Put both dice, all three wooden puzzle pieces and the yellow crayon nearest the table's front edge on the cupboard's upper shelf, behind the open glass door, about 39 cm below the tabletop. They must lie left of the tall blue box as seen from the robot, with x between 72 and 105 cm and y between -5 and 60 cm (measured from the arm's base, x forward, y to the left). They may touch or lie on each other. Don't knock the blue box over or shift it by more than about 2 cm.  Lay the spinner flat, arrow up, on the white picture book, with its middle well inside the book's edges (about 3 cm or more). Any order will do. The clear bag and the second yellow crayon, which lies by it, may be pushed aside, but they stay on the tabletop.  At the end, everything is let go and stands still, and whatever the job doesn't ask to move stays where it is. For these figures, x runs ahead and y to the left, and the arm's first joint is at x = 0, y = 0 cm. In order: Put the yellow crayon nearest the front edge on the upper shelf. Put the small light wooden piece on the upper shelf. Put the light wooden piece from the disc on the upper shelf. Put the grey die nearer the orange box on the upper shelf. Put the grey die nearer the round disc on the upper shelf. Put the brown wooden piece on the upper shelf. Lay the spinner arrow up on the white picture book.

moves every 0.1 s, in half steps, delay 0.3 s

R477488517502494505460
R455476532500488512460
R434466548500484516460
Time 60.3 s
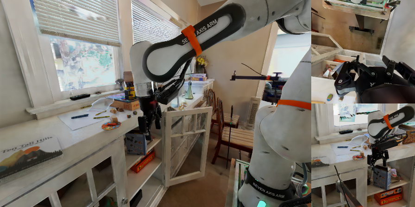C516 R496570366514599497456503410087e598467334

R443468544499486513460
R436468549501484514464
R430466552501482514474
R419462560502480517484
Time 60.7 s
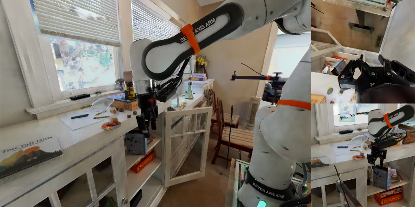C516 R492567368508600498460501409058e597467335

R436468549502484513494
R434470553501484514500
R428470556501482514500
R418466562502480517500
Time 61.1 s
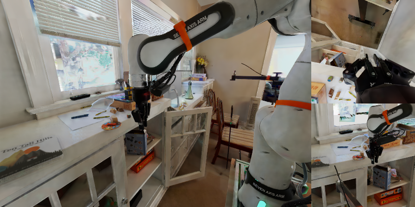C516 R483563374501600499466499406027e594467337

R433472550499484513500
R431474551498484515500
R423476551497482517500
R413472557498480520500
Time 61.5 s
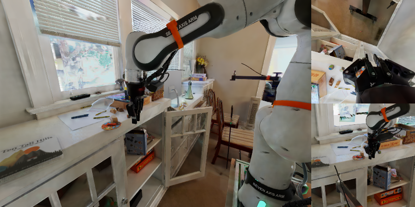C516 R475559381493600500474498403027e590467340

R429478545497484514500
R425480548498484515500
R419482551497482517500
R409480557498480520500
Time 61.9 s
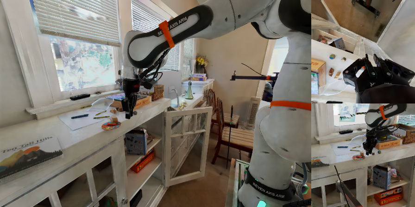C516 R466556388486599500482497402027e586468343

R428484547497484517500
R423486551497484517500
R420488554499482518500
R410486560498480520500
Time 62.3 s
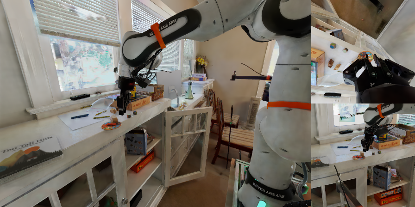C516 R457554394479598499490497401027e580469347

R425488548498484515500
R421492552497484517500
R417492555498482520500
R407490560499480522500
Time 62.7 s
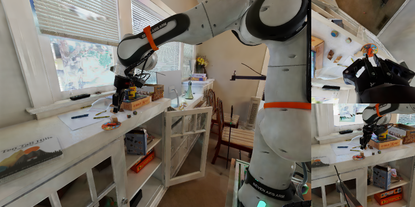C516 R448553401472596497497497400027e574471351

R424492549499484518500
R421492552499484518500
R415492554499482518500
R409488557500480521500
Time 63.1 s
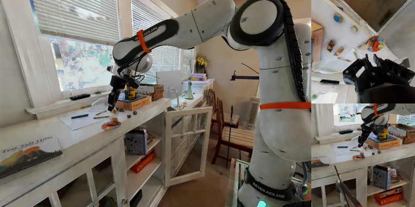C516 R438553408465593495505497400027e568475356

R420488549499484518500
R425490545499484518500
R432490540498486515500
R438488534498486515500
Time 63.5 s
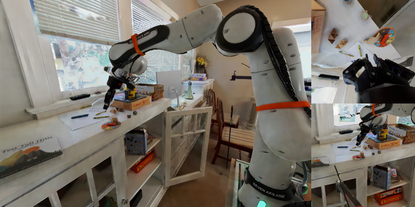C516 R430553414459591493513498401027e561479361

R444488531498488515500
R451488526498490512500
R458488522499492511500
R462486518497492510500
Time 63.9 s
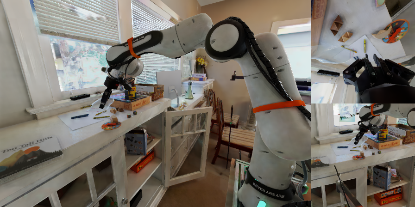C516 R422554419455589491518499402027e556484366

R466486516497492510500
R468486516497492510500
R471488516498492508500
R475488511496492507500
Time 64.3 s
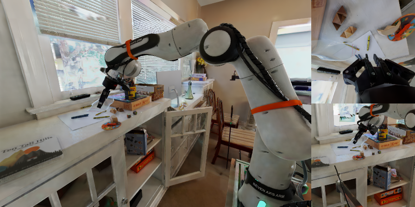C516 R418554422452587490521500402027e553487368

R480490507497494505500
R486488504497494505500
R490488501495494504500
R490488501495494504500
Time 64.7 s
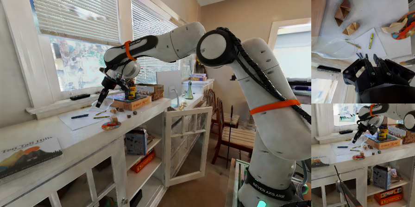C516 R415554424450586490522501402027e552489370

R492488502495496504500
R494490503
R495494502
hold
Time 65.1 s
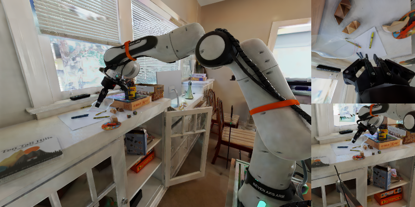C516 R415553424449585489523501403027e551489371

hold
hold
hold
hold
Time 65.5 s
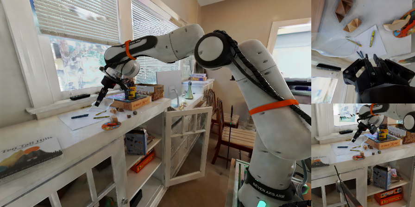C516 R414552424448585487524500403027e551490372

hold
R508528493
R511550488
R513566484
R511556488
R511550492
R511540497
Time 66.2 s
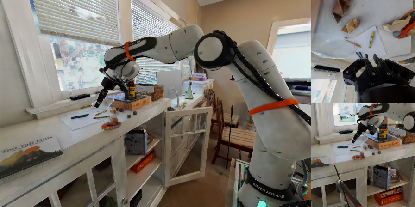C516 R414555423449585486525499403027e551490372

R510536499
R510534499
R507526499
R507524499
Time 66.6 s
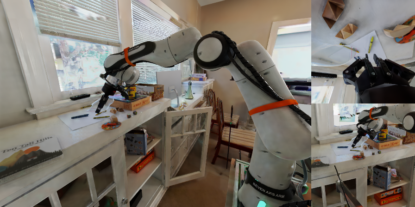C516 R414562422449585485525498403027e550491372

R506522501
R506522501
R506524501
R506522501
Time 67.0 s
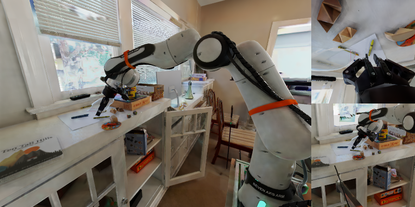C516 R415566422449585485525498403027e550491372

R506516501
R506510501
R506506501
R506504501
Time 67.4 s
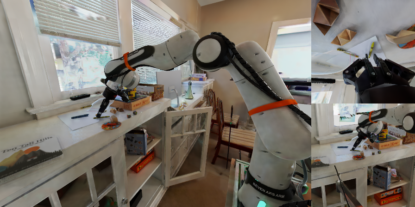C516 R415568422449585485525498403027e550492372

R507504499
R508502498
R508498498
R508494498
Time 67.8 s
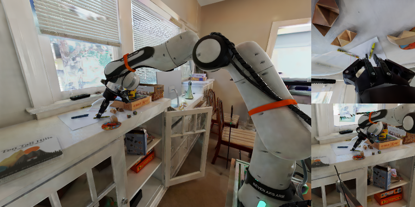C516 R414570422449585486524499403027e550492373

R506494497
R505496498
hold
hold
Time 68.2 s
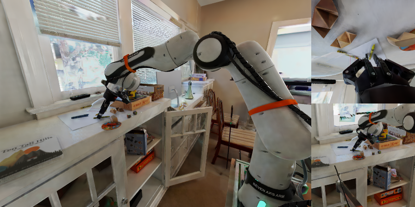C516 R415570422448585487524500403027e550491372

hold
hold
hold
R497500501500500500473
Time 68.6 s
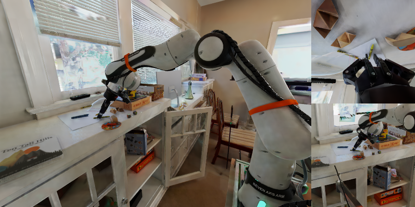C516 R416569422448585487524500403027e551490372

R497500501500500500473
R497500501500500500476
R497500501500500500486
R497500501500500500493
R497500501500500500493
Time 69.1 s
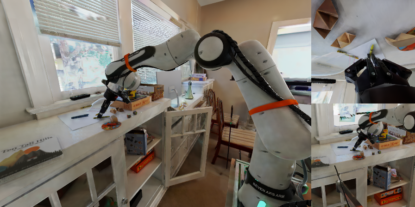C516 R416570422449585487524500403010e551490372

R497500501500500500493
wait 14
R498476495
R501450489
R535428474499508497493
R572416460498516495493
R605436455498522492493
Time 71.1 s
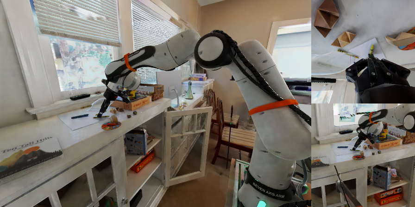C516 R415568422448584487524500403007e551490371

R629462453499526490493
R642488455500528488493
R622504465500524491493
R622508465500524491493
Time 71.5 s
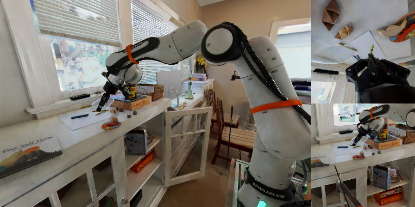C516 R419558419447584489520500402007e556485368

R621508467501526494493
R627506465501528494493
R610504467500524496493
R613504465500524496493
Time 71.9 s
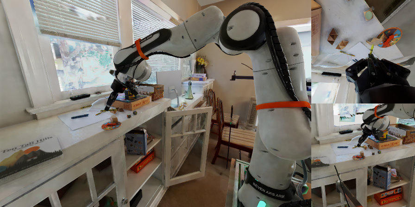C516 R432557415449586494511499401007e566477360

R617504467500526496493
R624508466500528496493
R611506470500524496493
R609520476502526497493
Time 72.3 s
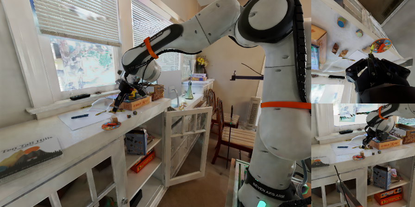C516 R444557412450587498501498400007e575472353

R611534482503528495493
R615548486501532494493
R600542489503526495493
R589554501503526495493
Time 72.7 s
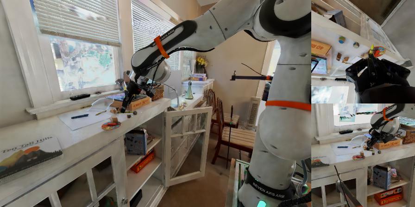C516 R455558409451587502491497400007e583469347

R578566512504528493493
R573582520504530493493
R563570519504524493493
R552576522503522495493
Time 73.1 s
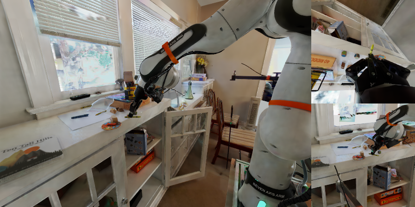C516 R465565408453588507480496402007e588468343

R543582526503524495493
R541592530503526495493
R535580524503520495493
R532582525501520494493
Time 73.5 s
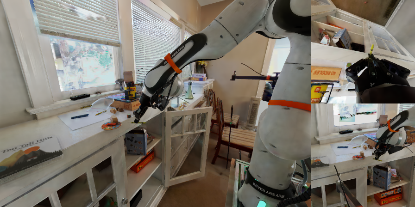C516 R472575410456589512469497405007e587468344

R531584526501522494493
R532590529503524495493
R529578523502520497493
R525582521501520498493
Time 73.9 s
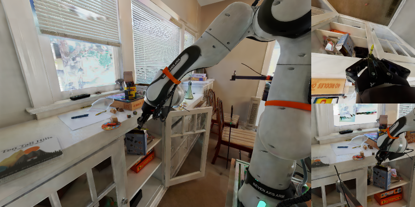C516 R475586414460590516460498408007e581469349

R521584523499522497493
R519592527500524496493
R514576519501520498493
R502578517502512501493
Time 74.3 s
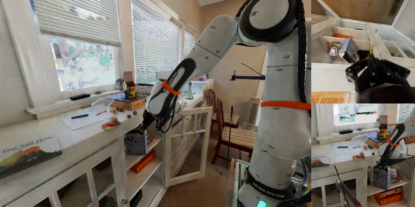C516 R477598418463591520451499413007e575472355

R489580519502506505493
R485588523502504505493
R487576523502504505493
R482580524502502505493
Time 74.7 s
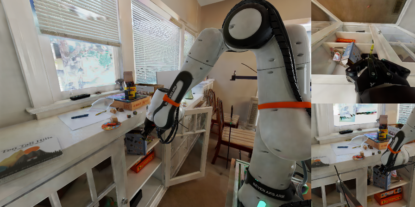C516 R479609422466591523444500417007e568476361

R477580524502502508493
R471586527502500508493
R477572521501500507493
R471576523501500507493
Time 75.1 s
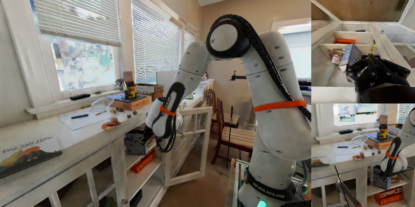C516 R477621425465590524443500418007e559483368

R466576524501500507493
R460582526501500510493
R466568520502498508493
R457568524501498510493
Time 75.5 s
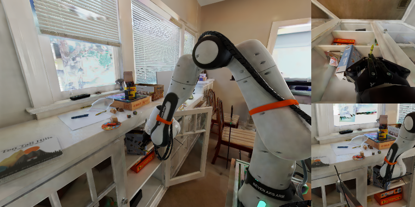C516 R474632429463589525443500418007e551492374

R450566527501498510493
R440568533502498513493
R449554529501500510493
R441550531502500513493
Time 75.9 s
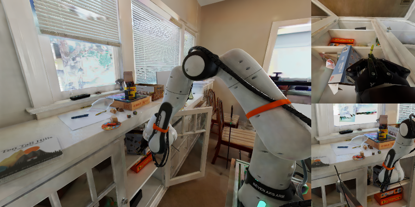C516 R470643432461588526443500418007e545502380

R432546536501500514493
R421544539502500517493
R433536534501500514493
R429534536501500514493
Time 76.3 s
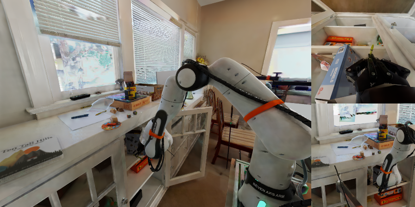C516 R462651437458587527443499418007e540512384

R424530538502498517493
R413528541502498517493
R428522535501500514493
R421526522496496516493
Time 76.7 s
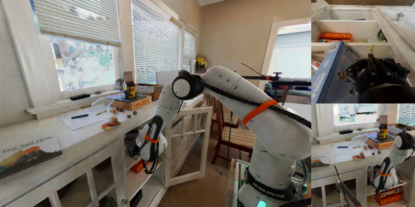C516 R453657442454584528443497418007e538522387

R414528507490494517493
R411526499488492518493
R435518505490494513493
R447516496490492513493
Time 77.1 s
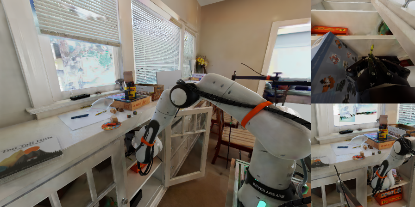C516 R442660445448581528445494417007e536532390

R457512483490490510493
R459508475488488509493
R463506475489490508493
R472502480492490507493
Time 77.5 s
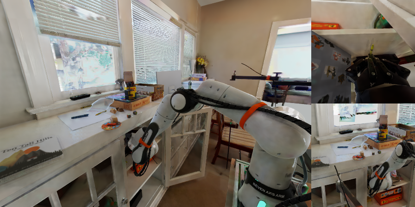C516 R433663445442578523448486416007e539541395

R476502482494492506493
R478502481495490504493
R478502481495490504493
R479500479495490504493
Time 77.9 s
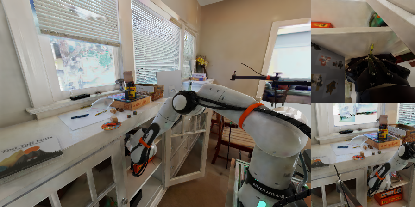C516 R429665442438577517451479415007e541546398

R478500481495492504493
R482498483495492504493
R484496487498492503493
R488496489499494502493
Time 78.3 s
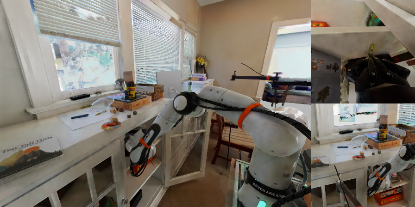C516 R427665440436576514453476415007e543549400

R491496491500494500493
R492496489
R492496489
R493496492
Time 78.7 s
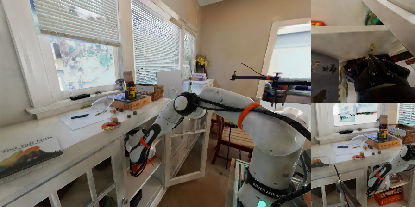C516 R425666439435575512454474415007e544550401

R496496495
hold
hold
R502498501500500500514
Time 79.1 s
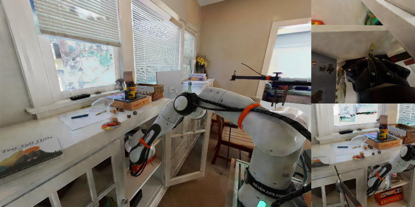C516 R425665438435575511456475414007e544551401

R502500501500500500511
R502500501500500500511
hold
hold
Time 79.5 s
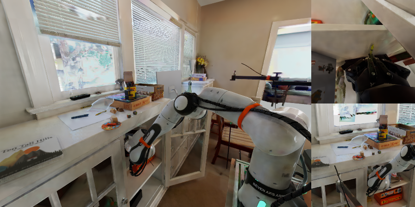C516 R424665438435575510456474414011e544551401

hold
hold
hold
hold
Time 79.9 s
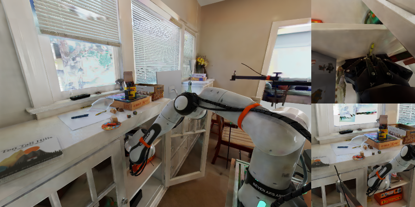C516 R424665438435575510456474414018e544550401

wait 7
R504488497501502503500
R507474499503502506500
R525472512508506502500
R544472524512510495500
R568474538517516486500
R583474548521520479500
R577468543518522480500
R581458520512518482500
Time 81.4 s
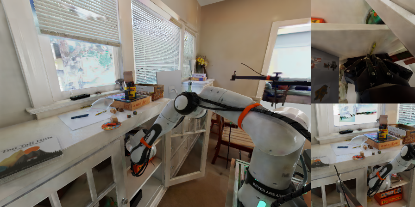C516 R427664440435574514455478413018e544549400

R590452499507516483500
R602450486503514486500
R609446473499512486500
R610442463499512486500
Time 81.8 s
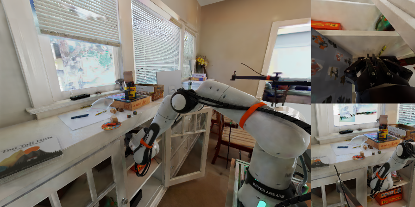C516 R437664446443579525449490414018e539540395

R609438456497510485500
R588444462497510489500
R592422455498510487500
R601402451496510486500
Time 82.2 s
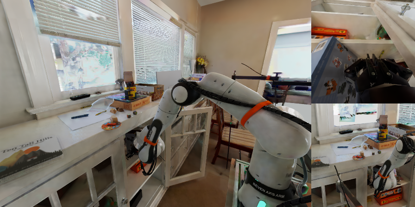C516 R449661443450582526448495415018e539529392

R602372449496510486500
R582388459497510489500
R580376460495512488500
R572364460495512488500
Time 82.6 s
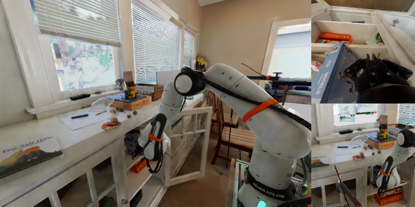C516 R459654437455586525448497415018e541516388

R569346458495512488500
R555374467495512493500
R553364466495512493500
R553360466493512492500
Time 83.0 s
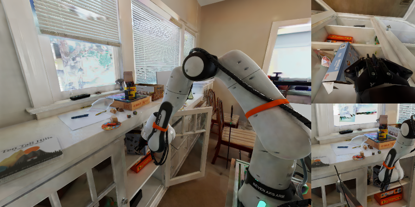C516 R467639432459588524448499415018e548500381

R547346464495514493500
R543328464496514495500
R535366467497514498500
R528366465496514503500
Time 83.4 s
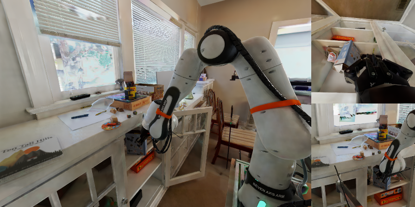C516 R472622429464590523447501415018e558485371

R526364466497514505500
R519350470499516506500
R514334471501516507500
R511326472502516508500
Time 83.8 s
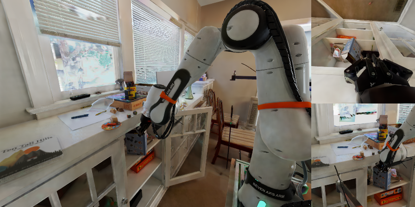C516 R474602426466591524445502416018e569475359

R507326472501514510500
R482338488501516510500
R454348504501516510500
R430390523501514507500
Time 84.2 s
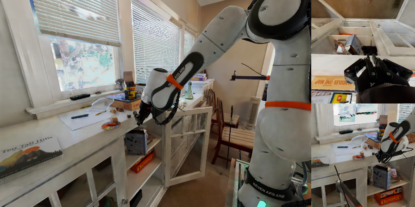C516 R474580423466590527442502418018e581469351

R413430536501514507500
R406462546499512506500
R421486539497512505500
R417496543497510505500
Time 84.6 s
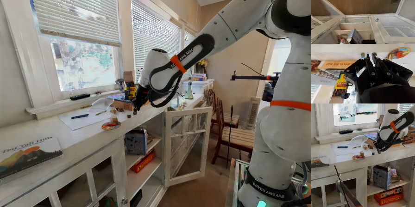C516 R469559423463588531439502421018e588468346

R412498547498510503500
R403494551500512504500
R418492541500510504500
R412492543499510506500
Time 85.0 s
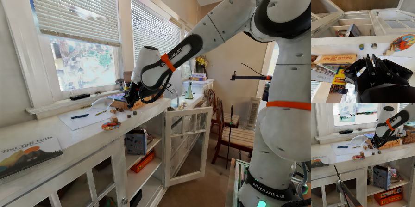C516 R460557429463587532437502422018e581469350

R409492543499510506500
R406490546499510506500
R417492538499510506500
R421492536499510506500
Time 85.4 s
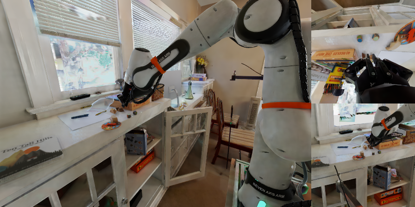C516 R450558435463587534436502423018e572473356

R430492532500510504500
R436490529500510504500
R442490525500508504500
R449490522500508504500
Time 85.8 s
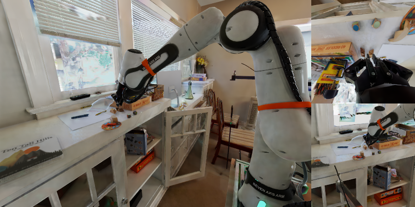C516 R440558440462586535435502424018e565477360

R455490519498508503500
R462488515498508503500
R463488514498508503500
R464488512499508506500
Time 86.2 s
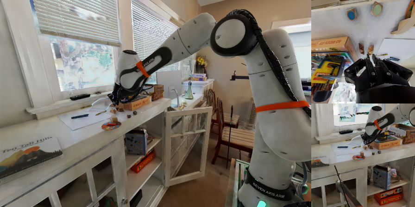C516 R434558444462586535434502425018e560480363

R465488510499508506500
R471490507500508504500
R476490505498506503500
R481488501498506503500
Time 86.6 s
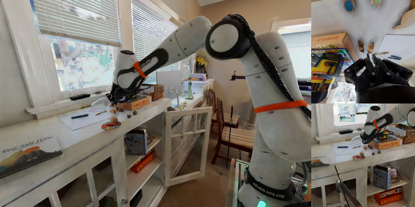C516 R431558446462585536434502425018e557482365

R484488500498506503500
R487488499498506503500
R487488499498506503500
R488490500498506503500
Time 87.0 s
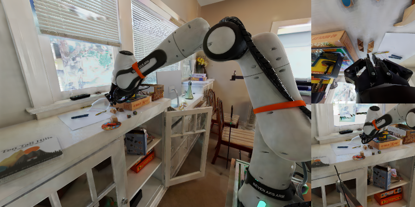C516 R430558447462585536434502425018e556484365

R491494500
R496498500
hold
hold
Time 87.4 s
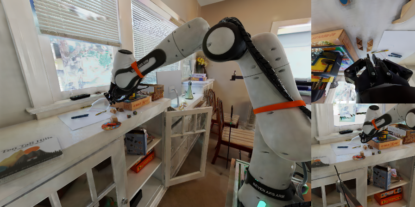C516 R428557446462585536432501427018e555484365

hold
hold
hold
hold
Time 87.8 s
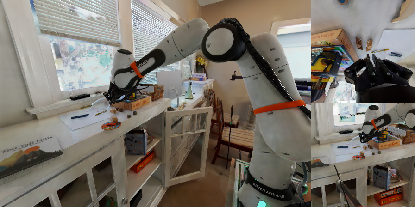C516 R428557447462585537431500427018e555484365

R501520498500500500518
R502536497500498500519
R502546497500498500515
R501548498500498500506
R501540498
R503532499
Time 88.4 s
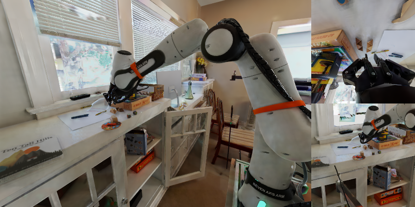C516 R428559447462585536431501427034e554485365

R504526497
R504522497
R504522497
R504522497
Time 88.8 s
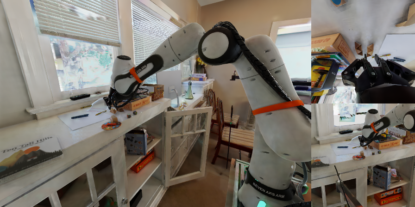C516 R428565447463586535431501427036e553486366

R504520497
R504514497
R504508497
R504504497
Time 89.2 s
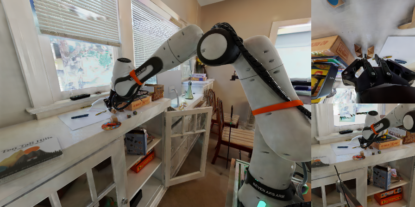C516 R428568447463586535431501427036e552487367

R505502496
R506502497
R506500497
R508496498
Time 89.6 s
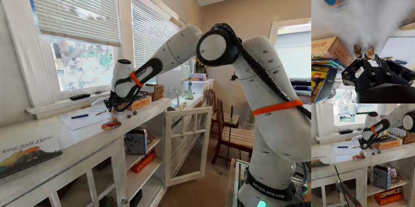C516 R427569447463586535432500427036e552487367

R508494498
R506492497
R505494498
R503496499
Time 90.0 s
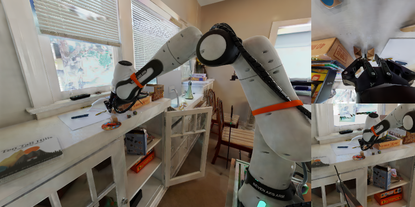C516 R428570447462585536432500427036e552487367

hold
hold
hold
hold
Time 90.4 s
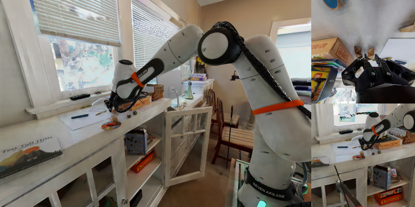C516 R428569446462585536432500427036e553486366

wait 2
R499502502500500500463
R499502502500500500463
R499502502500500500467
R499502502500500500477
R499502502500500500479
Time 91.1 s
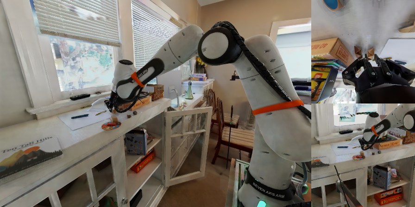C516 R428569446462585536432500427028e553486366

R499502502500500500479
R499502502500500500479
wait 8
R504476497
R507450495
R538428477
R566408459498498499490
R591424443497496496490
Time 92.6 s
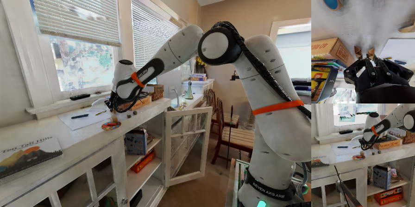C516 R428568446462585536432500427021e553486366

R609450432496494495490
R614476426494492494490
R595492436494492494490
R592496437496492495490
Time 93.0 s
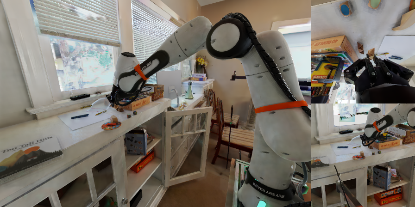C516 R434559444461584537431500427021e559481363

R591496436495492497490
R595494432497490498490
R579492441497490501490
R581492440496490503490
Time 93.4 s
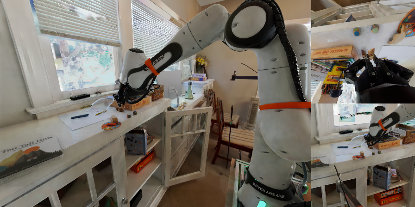C516 R446558437464586535432502427021e569474357

R584496439496490503490
R592500437495490502490
R576498446496492503490
R573514451496492503490
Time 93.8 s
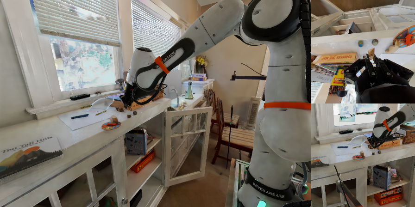C516 R457559431465588534433502425021e578471352

R570532457497490501490
R571550459497490501490
R554540468497492501490
R541548479496492503490
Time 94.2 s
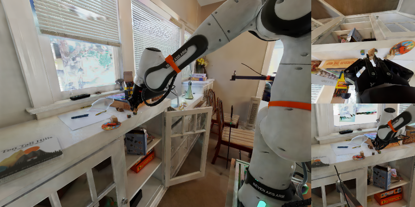C516 R467561425466589531435502424021e585468348

R529558489498492503490
R525572496498492503490
R516562500499492502490
R509570505497492501490
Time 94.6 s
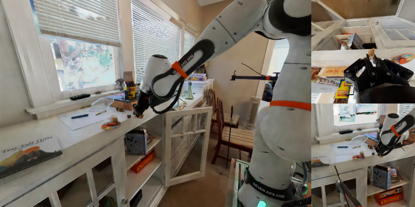C516 R474570421467590529437502423021e588468346

R504574509497492501490
R502584513499492502490
R500568512499494502490
R499574513
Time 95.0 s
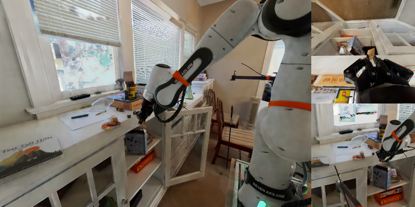C516 R478580420467590527439501421021e585468348

R497576517499494502490
R496584519499494502490
R497568517499494502490
R492572518
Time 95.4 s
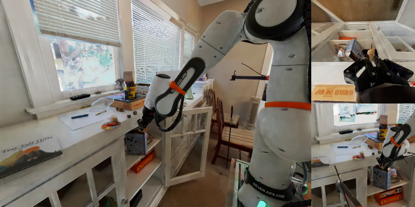C516 R478592421468591525440501420021e578470353

R487574520501494503490
R480582523502494505490
R480566523502496505490
R473570528503496506490
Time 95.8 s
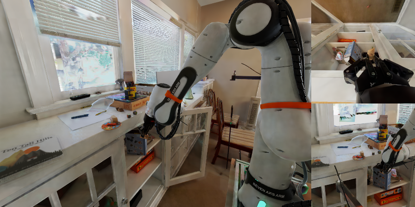C516 R479604422468592524441500419021e571474358

R469574531505498507490
R465582533505498507490
R469568531505498507490
R467572534505498507490
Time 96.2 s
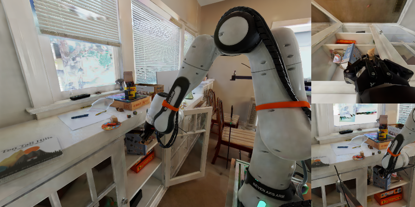C516 R479615424467591523442500418021e564479365

R462572539505498507490
R459580541506498510490
R462564536507496508490
R458568538507496508490
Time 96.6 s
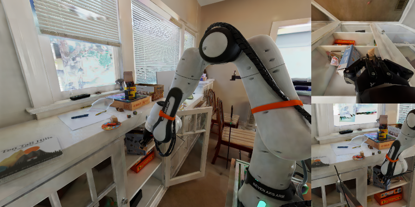C516 R476627426465591524443499418021e556487371

R453570540507496508490
R445574545506496510490
R453560540507498508490
R442558546506498510490
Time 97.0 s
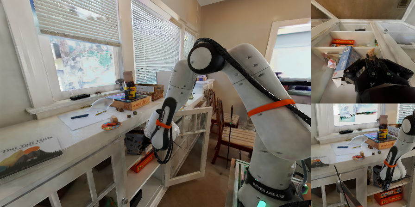C516 R473638429463589525443499418021e549496377

R433554550508496511490
R421556555508496514490
R434544548508496514490
R427540549508496514490
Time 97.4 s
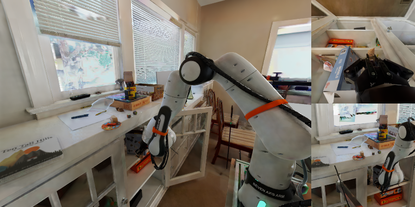C516 R468648433461588525443498418021e543506382

R418534553508496514490
R406530558508496514490
R419520551507496513490
R416524547507496513490
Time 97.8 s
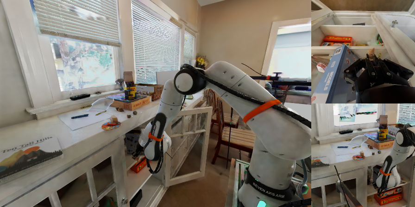C516 R460655438457586527443497418021e539516386

R413526545505496512490
R409526543505494512490
R422520537504496509490
R430518523501494510490
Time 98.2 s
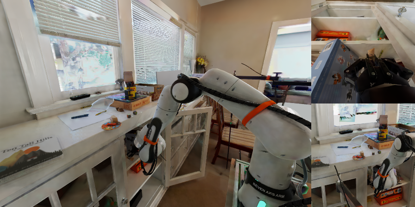C516 R449658443452583529444496418021e537526388

R439514512497494510490
R442512505494492510490
R450508507495494509490
R460504510496494507490
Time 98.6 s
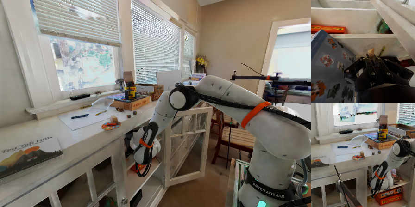C516 R440662445448581528445493417021e535535390

R467504509499496506490
R468502505499494506490
R470502501500494504490
R471502502498494503490
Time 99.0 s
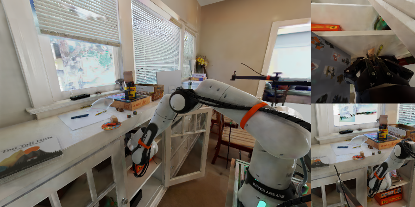C516 R434664444444579524446488416021e537540392

R473500503498494503490
R476500505
R482498508
R488498509
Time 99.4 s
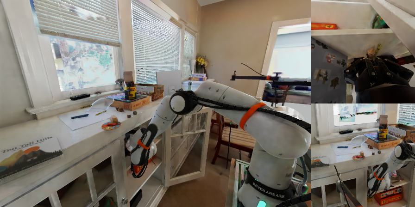C516 R431664442443579522448485416021e537542393

R488496509
R491496509
R491496509
R494498506
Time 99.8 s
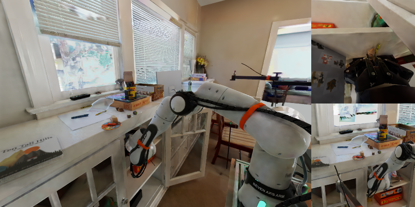C516 R430665442442578521448484416021e538544394

hold
hold
hold
hold
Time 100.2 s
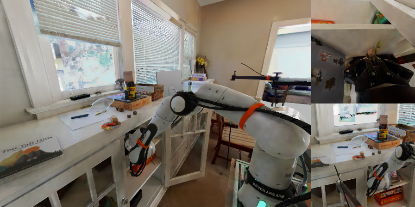C516 R428664443441578521450485415021e538544395

R501500498500502500514
R500498500500502500508
R500498500500502500508
hold
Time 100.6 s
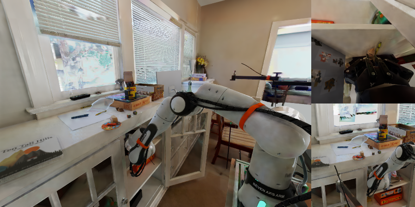C516 R428664443441578521450485415021e538545395

hold
hold
hold
hold
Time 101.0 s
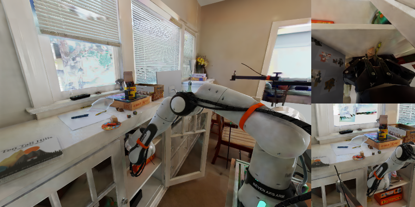C516 R428664443441578521450485415029e538545395

hold
hold
hold
hold
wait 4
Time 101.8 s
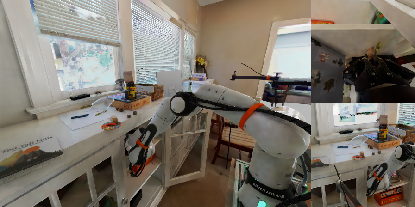C516 R428665443441578521449485415029e538545394

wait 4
R504500497
R504500497
R504500497
R504488497501500503500
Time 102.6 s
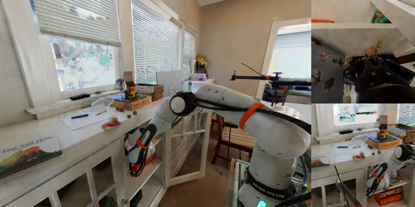C516 R428664444441578521449485415029e538545394

R505476496
R517462498503500502500
R530454503504502500500
R558462511508504490500
R583472516510506483500
R586482514511506481500
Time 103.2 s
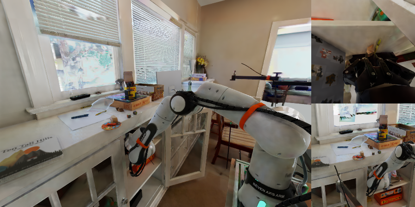C516 R428661444440576523449485415029e538543394

R592484492505504482500
R594484470500502484500
R601484458497500485500
R579486461495500488500
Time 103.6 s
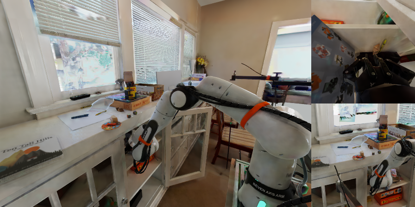C516 R437657448445578529446493416029e537534392

R578480454495500488500
R578474447493500487500
R584470439494498485500
R566476447495498488500
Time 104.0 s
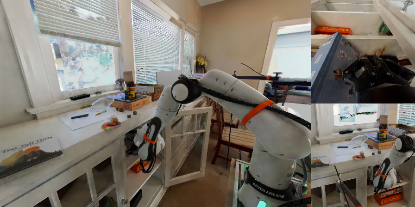C516 R449656446450581530444497417029e538525389

R571448443493498487500
R576424437493498487500
R575392434492500486500
R575370432493500484500
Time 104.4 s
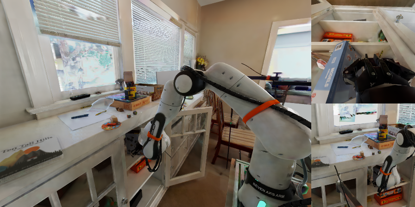C516 R459652441455584529444498417029e541515387

R565354433491498483500
R559346432491498483500
R550344434490498485500
R545344436490498485500
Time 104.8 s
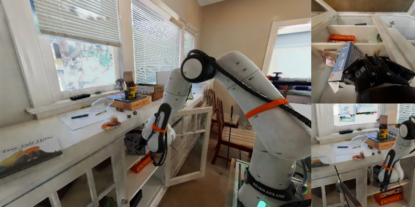C516 R468638436459587528443499418029e547500380

R533346436492502489500
R522348436496506491500
R509350434498508495500
R498354433499510497500
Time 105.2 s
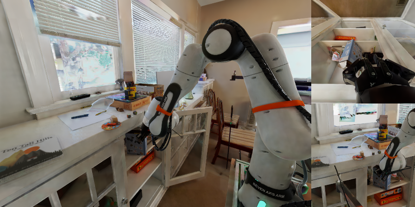C516 R473616429464589526442500419029e560482367

R494358437501512498500
R492358445504512497500
R489358450505514498500
R481356455506514497500
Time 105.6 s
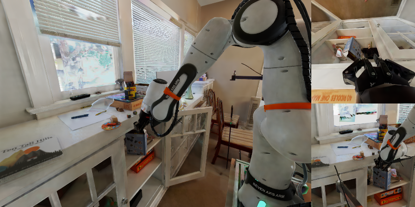C516 R472593421465590527436499423029e574472354

R453362465508516498500
R428370474509516496500
R406406489511516497500
R393442502509514496500
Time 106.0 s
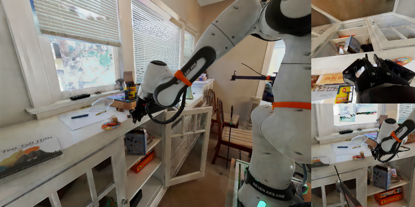C516 R470572413465589530430497429029e587468348

R392472513510512494500
R410494518508508493500
R414504523509506491500
R424506522509504491500
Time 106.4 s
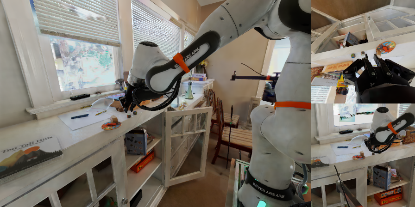C516 R461556409466588534424495435029e589468345

R429504520508504493500
R435504519508502493500
R441504515508502493500
R448504515508500493500
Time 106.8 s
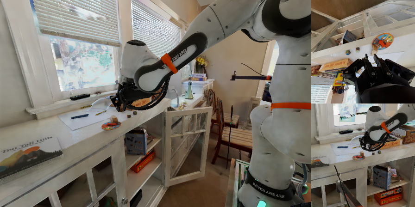C516 R451555410467587536421496439029e580469347

R454504513507500492500
R459504512507500492500
R459504512507500492500
R460504510507500492500
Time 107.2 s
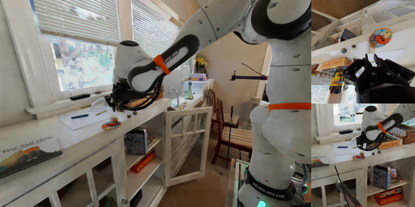C516 R446555411468587537420496441029e575471348

R466504508507500492500
R470504509507498492500
R475506509508498493500
R479506509508498493500
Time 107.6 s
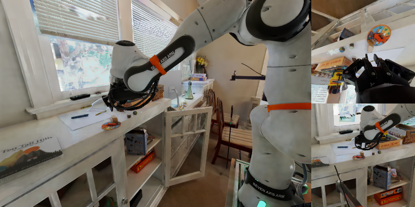C516 R443555411468587538419496442029e573472349

R482506508507498492500
R483504506507496492500
R483504506506498494500
R487502507
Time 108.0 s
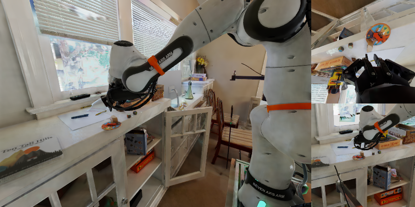C516 R441555412469587539419496442029e571472349

R493502508
R499500506
R503498504
R504498500
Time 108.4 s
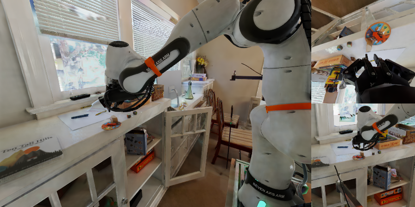C516 R439556412471587540419500441029e569473350

R504498497
R504498497
R504498497
R504498497
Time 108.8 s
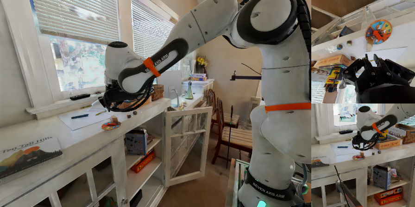C516 R439556413471587541419501441029e568473350

R504498497
R504498497
R504498497
R506520497500496500513
R506536497500494500513
R508546498500492500510
R504550497499494502500
R500546500499494502500
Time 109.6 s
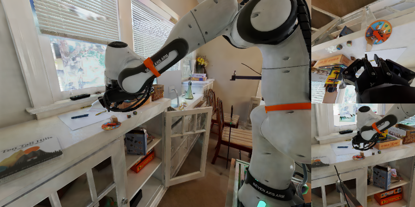C516 R439556413471587541419501441037e568473350

R496542500
R493536501
R493526501
R492524502
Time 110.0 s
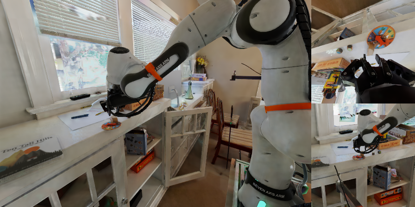C516 R441562412472587540420502440042e568474351

R492526502
R492528502
R493528501
R493522501
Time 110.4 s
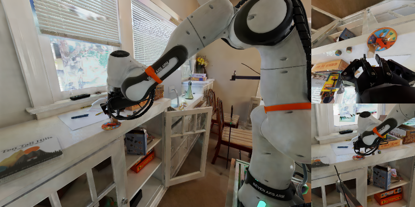C516 R441565412472587540421502439042e567474351

R493518501
R492512502502498505500
R494510503502498505500
R495512502
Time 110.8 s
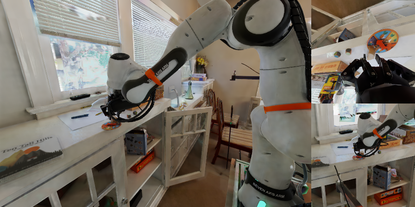C516 R441567412472587540421502439042e566474351

R495512502
R496510503
R496508503
R497504501
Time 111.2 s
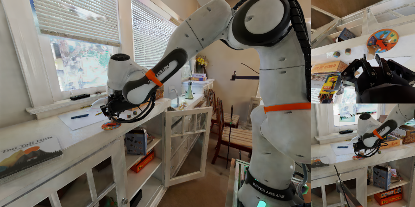C516 R440567412471587540421502439042e566474351

R498500499
hold
hold
hold
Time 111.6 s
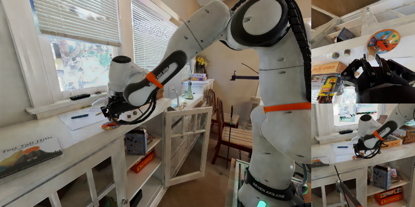C516 R440569412470587540421501438042e565475352

R501498498500500500460
R501498498500500500460
R501498498500500500461
R500498500500500500471
R500498500500500500475
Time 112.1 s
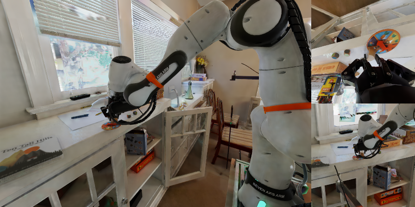C516 R440569412469586540421501438033e565475352

R500498500500500500475
R500498500500500500475
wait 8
R504472497
R509448496
R543428489498498499490
R578420484496494495490
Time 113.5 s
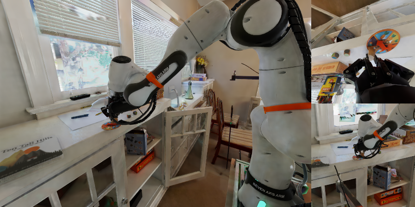C516 R440568412469586540421501438024e566474351

R605446480495490493490
R624476479493486492490
R630504481493486492490
R605516485493488492490
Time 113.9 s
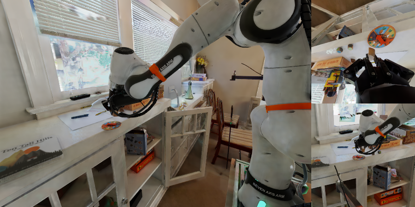C516 R443559412468585541421500438024e572472350

R591534489494486494490
R581550495495484497490
R582564500495482497490
R565554502495486497490
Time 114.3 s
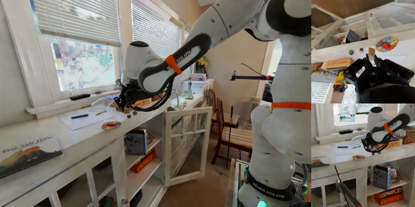C516 R458557411469587538424501435024e584468346

R553560507495486497490
R542566512497486498490
R539580517497484498490
R530568517497488498490
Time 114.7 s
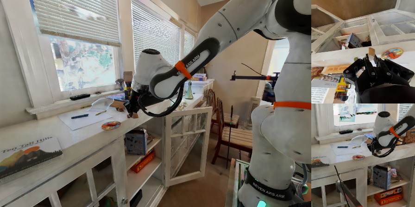C516 R467564411469588535428501431024e589468346

R523576520497488498490
R516582525497488498490
R516594529497486498490
R512580527497490498490
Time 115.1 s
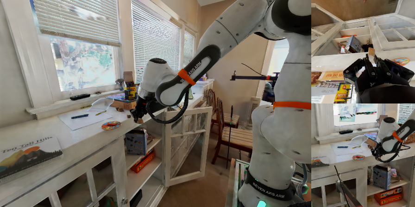C516 R473574413468589532431501427024e589468347

R511584529497490496490
R510586531497488496490
R512594532497486496490
R510578528499488497490
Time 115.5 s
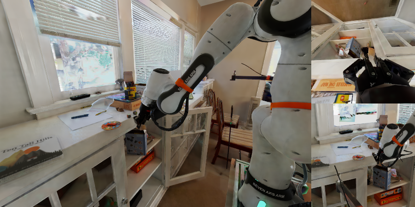C516 R476585416467590529435500424024e583469350

R506582531499490497490
R501586530501490498490
R499596531498488499490
R498580529501490498490
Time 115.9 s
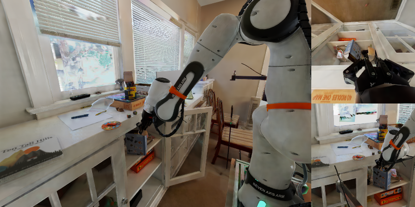C516 R477596419467591526438500421024e576471353

R490584534502492501490
R482586536503496504490
R477596537504498505490
R479582534
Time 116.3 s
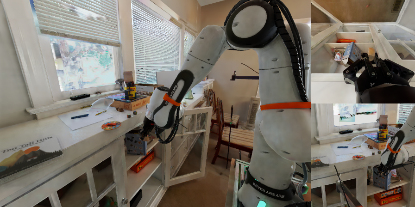C516 R479607421467591524442500419024e568475358

R473586536503498504490
R468588537503498506490
R466596541503498506490
R472582537504498505490
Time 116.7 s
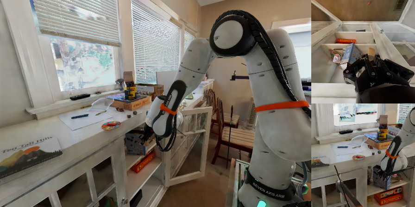C516 R478618424466590525442501419024e560481365

R468586537
R462588539504498505490
R456594542505498507490
R463578537503498506490
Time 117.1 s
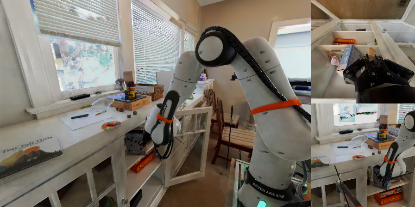C516 R475629427464589526442500419024e553489372

R457582540505498507490
R450580545505498507490
R441584549507498508490
R451570543505498507490
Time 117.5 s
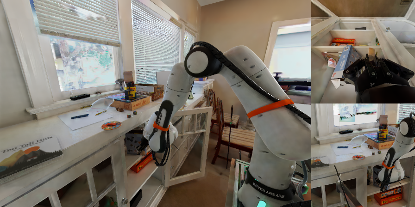C516 R471640431462588527442500419024e546499377

R442566546507500508490
R432560549508500511490
R419558556509500512490
R433550547508500511490
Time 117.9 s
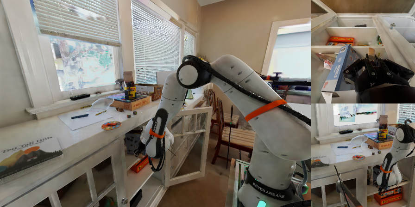C516 R465649435460587529442500419024e540509381

R426548546508500511490
R424546547508500511490
R418544548508500511490
R431540542507502508490
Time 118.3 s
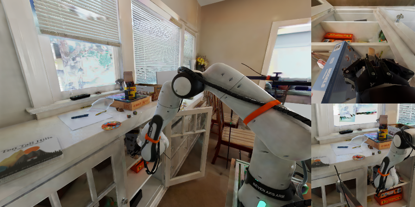C516 R456654441456584532442500419024e536519383

R437540536505502507490
R445538529504502505490
R450534527
R459532525
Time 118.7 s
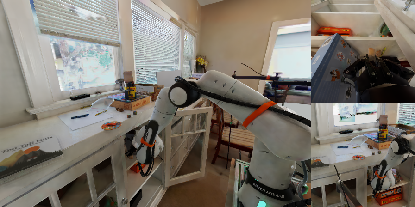C516 R447658445452581534442500418024e533528385

R467528523
R473526519
R479524518
R481524517
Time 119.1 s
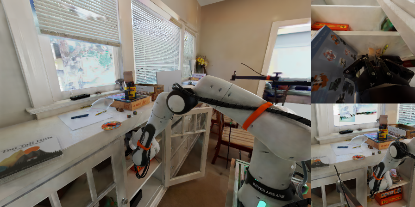C516 R440660447450579535443500418024e531534384

R481524517500504500490
R481526517
R485524515
R490524513
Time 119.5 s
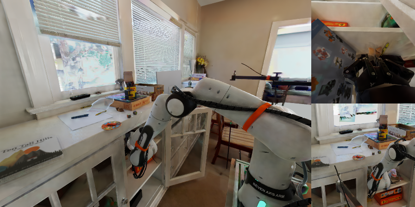C516 R436661448450579535443500418024e530537383

R496522511
R500520512
R503518511
R503518511
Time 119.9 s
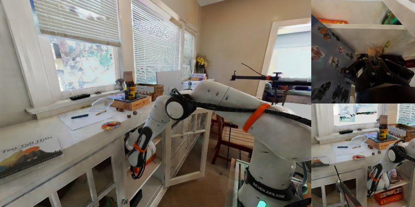C516 R434661449449578536443501418024e530539383

R502516508
R500512504
R499506502
hold
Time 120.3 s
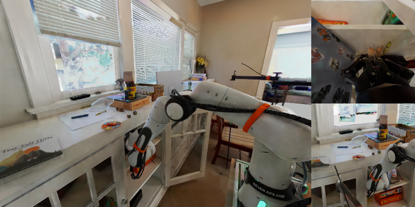C516 R434663450450579536442500419024e529541383

hold
hold
hold
hold
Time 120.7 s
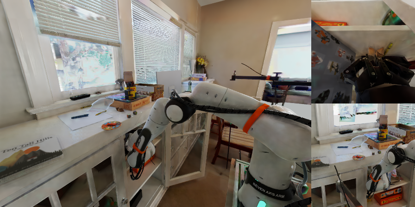C516 R434664450450579536441500419024e529542383

hold
hold
hold
hold
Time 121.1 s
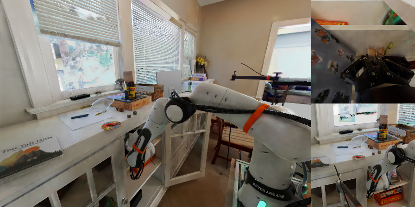C516 R434664450450579536442500419024e529542383

hold
R503498499500500500514
R503498499500500500508
R503498499500500500508
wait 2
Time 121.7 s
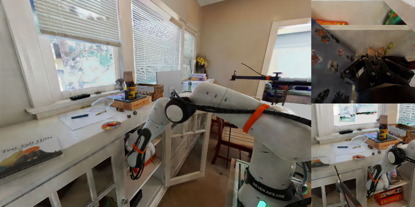C516 R434664450450579536442500419028e529542383

hold
hold
hold
hold
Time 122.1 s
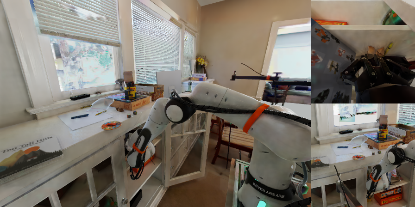C516 R434664450450579536442500419032e529542383

hold
hold
hold
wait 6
R504488497
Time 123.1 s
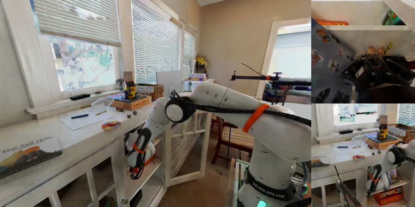C516 R434664450450579536442501419032e529541383

R507476495503500504500
R519462490
R532452484
R558460477498500499500
R580468471494500494500
R584478469491498491500
R590480458490498490500
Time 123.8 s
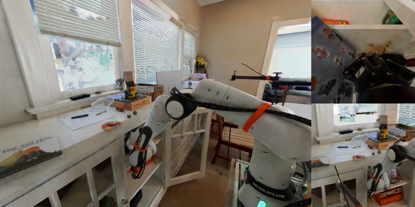C516 R437659450449577538441501419032e530537383

R587478450490496490500
R588474441490496490500
R565478449491496491500
R571454443490494490500
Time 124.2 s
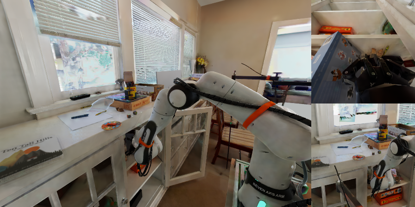C516 R448657447453581536440501420032e533527384

R579434436489494487500
R582400436487494486500
R580374435487496486500
R568352439488496489500
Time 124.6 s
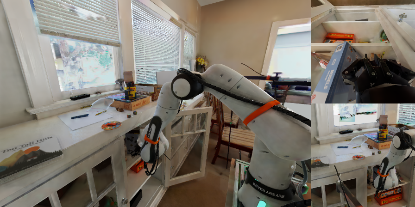C516 R459654441457584533441501419032e537517383

R558340441488496489500
R551338446488496489500
R546338450491496488500
R540338461491496491500
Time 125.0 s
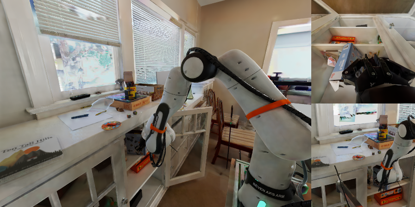C516 R469638434461587529441501419032e546499377

R536338465493496492500
R527336472497494496500
R521336479499492497500
R517336486502492501500
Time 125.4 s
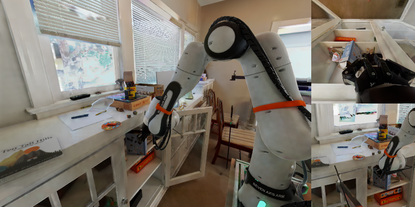C516 R474615428465590525443500418032e561481366

R513336493502492501500
R508336498501494503500
R505336498501494503500
R485340515501494503500
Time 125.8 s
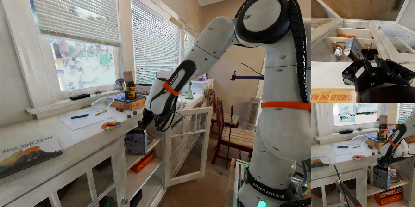C516 R477592425464590524446500416032e577471354

R465342531503492504500
R448386544501494503500
R442430550
R444470551499498502500
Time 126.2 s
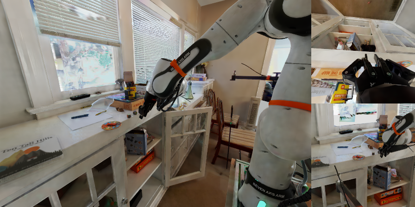C516 R478569424462589523449501414032e589468345

R446490548
R449498547
R452496544
R456492542
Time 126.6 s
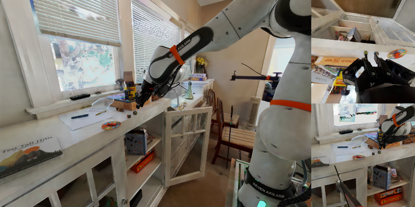C516 R474557427459588524451501413032e591467344

R458490538497500501500
R461490538
R461490538
R465492533
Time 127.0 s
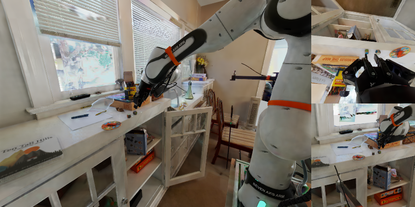C516 R470558430459588523452501412032e587468347

R470492529
R475494525
R477494524
R478492522
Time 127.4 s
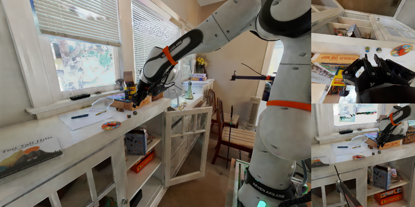C516 R468558432459588523452501412032e585468348

R478492522
R479492521
R483492518
R487492511
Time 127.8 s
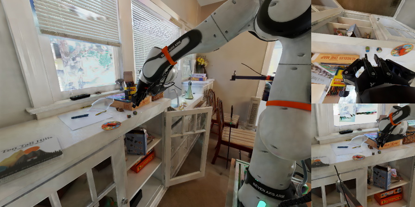C516 R468558432459588523452500412032e584469349

R493494505
R498496499
R502498497
R505498496
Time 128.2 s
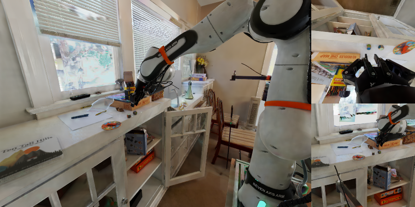C516 R465557435459589522452500412032e582469351

R505498496
R505498496
R505498496
R505498496
R505498496
R505498496
R505500496
R505500496
R505502496
R505502496
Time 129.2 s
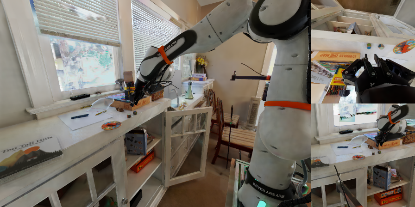C516 R465557435459588522452500412032e582469351

R502502497
hold
hold
hold
hold
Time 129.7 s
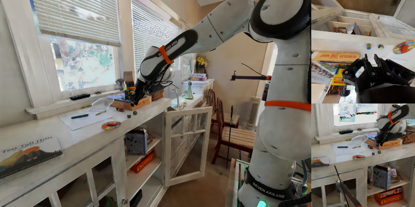C516 R465557435459589522452500412032e582469351

R499520502502498501506
R500536504502498501506
R499544506
R495546509
R491542511
R489538512
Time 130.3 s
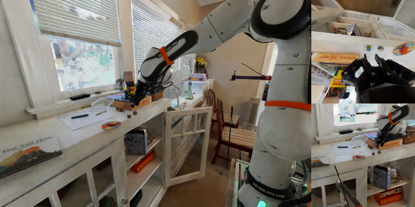C516 R466559434460589522452500412038e582469351

R486532513
R486522513
R486520513
R487520511
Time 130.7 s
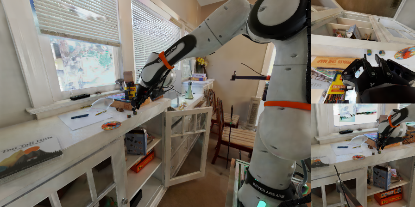C516 R467564434460589521453500412038e581470352

R487524511
R487522511
R485518510
R485512510
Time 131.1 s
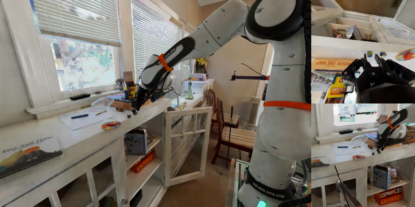C516 R467567434460589521453500412038e580470353

R486508508
R486506508
R486506508
R487508507
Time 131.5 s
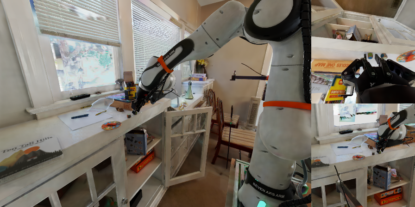C516 R467568435460589522453500412038e579470353

R490506506
R494504503
R495498502
R496496503
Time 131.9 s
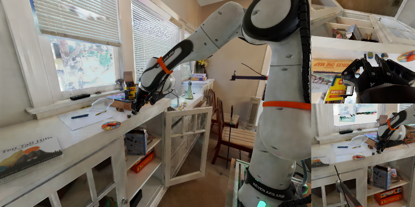C516 R466569435459588522452500412038e579471354

R496494503
R497496501
hold
hold
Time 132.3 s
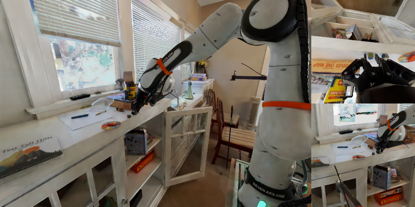C516 R466570435459588523452500412038e578471354

hold
hold
R500500500498500499461
R500500500498500499461
R500500500498500499465
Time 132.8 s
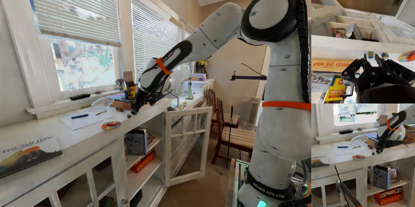C516 R465569436458588523452500412038e578471354

R503502499498500499475
R503502499499500497481
R503502499499500497481
R503502499501500498481
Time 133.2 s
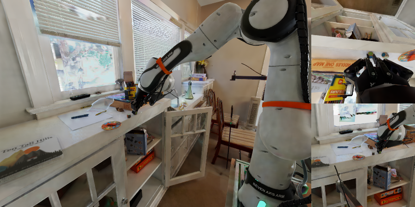C516 R465569436458588523452500412019e578471354

hold
hold
hold
hold
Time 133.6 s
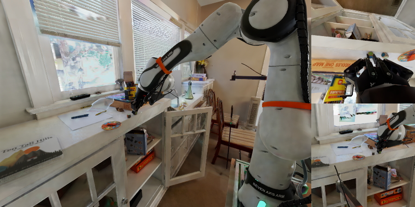C516 R465569436459588522452500412019e578471354

hold
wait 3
R505476498
R509450496
R532428475497504501490
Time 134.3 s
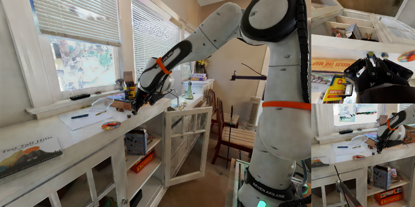C516 R465569435459588522453501412019e578471354

R556410453
R561452444497506498490
R564502442497506496490
R560552446497508496490
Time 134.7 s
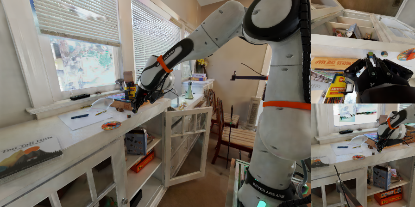C516 R466565435459588523452501412019e580470353

R544584458497506496490
R526592473500506500490
R511594483500506500490
R503568490
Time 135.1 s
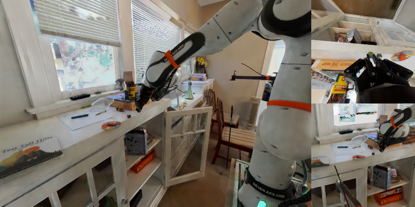C516 R474565429462590522450500413019e586468348

R496570495501506503490
R494572499501506503490
R494582499501506503490
R495566497
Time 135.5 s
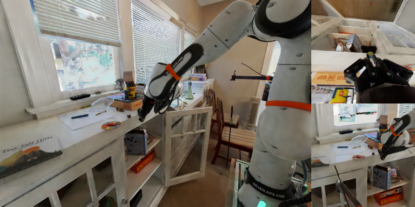C516 R477579426464591522448500415019e583469350

R492570498500504500490
R491574500500506500490
R488582500500506500490
R489566503
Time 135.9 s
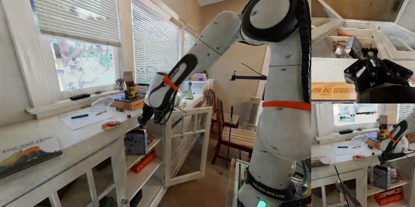C516 R477590426466591522446500416019e577471354

R486570508
R484574512502502505490
R480582516503500506490
R480564516503500506490
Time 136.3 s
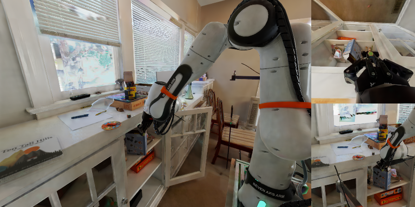C516 R477602425468592522445501417019e570474359

R476570519503496506490
R471572523504494509490
R469580524504490509490
R475564525505492507490
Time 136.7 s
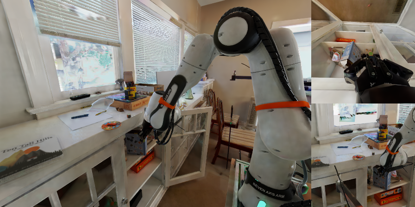C516 R476614426467592522445500417019e563479365

R473568528505490507490
R467570530506490510490
R464578532506488510490
R469564531504490509490
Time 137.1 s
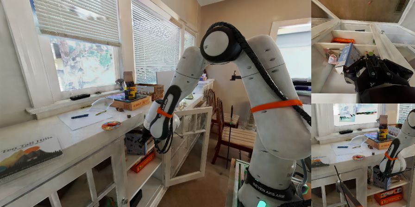C516 R474625427465591522447500415019e557486372

R464568532506490510490
R458568534506488510490
R453574536508488511490
R457558531506490510490
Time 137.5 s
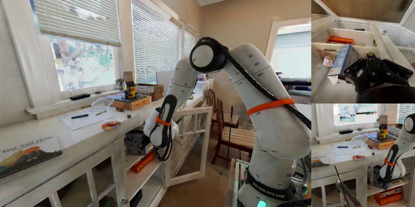C516 R472636429462590522450500413019e551495380

R449558538507488513490
R438556541506484515490
R428560547506482517490
R442546543506486515490
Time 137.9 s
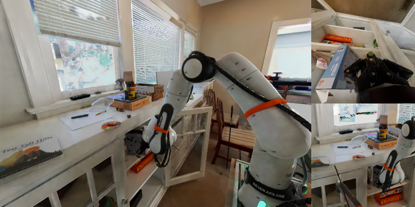C516 R468647431459589521454500411019e547505386

R433542547507484516490
R422536546508482518490
R412530547508482518490
R426522543506486517490
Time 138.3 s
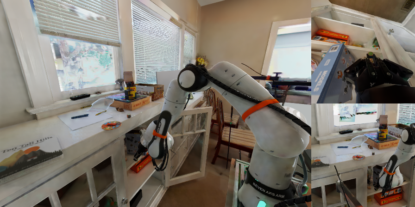C516 R461656434454587519461499408019e546517393

R432520536504486514490
R440516526503484511490
R443510521501482510490
R450506520502484508490
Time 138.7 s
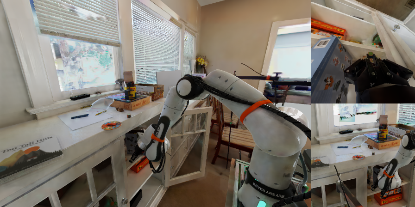C516 R452662437447583517469499405019e546527399

R459502521502488508490
R466498520502490505490
R467496514502490505490
R469494510502490505490
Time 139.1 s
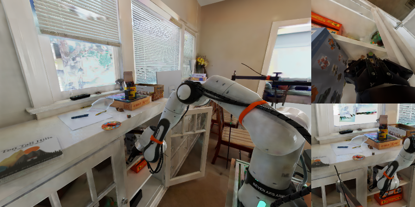C516 R446665437444582512477499403019e548535403

R471496511502490505490
R472498510500490504490
R478498511500492504490
R484498512
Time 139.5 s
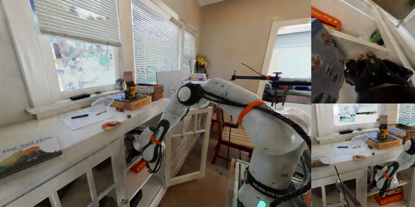C516 R442666437442581510481498402019e550539404

R490498515
R492498514
R495498513
R496498511
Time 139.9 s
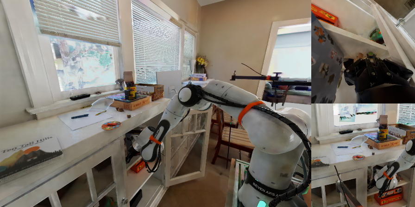C516 R440666437441580508484498401019e551541406

R497498510
R499498506
hold
hold
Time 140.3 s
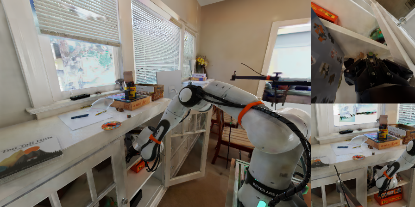C516 R439666438440580507485498401019e552542406

R501498498501502498514
R501498498501502498508
R501498498501502498508
hold
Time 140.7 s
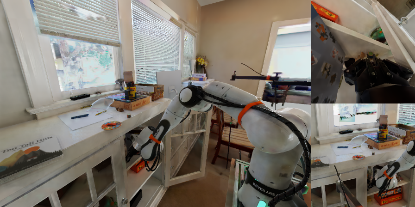C516 R439666439440580507485498401019e552543407

hold
R498496499
R499494502
R498490503
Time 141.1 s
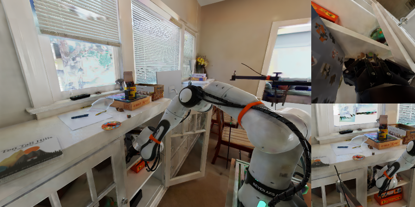C516 R440666438440580507486498401027e552543407

R500490504
R501490503
R502494501
R504498497
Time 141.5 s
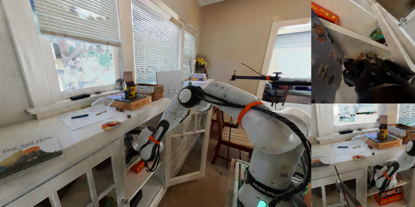C516 R439666438441580508485499401027e551543406

R503502495
R503502495
R503502495
R503502495
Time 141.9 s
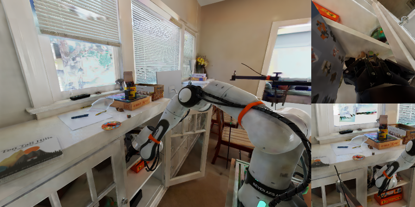C516 R439665439441580509484499401027e551542406

R502500497
hold
hold
hold
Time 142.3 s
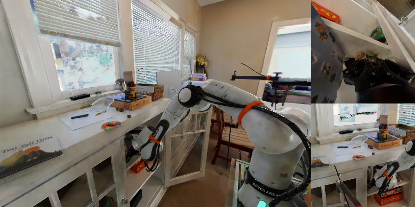C516 R439666438441580508484499401027e551542406

hold
R507486499
R512474500
R529460502500504500500
R544450504499510497500
R570454502498520495500
R591462498499530490500
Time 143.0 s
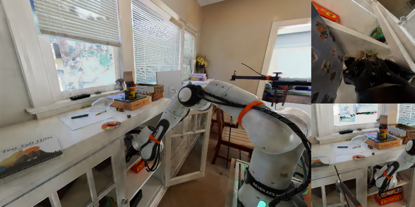C516 R439664438440580509484499401027e551540406

R585472490500528488500
R582464472497526485500
R577456460495524484500
R581448453494526483500
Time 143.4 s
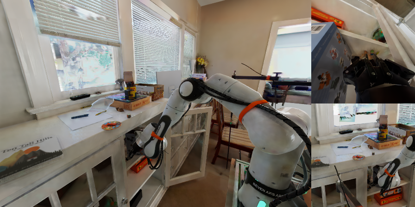C516 R448659441443581515474499404027e551530403

R566454459494520485500
R567426453493516487500
R569400449493516487500
R568374448492516486500
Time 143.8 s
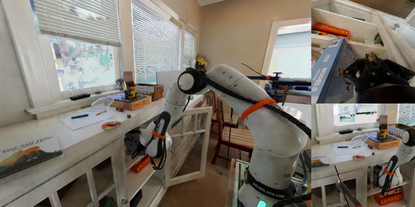C516 R459654438451584521460500408027e547517395

R567354446491514483500
R557342443491514483500
R554336441490514485500
R546336441490514485500
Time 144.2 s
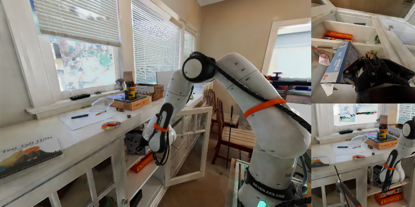C516 R467640434456586525452500413027e550502385

R541340443491516488500
R531340449493520492500
R521342450496524495500
R511344451497524496500
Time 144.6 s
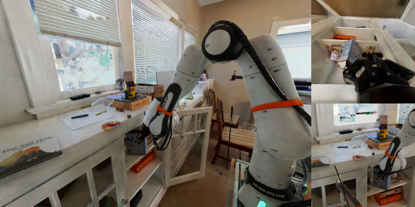C516 R473616430463589526444500417027e560483369

R507346458500526496500
R502344467502526497500
R498342474505528496500
R475344488506532497500
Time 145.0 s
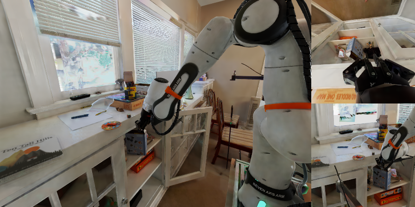C516 R475592424466590528433498426027e575472354

R453348499509534496500
R434392511509528496500
R429438520508520493500
R433478527507514492500
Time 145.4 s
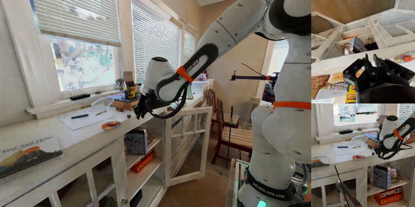C516 R475568419470589533422496438027e590468347

R438500529508510490500
R442508530508508490500
R447506525509506489500
R451504523508504490500
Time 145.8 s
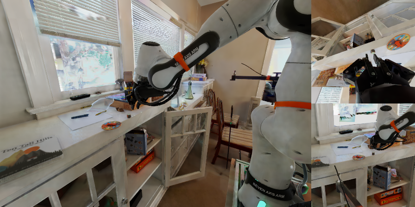C516 R469556419472589536415495447027e590468346

R454500520508502490500
R457500520508502490500
R458500518508502490500
R462500515508502490500
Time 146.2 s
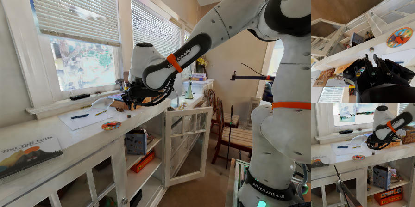C516 R464557421474589538413495451027e585468348

R467502514508500490500
R473504512508498490500
R477504512508498490500
R478504511508498490500
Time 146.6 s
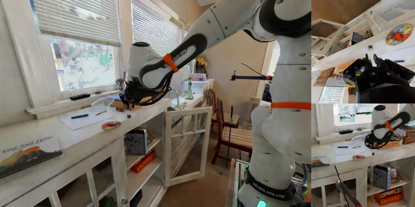C516 R462556422474589539412495453027e582469348

R478504511508498490500
R479502509506498494500
R482500508
R491498509
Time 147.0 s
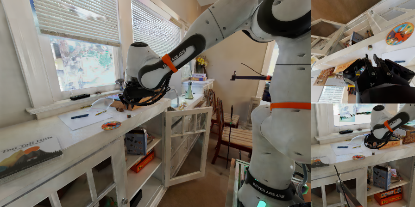C516 R461557423476589540412497453027e581469349

R498496508
R503494504
R506496501
R505498498
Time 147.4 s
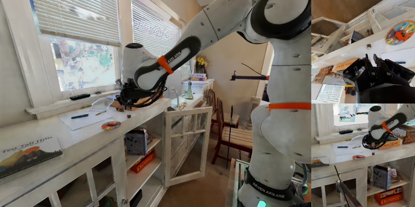C516 R458557423478588541412500452027e578470350

R506498497
R505498496
R505498496
R505498496
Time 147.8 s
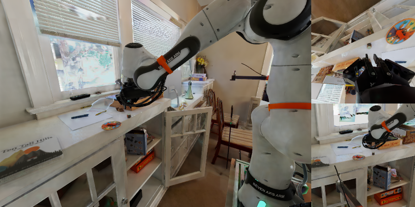C516 R458557424478588541412500452027e578470350

R506498497
R506500497
R506500497
R506502497
R505502496
R504502497
hold
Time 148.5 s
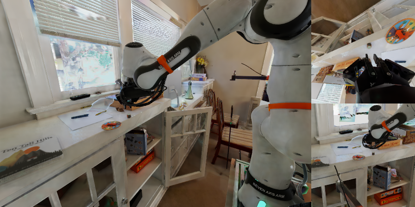C516 R458556424477588542412500452027e578470350

hold
hold
hold
hold
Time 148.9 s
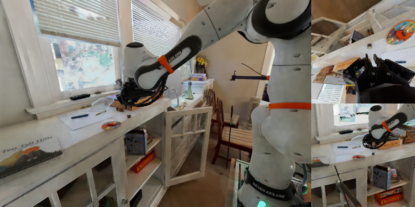C516 R459557424478588541412500452027e578470349

R497520501500500500511
R498536499500500500511
R496546500500500500508
R492548502
R488544505
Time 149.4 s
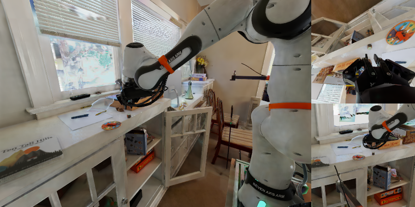C516 R459557423478588541412500452034e578470349

R487540507
R487534507
R487524507
R487522507
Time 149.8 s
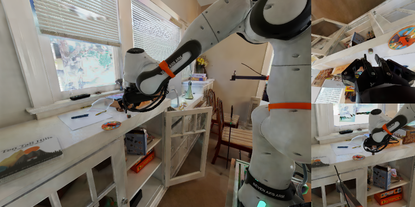C516 R460563423479589541413501451038e578470350

R486520508
R486524508
R486524508
R486520508
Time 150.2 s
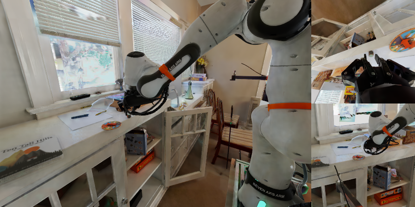C516 R460566423479589541413501451038e576471350

R487514507
R487510507
R487508507
R489508508
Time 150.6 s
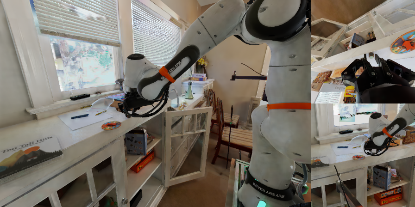C516 R460568423479589541413501451038e576471351

R492506507
R493502505
R495498504
R495494504
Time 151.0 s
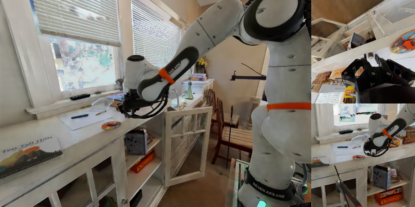C516 R459569423478589541412500452038e575471351

R495494504
R496496503
hold
hold
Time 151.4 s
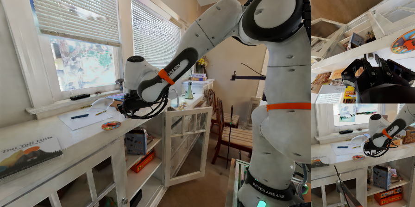C516 R459570423478588541412500452038e574471351

hold
hold
R501500498501498498462
R501500498501498498462
R501500498500500500465
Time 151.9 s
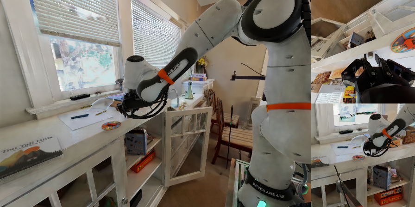C516 R458569424477588541412500452038e574471351

R502500497500500500476
R502500497500500500481
R502500497500500500481
R501500498500500500481
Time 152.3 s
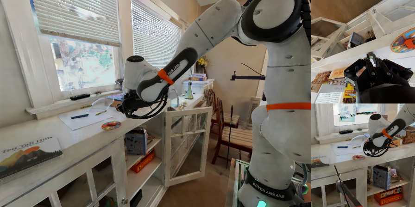C516 R458569424477588542412500452019e574471351

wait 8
R506474497
R510450494
R539426487498494499490
R566412480497488498490
R578458479495480497490
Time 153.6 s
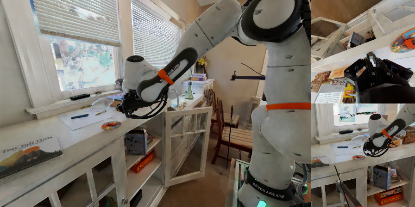C516 R458569424477588542412500452019e575471351

R583512478493474496490
R580560480493470496490
R558590486492470498490
R540598495493472501490
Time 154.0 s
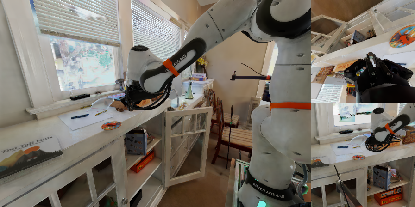C516 R464559424476588542414501449019e582469349

R525598500493472501490
R512572502495480502490
R507574508495480502490
R503578511496480503490
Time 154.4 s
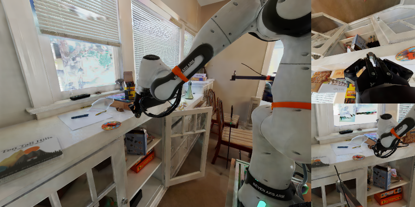C516 R472571422474590536421502438019e585468349

R504590514496476503490
R504572514499482502490
R505576516499482502490
R502578517499480502490
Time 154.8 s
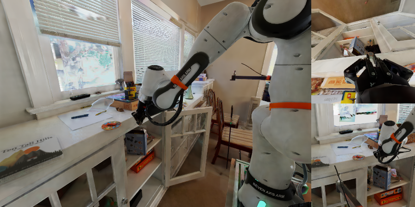C516 R474582422472591532428501431019e581470351

R501588519497478501490
R502570517499482502490
R498576520501484503490
R493578521500486504490
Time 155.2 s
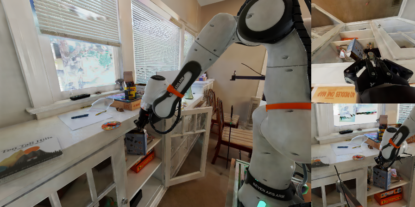C516 R475594423470591528434501425019e574472354

R492588523500486504490
R492570523502488505490
R487574527503492506490
R481576530505496507490
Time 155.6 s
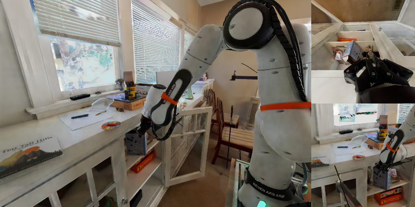C516 R475606424468592524440501420019e567476359

R475586532505496507490
R477570529505498507490
R475574532504498509490
R473578536506498510490
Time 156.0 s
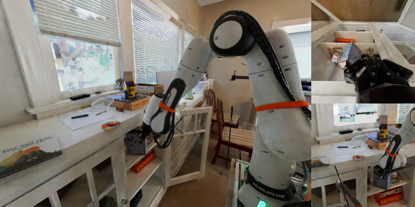C516 R475617425467591524443500418019e561481365

R471586539506498510490
R476568535505498507490
R471574536505498507490
R465574538506498510490
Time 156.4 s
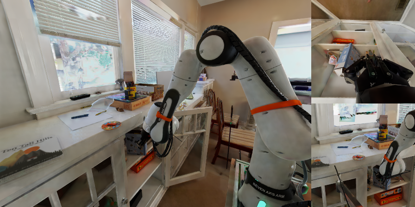C516 R473628427464590524444500417019e553488371

R461582542508498511490
R468566537506498510490
R463570541507498508490
R456568546506496510490
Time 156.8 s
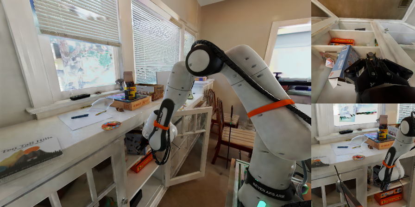C516 R470639429463589525444500417019e547497377

R446572552508496511490
R453558547506496510490
R446554552508496511490
R436550554508496511490
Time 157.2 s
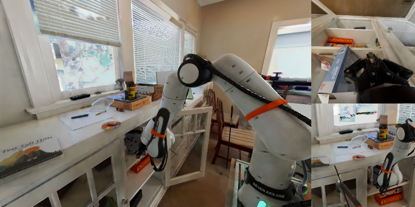C516 R466649432461588526445500416019e541508381

R429544557508496511490
R440536551506496510490
R445532545504492509490
R452528537505490507490
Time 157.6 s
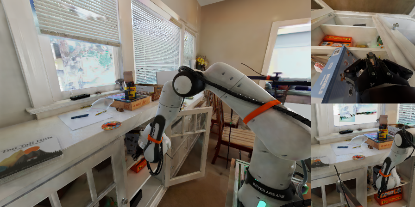C516 R459657437458587527446500416019e538518385

R455524535503490506490
R461520533504492505490
R468516528503494504490
R472512526503494504490
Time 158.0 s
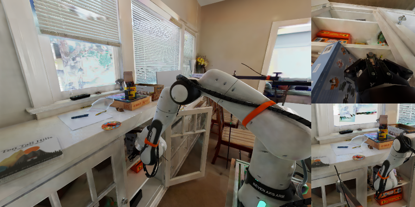C516 R452662440454585528449500414019e536526387

R477510521501492503490
R477508521501492503490
R478508522501492503490
R478508522501494503490
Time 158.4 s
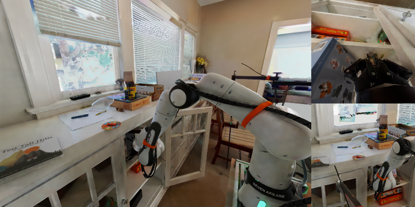C516 R448664442453584527451501413019e535531389

R484506521501494503490
R488504518
R493504517
R497502517
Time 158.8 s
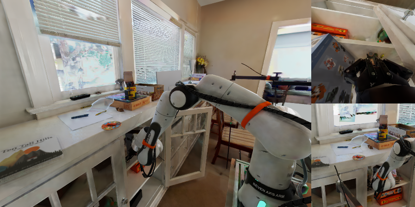C516 R445665442452584526454501411019e536533390

R497500517
R498500515
R498500515
R499500511
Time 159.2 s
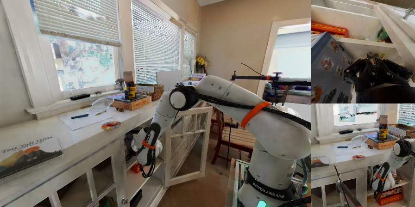C516 R444666443451584525455501411019e536534391

R500502504
hold
R498500495
R498500495
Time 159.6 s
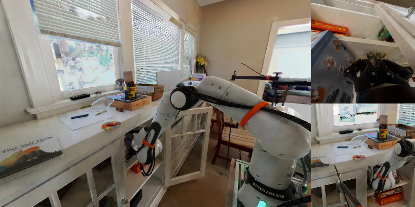C516 R444665445451583525455500411019e537535392

hold
hold
R500498500500500500514
R500498500500500500508
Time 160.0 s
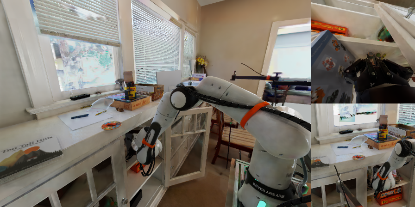C516 R444666445450583525455500411019e537535393

R500498500500502500508
R502498501
hold
hold
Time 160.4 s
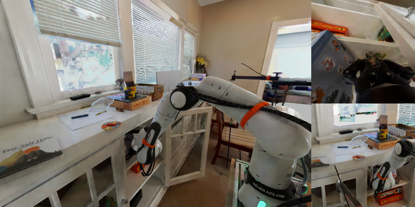C516 R444666445450583525455500410027e537535392

hold
hold
hold
hold
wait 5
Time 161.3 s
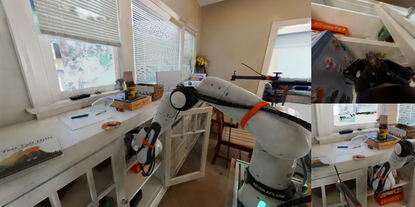C516 R444666445450583525455500411027e537535392

hold
R504486497
R510476494
R525462489
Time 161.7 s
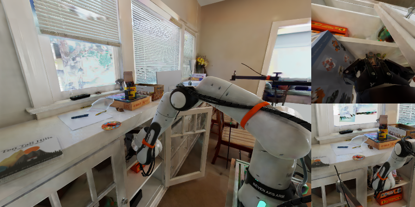C516 R444666445451583525455500411027e537535392

R539452483500504500500
R567454473497510496500
R589458463497514494500
R592468458495516493500
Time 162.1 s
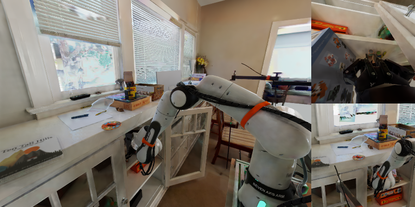C516 R444663445450583526454500411027e537533392

R604450441492512489500
R611432429492510486500
R605398426492506486500
R599370429492504486500
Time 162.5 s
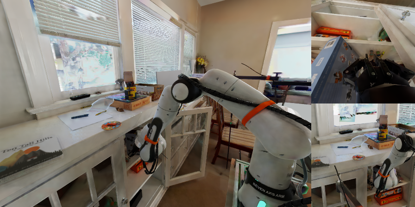C516 R453658443453584529448500414027e538523389

R573394442492502489500
R569386447491502488500
R564380446491502488500
R561366447491502488500
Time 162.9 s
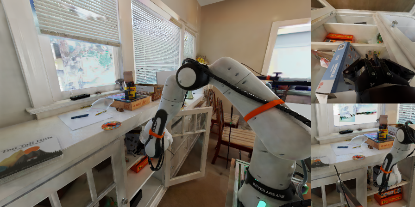C516 R463646436458586529445500417027e542508382

R560352446492500486500
R556344449492500486500
R555340450493500487500
R548340456499500490500
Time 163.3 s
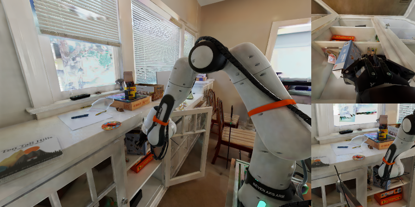C516 R469629432461588527443500418027e552492374

R543342460505500491500
R535346462509500491500
R530348466511500492500
R528350474511500492500
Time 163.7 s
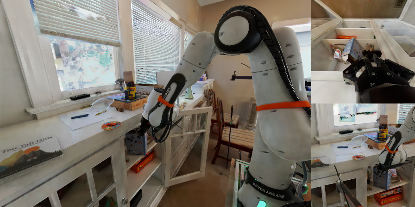C516 R473605428465590526442501419027e566477361

R524350481513500493500
R506352497516500493500
R487354511519500490500
R461388529519500490500
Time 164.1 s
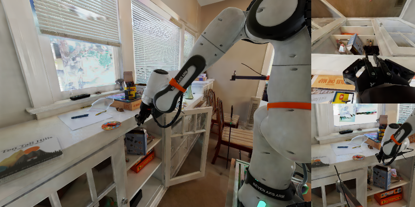C516 R475581425466589531441505420027e581470351

R439422544517500489500
R426454555517500489500
R439482548513500489500
R430500555513500489500
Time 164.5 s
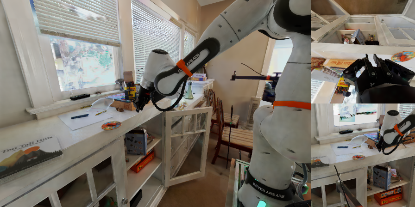C516 R473560425467587537440511421027e591467346

R423510560512500491500
R412510568513500489500
R427510558512500491500
R422510562512500491500
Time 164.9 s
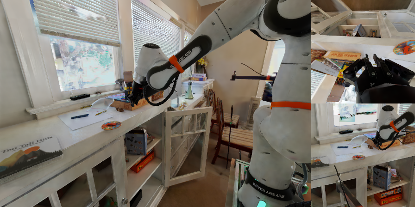C516 R466554430468586541439515422027e585468349

R418510564512500491500
R415508567512500491500
R426508559512500491500
R430510555512500491500
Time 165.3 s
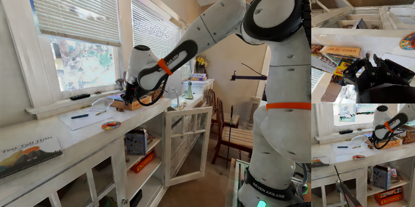C516 R456555436470584544439518423027e576471353

R438510550511500492500
R443508544509500491500
R450508541509500491500
R457508536509500491500
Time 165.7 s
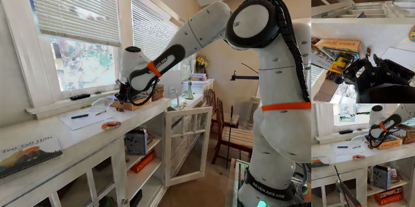C516 R447554443471583547438521424027e567475356

R464510532508498493500
R467510530508498493500
R471510527507500492500
R473510528507500492500
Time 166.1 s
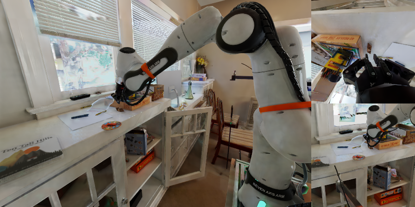C516 R441554446471582549438523425027e562478359

R474510527507500492500
R477510524507498492500
R484512521507498492500
R489512517507498492500
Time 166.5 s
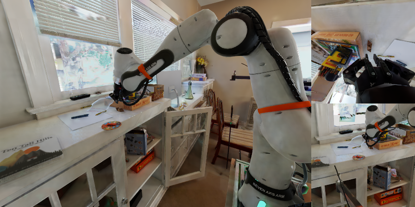C516 R438554448472582550438524425027e559480360

R492512514504498493500
R492510514504498493500
R492510514504498493500
R493510512506498494500
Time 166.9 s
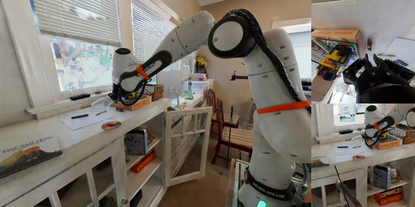C516 R437554449472582550438524425027e557481361

R494508510
R498504508
R502500505
R502498501
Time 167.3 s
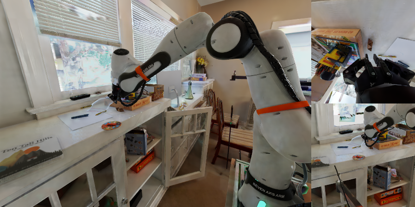C516 R436555450474582552439527425027e556482361

R503496499
R502498497
R502500497
R502500497
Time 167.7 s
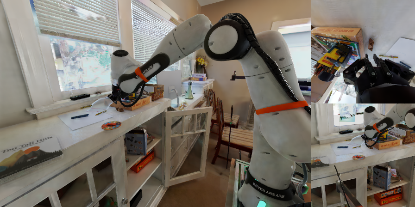C516 R436556452474581552439528426027e555483362

R504500497
R504500497
R504500497
R504500497
R508520502497504501510
R510536506496508503510
R512546507496510503507
R510550508497506501500
R503546506
R499538506
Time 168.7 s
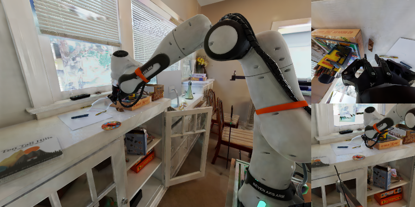C516 R436557452475582552437527427037e555483362

R497530505
R497520505
R495520504
R495520504
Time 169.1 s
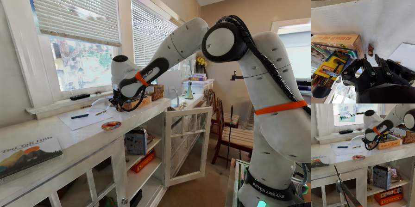C516 R438563452477583551436527428037e554484363

R495524504
R495524504
R495518504
R495512504
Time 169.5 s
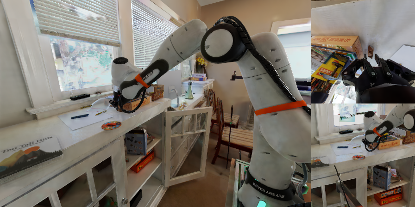C516 R438565452478583551436527428037e554484363

R495508504
R495506504
R496506503
R497504501
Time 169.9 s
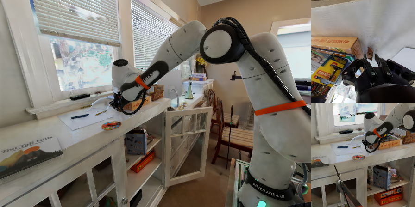C516 R438567452477583551436527428037e553485363

hold
hold
hold
hold
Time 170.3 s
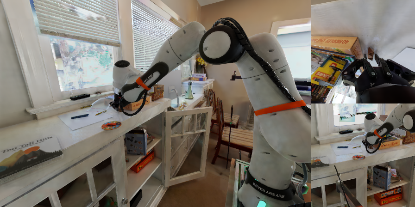C516 R437568453476582552436526428037e553485364

hold
R502500501500502500463
R502500501500502500463
R500500500500500500466
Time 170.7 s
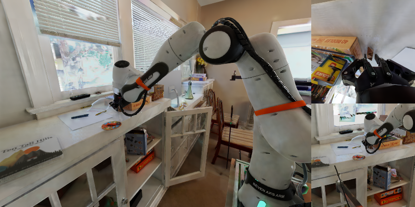C516 R437568452475582552436526428037e553485363

R501500498500500500476
R501500498500500500477
R501500498500500500477
hold
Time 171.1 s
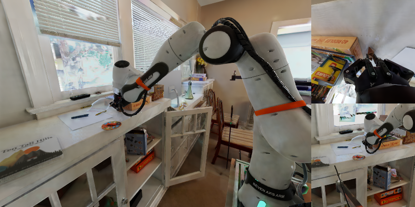C516 R437568453475582552436526428023e553485363

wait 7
R503474495
R504450489
R530428466497500501490
R557414447494498499490
R583434434492498498490
R599460425488496498490
R606486424486494497490
R587500438489494496490
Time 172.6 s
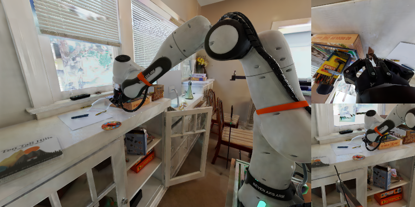C516 R439560450474581552435525428023e557481361

R583502441489494499490
R580502442488492500490
R585500437488492500490
R569496449490492501490
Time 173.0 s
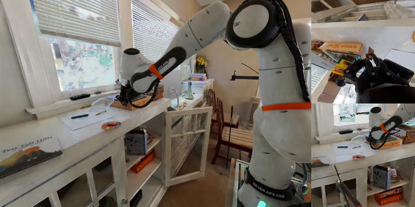C516 R451557442474583549435523427023e569474355

R574500450489492503490
R577506449489492503490
R585514446487492502490
R567510457490492501490
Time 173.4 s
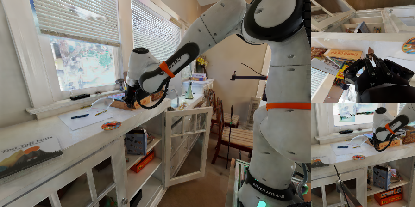C516 R461558435474585546436520426023e578470351

R559526464489492503490
R551544469489492503490
R551564471488492505490
R538550482491492504490
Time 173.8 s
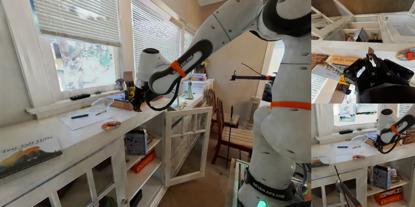C516 R471561428473587541437516424023e587468348

R525556491491494504490
R514560499492494502490
R509574505492494502490
R502562508494494503490
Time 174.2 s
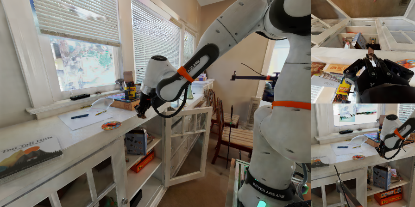C516 R477570423471589536438512422023e589468347

R497572514494494503490
R493578517494494503490
R494588519493494501490
R494570519495494502490
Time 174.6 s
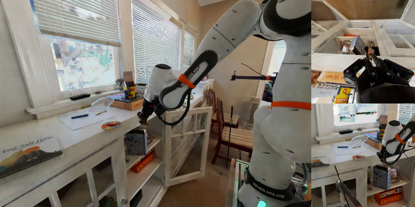C516 R480580421470590532439508421023e587468349

R490574522495494502490
R488576525495494502490
R486588524495494502490
R487572523
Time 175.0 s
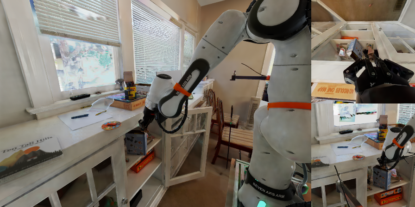C516 R480592421468591528441504420023e580470352

R483576527499498502490
R478578531
R473586536502500505490
R472570535
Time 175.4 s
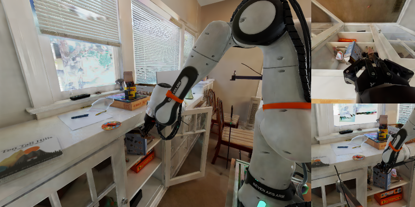C516 R480603422468591524442501419023e571473356

R469576540503500504490
R464580544504502505490
R460588547506502506490
R465572542506502506490
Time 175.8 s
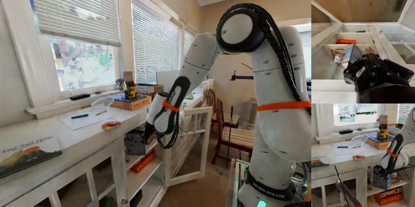C516 R480614423467591524441500419023e564478362

R462578543504504505490
R460582547506504506490
R456588551505506507490
R461572545506504506490
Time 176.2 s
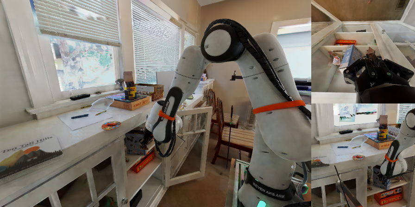C516 R477625425466590526440501420023e555485368

R458578547506506506490
R453578552505506507490
R446584557505508507490
R452570549505508507490
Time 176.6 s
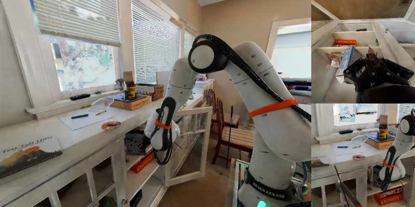C516 R474636429464589528439501420023e547494372

R444570556507510508490
R436566561509512509490
R428568568510512510490
R438556557511510509490
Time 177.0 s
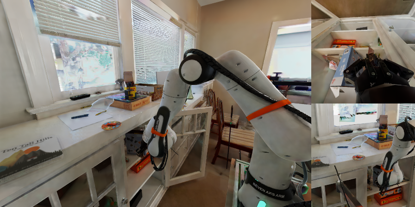C516 R470646433463588530438501421023e541504376

R431552562511512509490
R426546567513512510490
R421540573513512510490
R431534562511510509490
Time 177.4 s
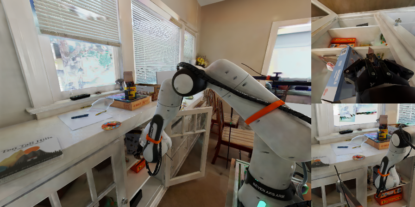C516 R463653438462586534435502424022e535514378

R439534556509510505490
R447532550507508504490
R453528547505506503490
R456526542505506503490
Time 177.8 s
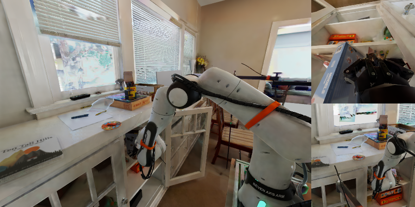C516 R455657445460583540432503426022e530524376

R465522538503506502490
R472522535503506499490
R473520528
R476518528
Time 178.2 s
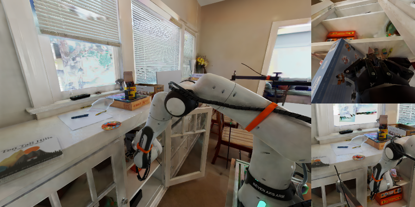C516 R450660449459581543431504427022e527530375

R474518527502504501490
R476518528
R481518526
R486516522
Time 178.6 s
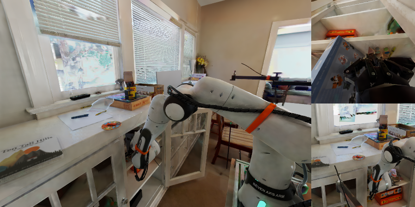C516 R447661451460580544431505428022e526534374

R490514517
R491512516
R492510514
R493508512
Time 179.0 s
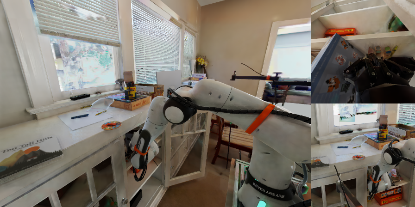C516 R445662453459580545431505428022e525536375

R495506509
R497504505
hold
hold
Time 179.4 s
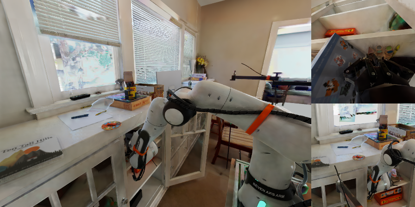C516 R444663454460580545429504429022e525538374

hold
hold
hold
hold
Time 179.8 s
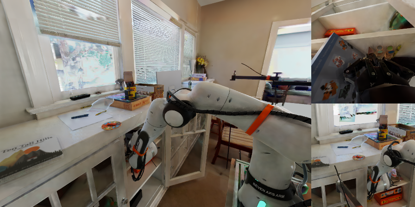C516 R444664455460580545429505429022e525539374

hold
hold
hold
hold
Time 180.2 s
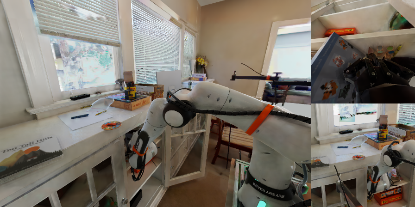C516 R444664455460580545430505429022e525539374

R501498498500500500514
R501498498500500500508
R501498498500500500508
hold
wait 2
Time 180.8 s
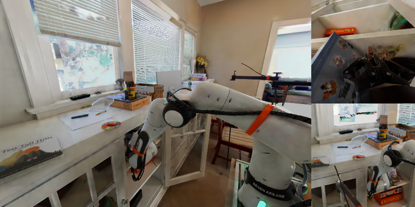C516 R444664455460580545430505429030e525539374

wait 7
R504500497
R504500497
hold
hold
hold
hold
hold
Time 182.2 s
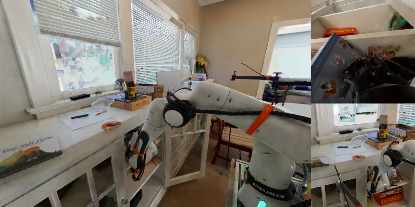C516 R444664454460580545430505429030e525539374

R504488497
R507476495
R517462486
R526450478
R546456462495498497500
R566466447490496497500
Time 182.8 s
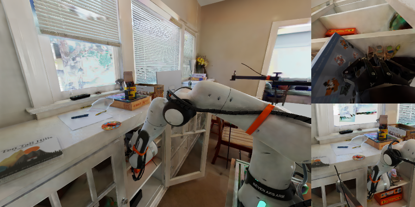C516 R445662454460580545430505429030e525537374

R569476447490496497500
R573474442489492496500
R576470442487488495500
R578466438485486494500
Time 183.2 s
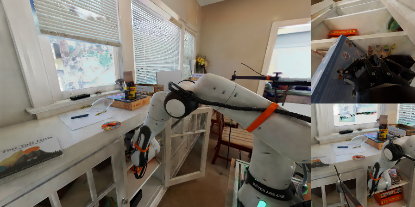C516 R450657450461581544430505429030e527529373

R558468454487488495500
R557440451488488493500
R558412445488486493500
R555382442488486493500
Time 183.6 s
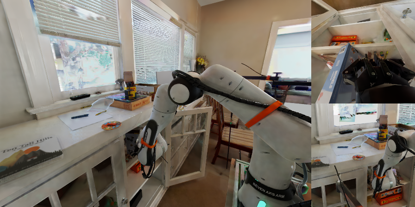C516 R461655442462584538432503426030e532518376

R556360440487486490500
R551346446487488490500
R547340448488488489500
R540340449490488490500
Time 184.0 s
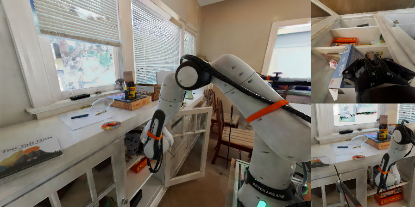C516 R468644436463587533436502423030e540505375

R534342450490488490500
R524344449493484492500
R514344450495480493500
R502346451497478494500
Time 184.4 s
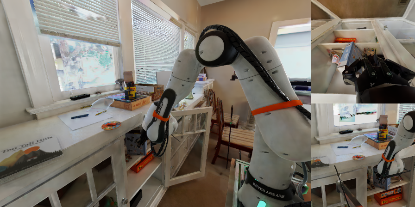C516 R473622428465590527440501420030e554486367

R496348454498476495500
R486350456500474496500
R480352457500474496500
R473354458498476495500
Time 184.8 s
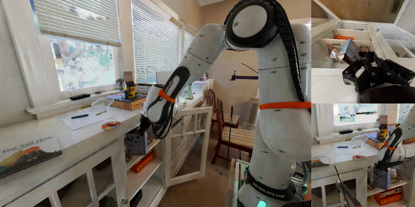C516 R473600419465592520449500414030e570474357

R464352462498476495500
R443356462497474496500
R426364461499472497500
R409396466499474497500
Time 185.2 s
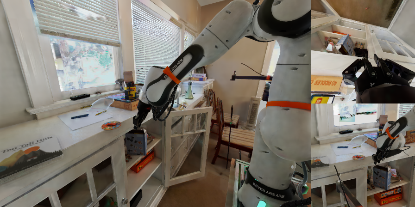C516 R471580410465593515461501408030e583469348

R400426474497478496500
R399452485497482496500
R413472500497488496500
R415488508497490496500
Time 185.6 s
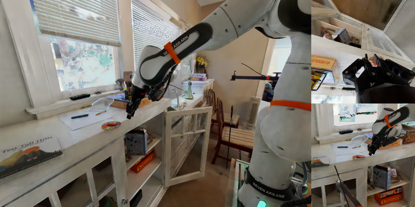C516 R464561402465593510475501403030e588468343

R422496514497492496500
R425496516499494497500
R431496517499494497500
R437496518
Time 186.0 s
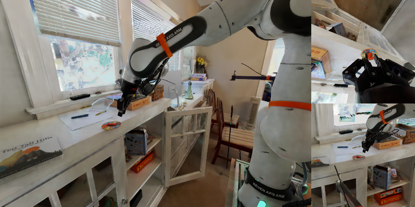C516 R454557397465593507483501402030e583468345

R446494518
R450494520501498498500
R454494520
R456494521501498498500
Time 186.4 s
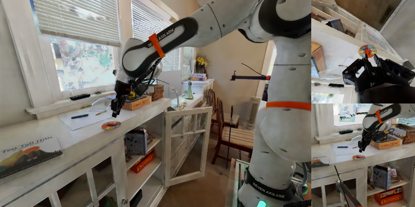C516 R448557395465594505486500401030e579470347

R456496521
R462496523
R469496524
R472496526
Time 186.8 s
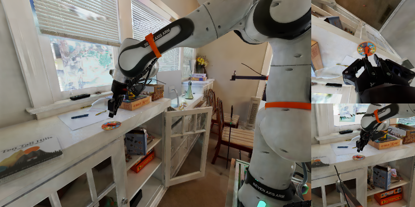C516 R445557395465594504488500401030e576470348

R476496526
R476494526
R478496527
R479494525
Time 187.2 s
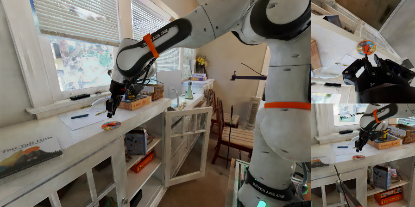C516 R443557394465594503489499401030e575471349

R483494523
R489492519
R496492511
R501494503
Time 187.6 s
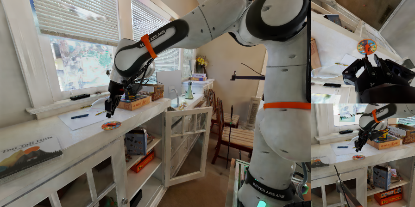C516 R441557396466594503490500401030e573472350

R504496497
R505498496
R506500494
R506500494
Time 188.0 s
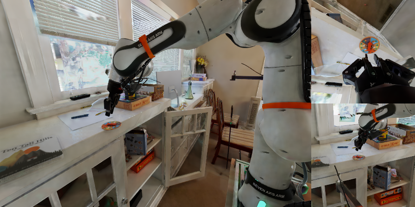C516 R440557398466594504489500401030e571472351

R506500494
R506500494
R505500496
R505500496
R506500497
R506500497
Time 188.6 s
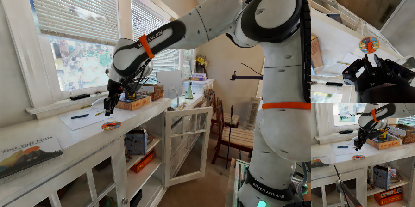C516 R440557398466594504488500401030e571472351

R505500498
R504500497
hold
hold
hold
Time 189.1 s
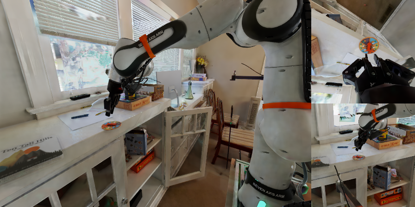C516 R440557398466594504488500401030e572472351

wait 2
R496520503
R498536503
R496546503
R493548505
R490544506
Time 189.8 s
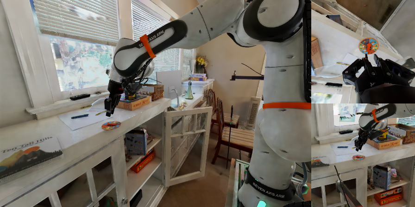C516 R441557397467594504488500401030e572472351

R487538507
R485532506
R485522506
R485520506
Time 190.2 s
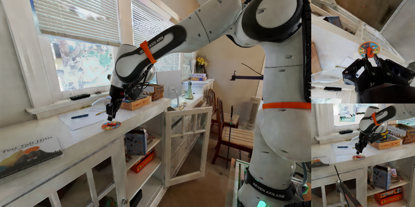C516 R442563397467594504488500401030e571472351

R485520506
R485524506
R485524506
R484518505
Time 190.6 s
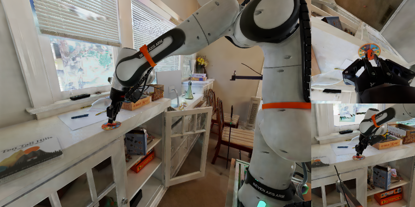C516 R442566397467594504487500401030e571473352

R484514505
R484508505
R485506506
R485506506
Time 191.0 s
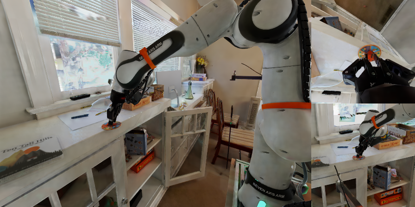C516 R442568397467594504487500401030e570473352

R485506506
R488506505
R489506503
R492502502
R495500502
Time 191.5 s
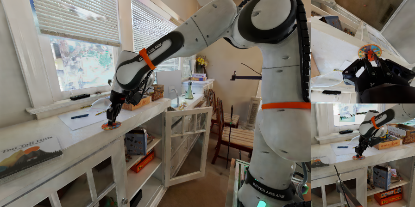C516 R442569397466594505487500401030e570473352

R495496502
R495496502
R497496501
hold
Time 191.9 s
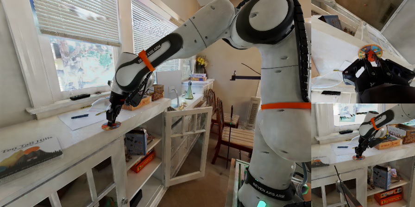C516 R441570398466594505487500401030e569473353

hold
hold
R501500498498500499469
R501500498498500499469
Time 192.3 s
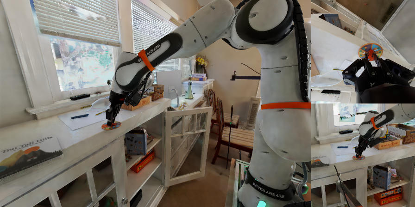C516 R440569398466594505488501401030e569474353

R501500498498500499473
R501500498498500499483
R503500499498500499485
R503500499498500499485
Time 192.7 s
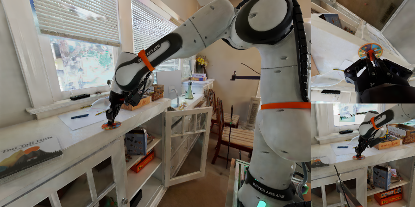C516 R440569398466594505488501401016e569474353

R503500499498500499485
hold
hold
hold
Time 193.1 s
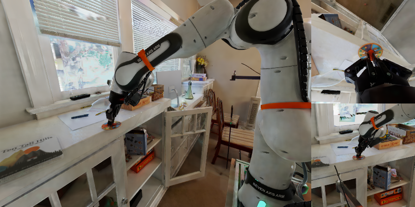C516 R440569398466594504488500401015e569474353

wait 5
R499474497
R496448495
R476440473
R460438453
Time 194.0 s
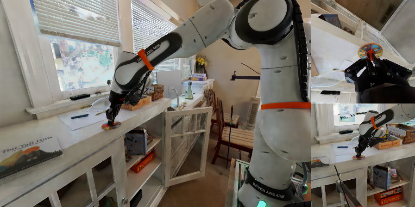C516 R441569398466594504488500401015e569474353

R449448435
R441466426
R435482427
R429496431504506497490
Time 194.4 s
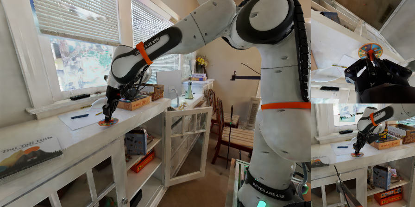C516 R437562394466594502490499401015e568474352

R441502449504506497490
R437502449504506500490
R434500450504506500490
R428498440504506500490
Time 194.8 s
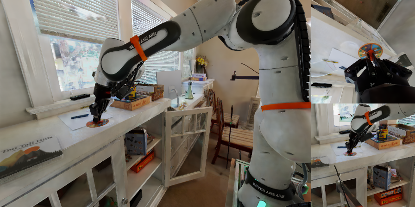C516 R429559382466594502491498400015e565475351

R439496450504506500490
R436496446504506500490
R434496445504506500490
R427496439504506500490
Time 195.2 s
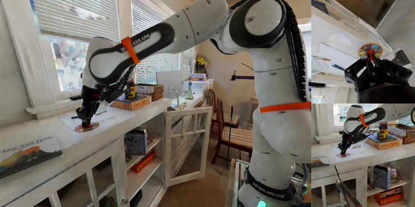C516 R421559374466594502491499400015e560477351

R435496448503506502490
R432498446503506502490
R430498445503506502490
R425496438504506500490
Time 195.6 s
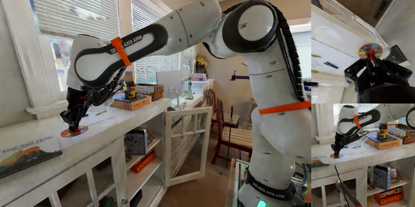C516 R413559365466594502491499400015e554481350

R435494448504506500490
R432496446503506502490
R433498451503506502490
R436500455503506502490
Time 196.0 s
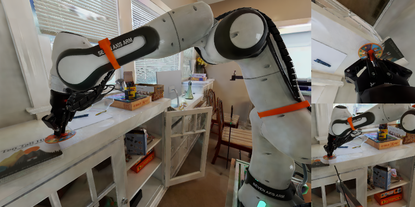C516 R406559356467594502491499400015e547485349

R441500458503506502490
R450500467505508503490
R457506478505508503490
R467510486505508503490
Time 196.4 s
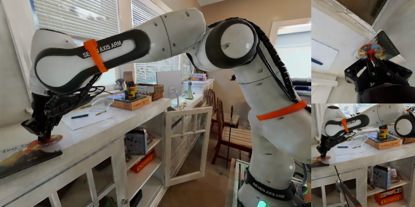C516 R399560348467594501492498400015e541491347

R474514493505506503490
R478514495505506503490
R480512496505506503490
R481510494504508505490
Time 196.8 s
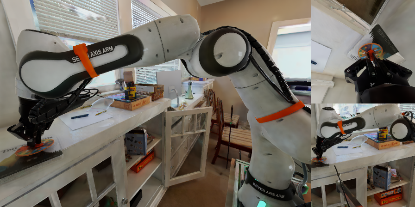C516 R394562344467595501491498400015e537495345

R481508494504508505490
R481504494504506505490
R481502496506506506490
R483502497506506506490
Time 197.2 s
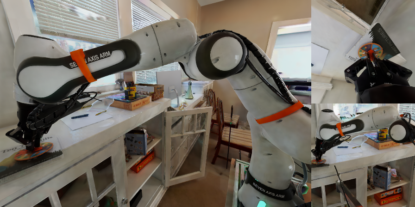C516 R393565343468595501491498400015e535497345

R485502498506506506490
R487502499504506505490
R487502499504506505490
R487502499504506505490
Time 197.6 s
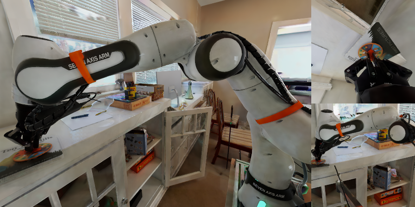C516 R393565343468595501491498400015e535498345

R488500500503504504490
R493500501
hold
hold
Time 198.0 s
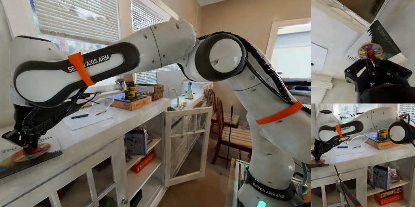C516 R392565342467594503489500401015e534498345

hold
hold
hold
R502500501500500500540
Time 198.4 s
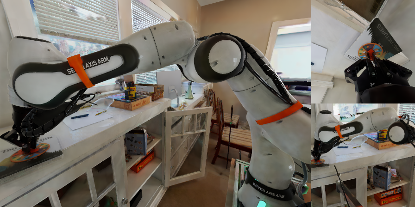C516 R391565342466594504488500401015e534499344

R502500501500500500540
R502500501500500500540
R503498499500500500540
R501496498500500500540
R501496498500500500540
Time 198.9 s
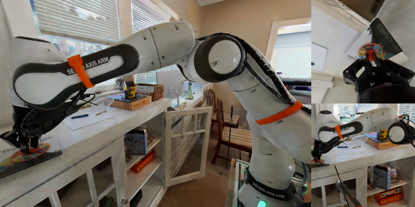C516 R391565343466594504488500401030e534499345

R501496498500500500533
R501496498500500500524
R501496498500500500514
R503496499500500500505
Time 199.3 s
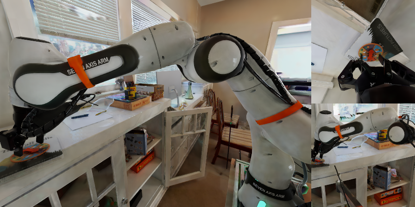C516 R391565343466594504488500401068e534499345

hold
hold
hold
hold
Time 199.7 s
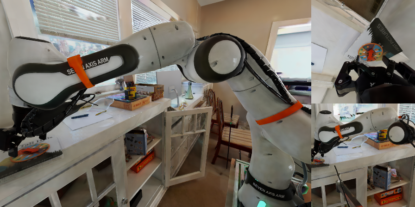C516 R391565343466594504488500401087e534499344

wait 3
R504482500
R506462501
R523438499
R539420499
R565412498
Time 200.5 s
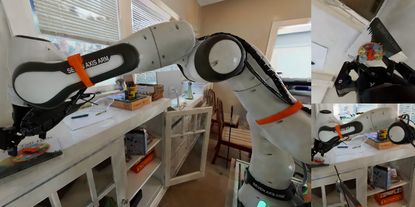C516 R391564343465594504488500401087e534498344

R587410496
R606416495497500494500
R618420494497500494500
R595450493495498493500
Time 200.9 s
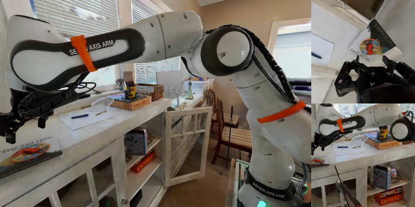C516 R393552343464593506488501401087e538493344

R570480493495498493500
R545506493494498494500
R526520494494496494500
R517520494496496495500
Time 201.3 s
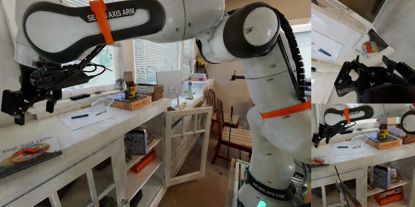C516 R405538343464593507487502401087e549484343

R511514492495496497500
R507506495
R505500496
R503496499
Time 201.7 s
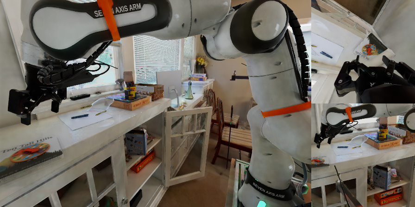C516 R408539343466594506487502401087e552482343

R500496500
hold
hold
hold
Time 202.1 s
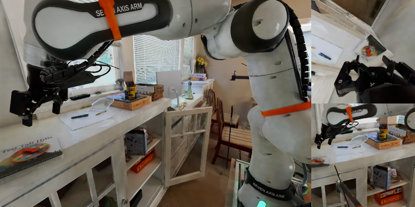C516 R409540342467594504488500401087e552481344

hold
hold
hold
hold
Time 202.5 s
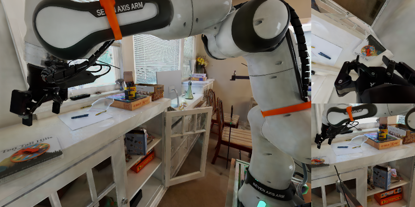C516 R409540342466594504489500401087e553481344

hold
hold
hold
hold
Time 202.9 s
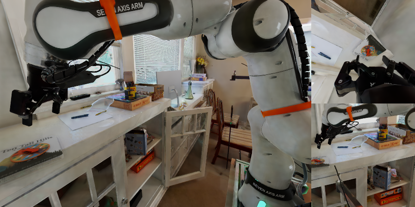C516 R409540342466594504489500401087e553481344

hold
hold
hold
hold
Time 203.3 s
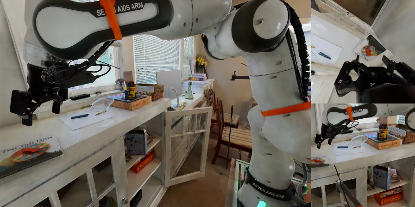C516 R409540342466594504489500401087e553481344

hold
hold
hold
hold
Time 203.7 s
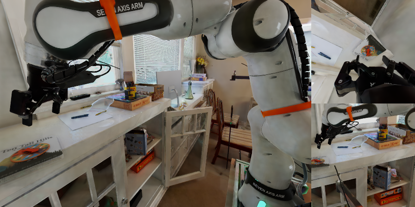C516 R409540342466594504489500401087e553481344

done
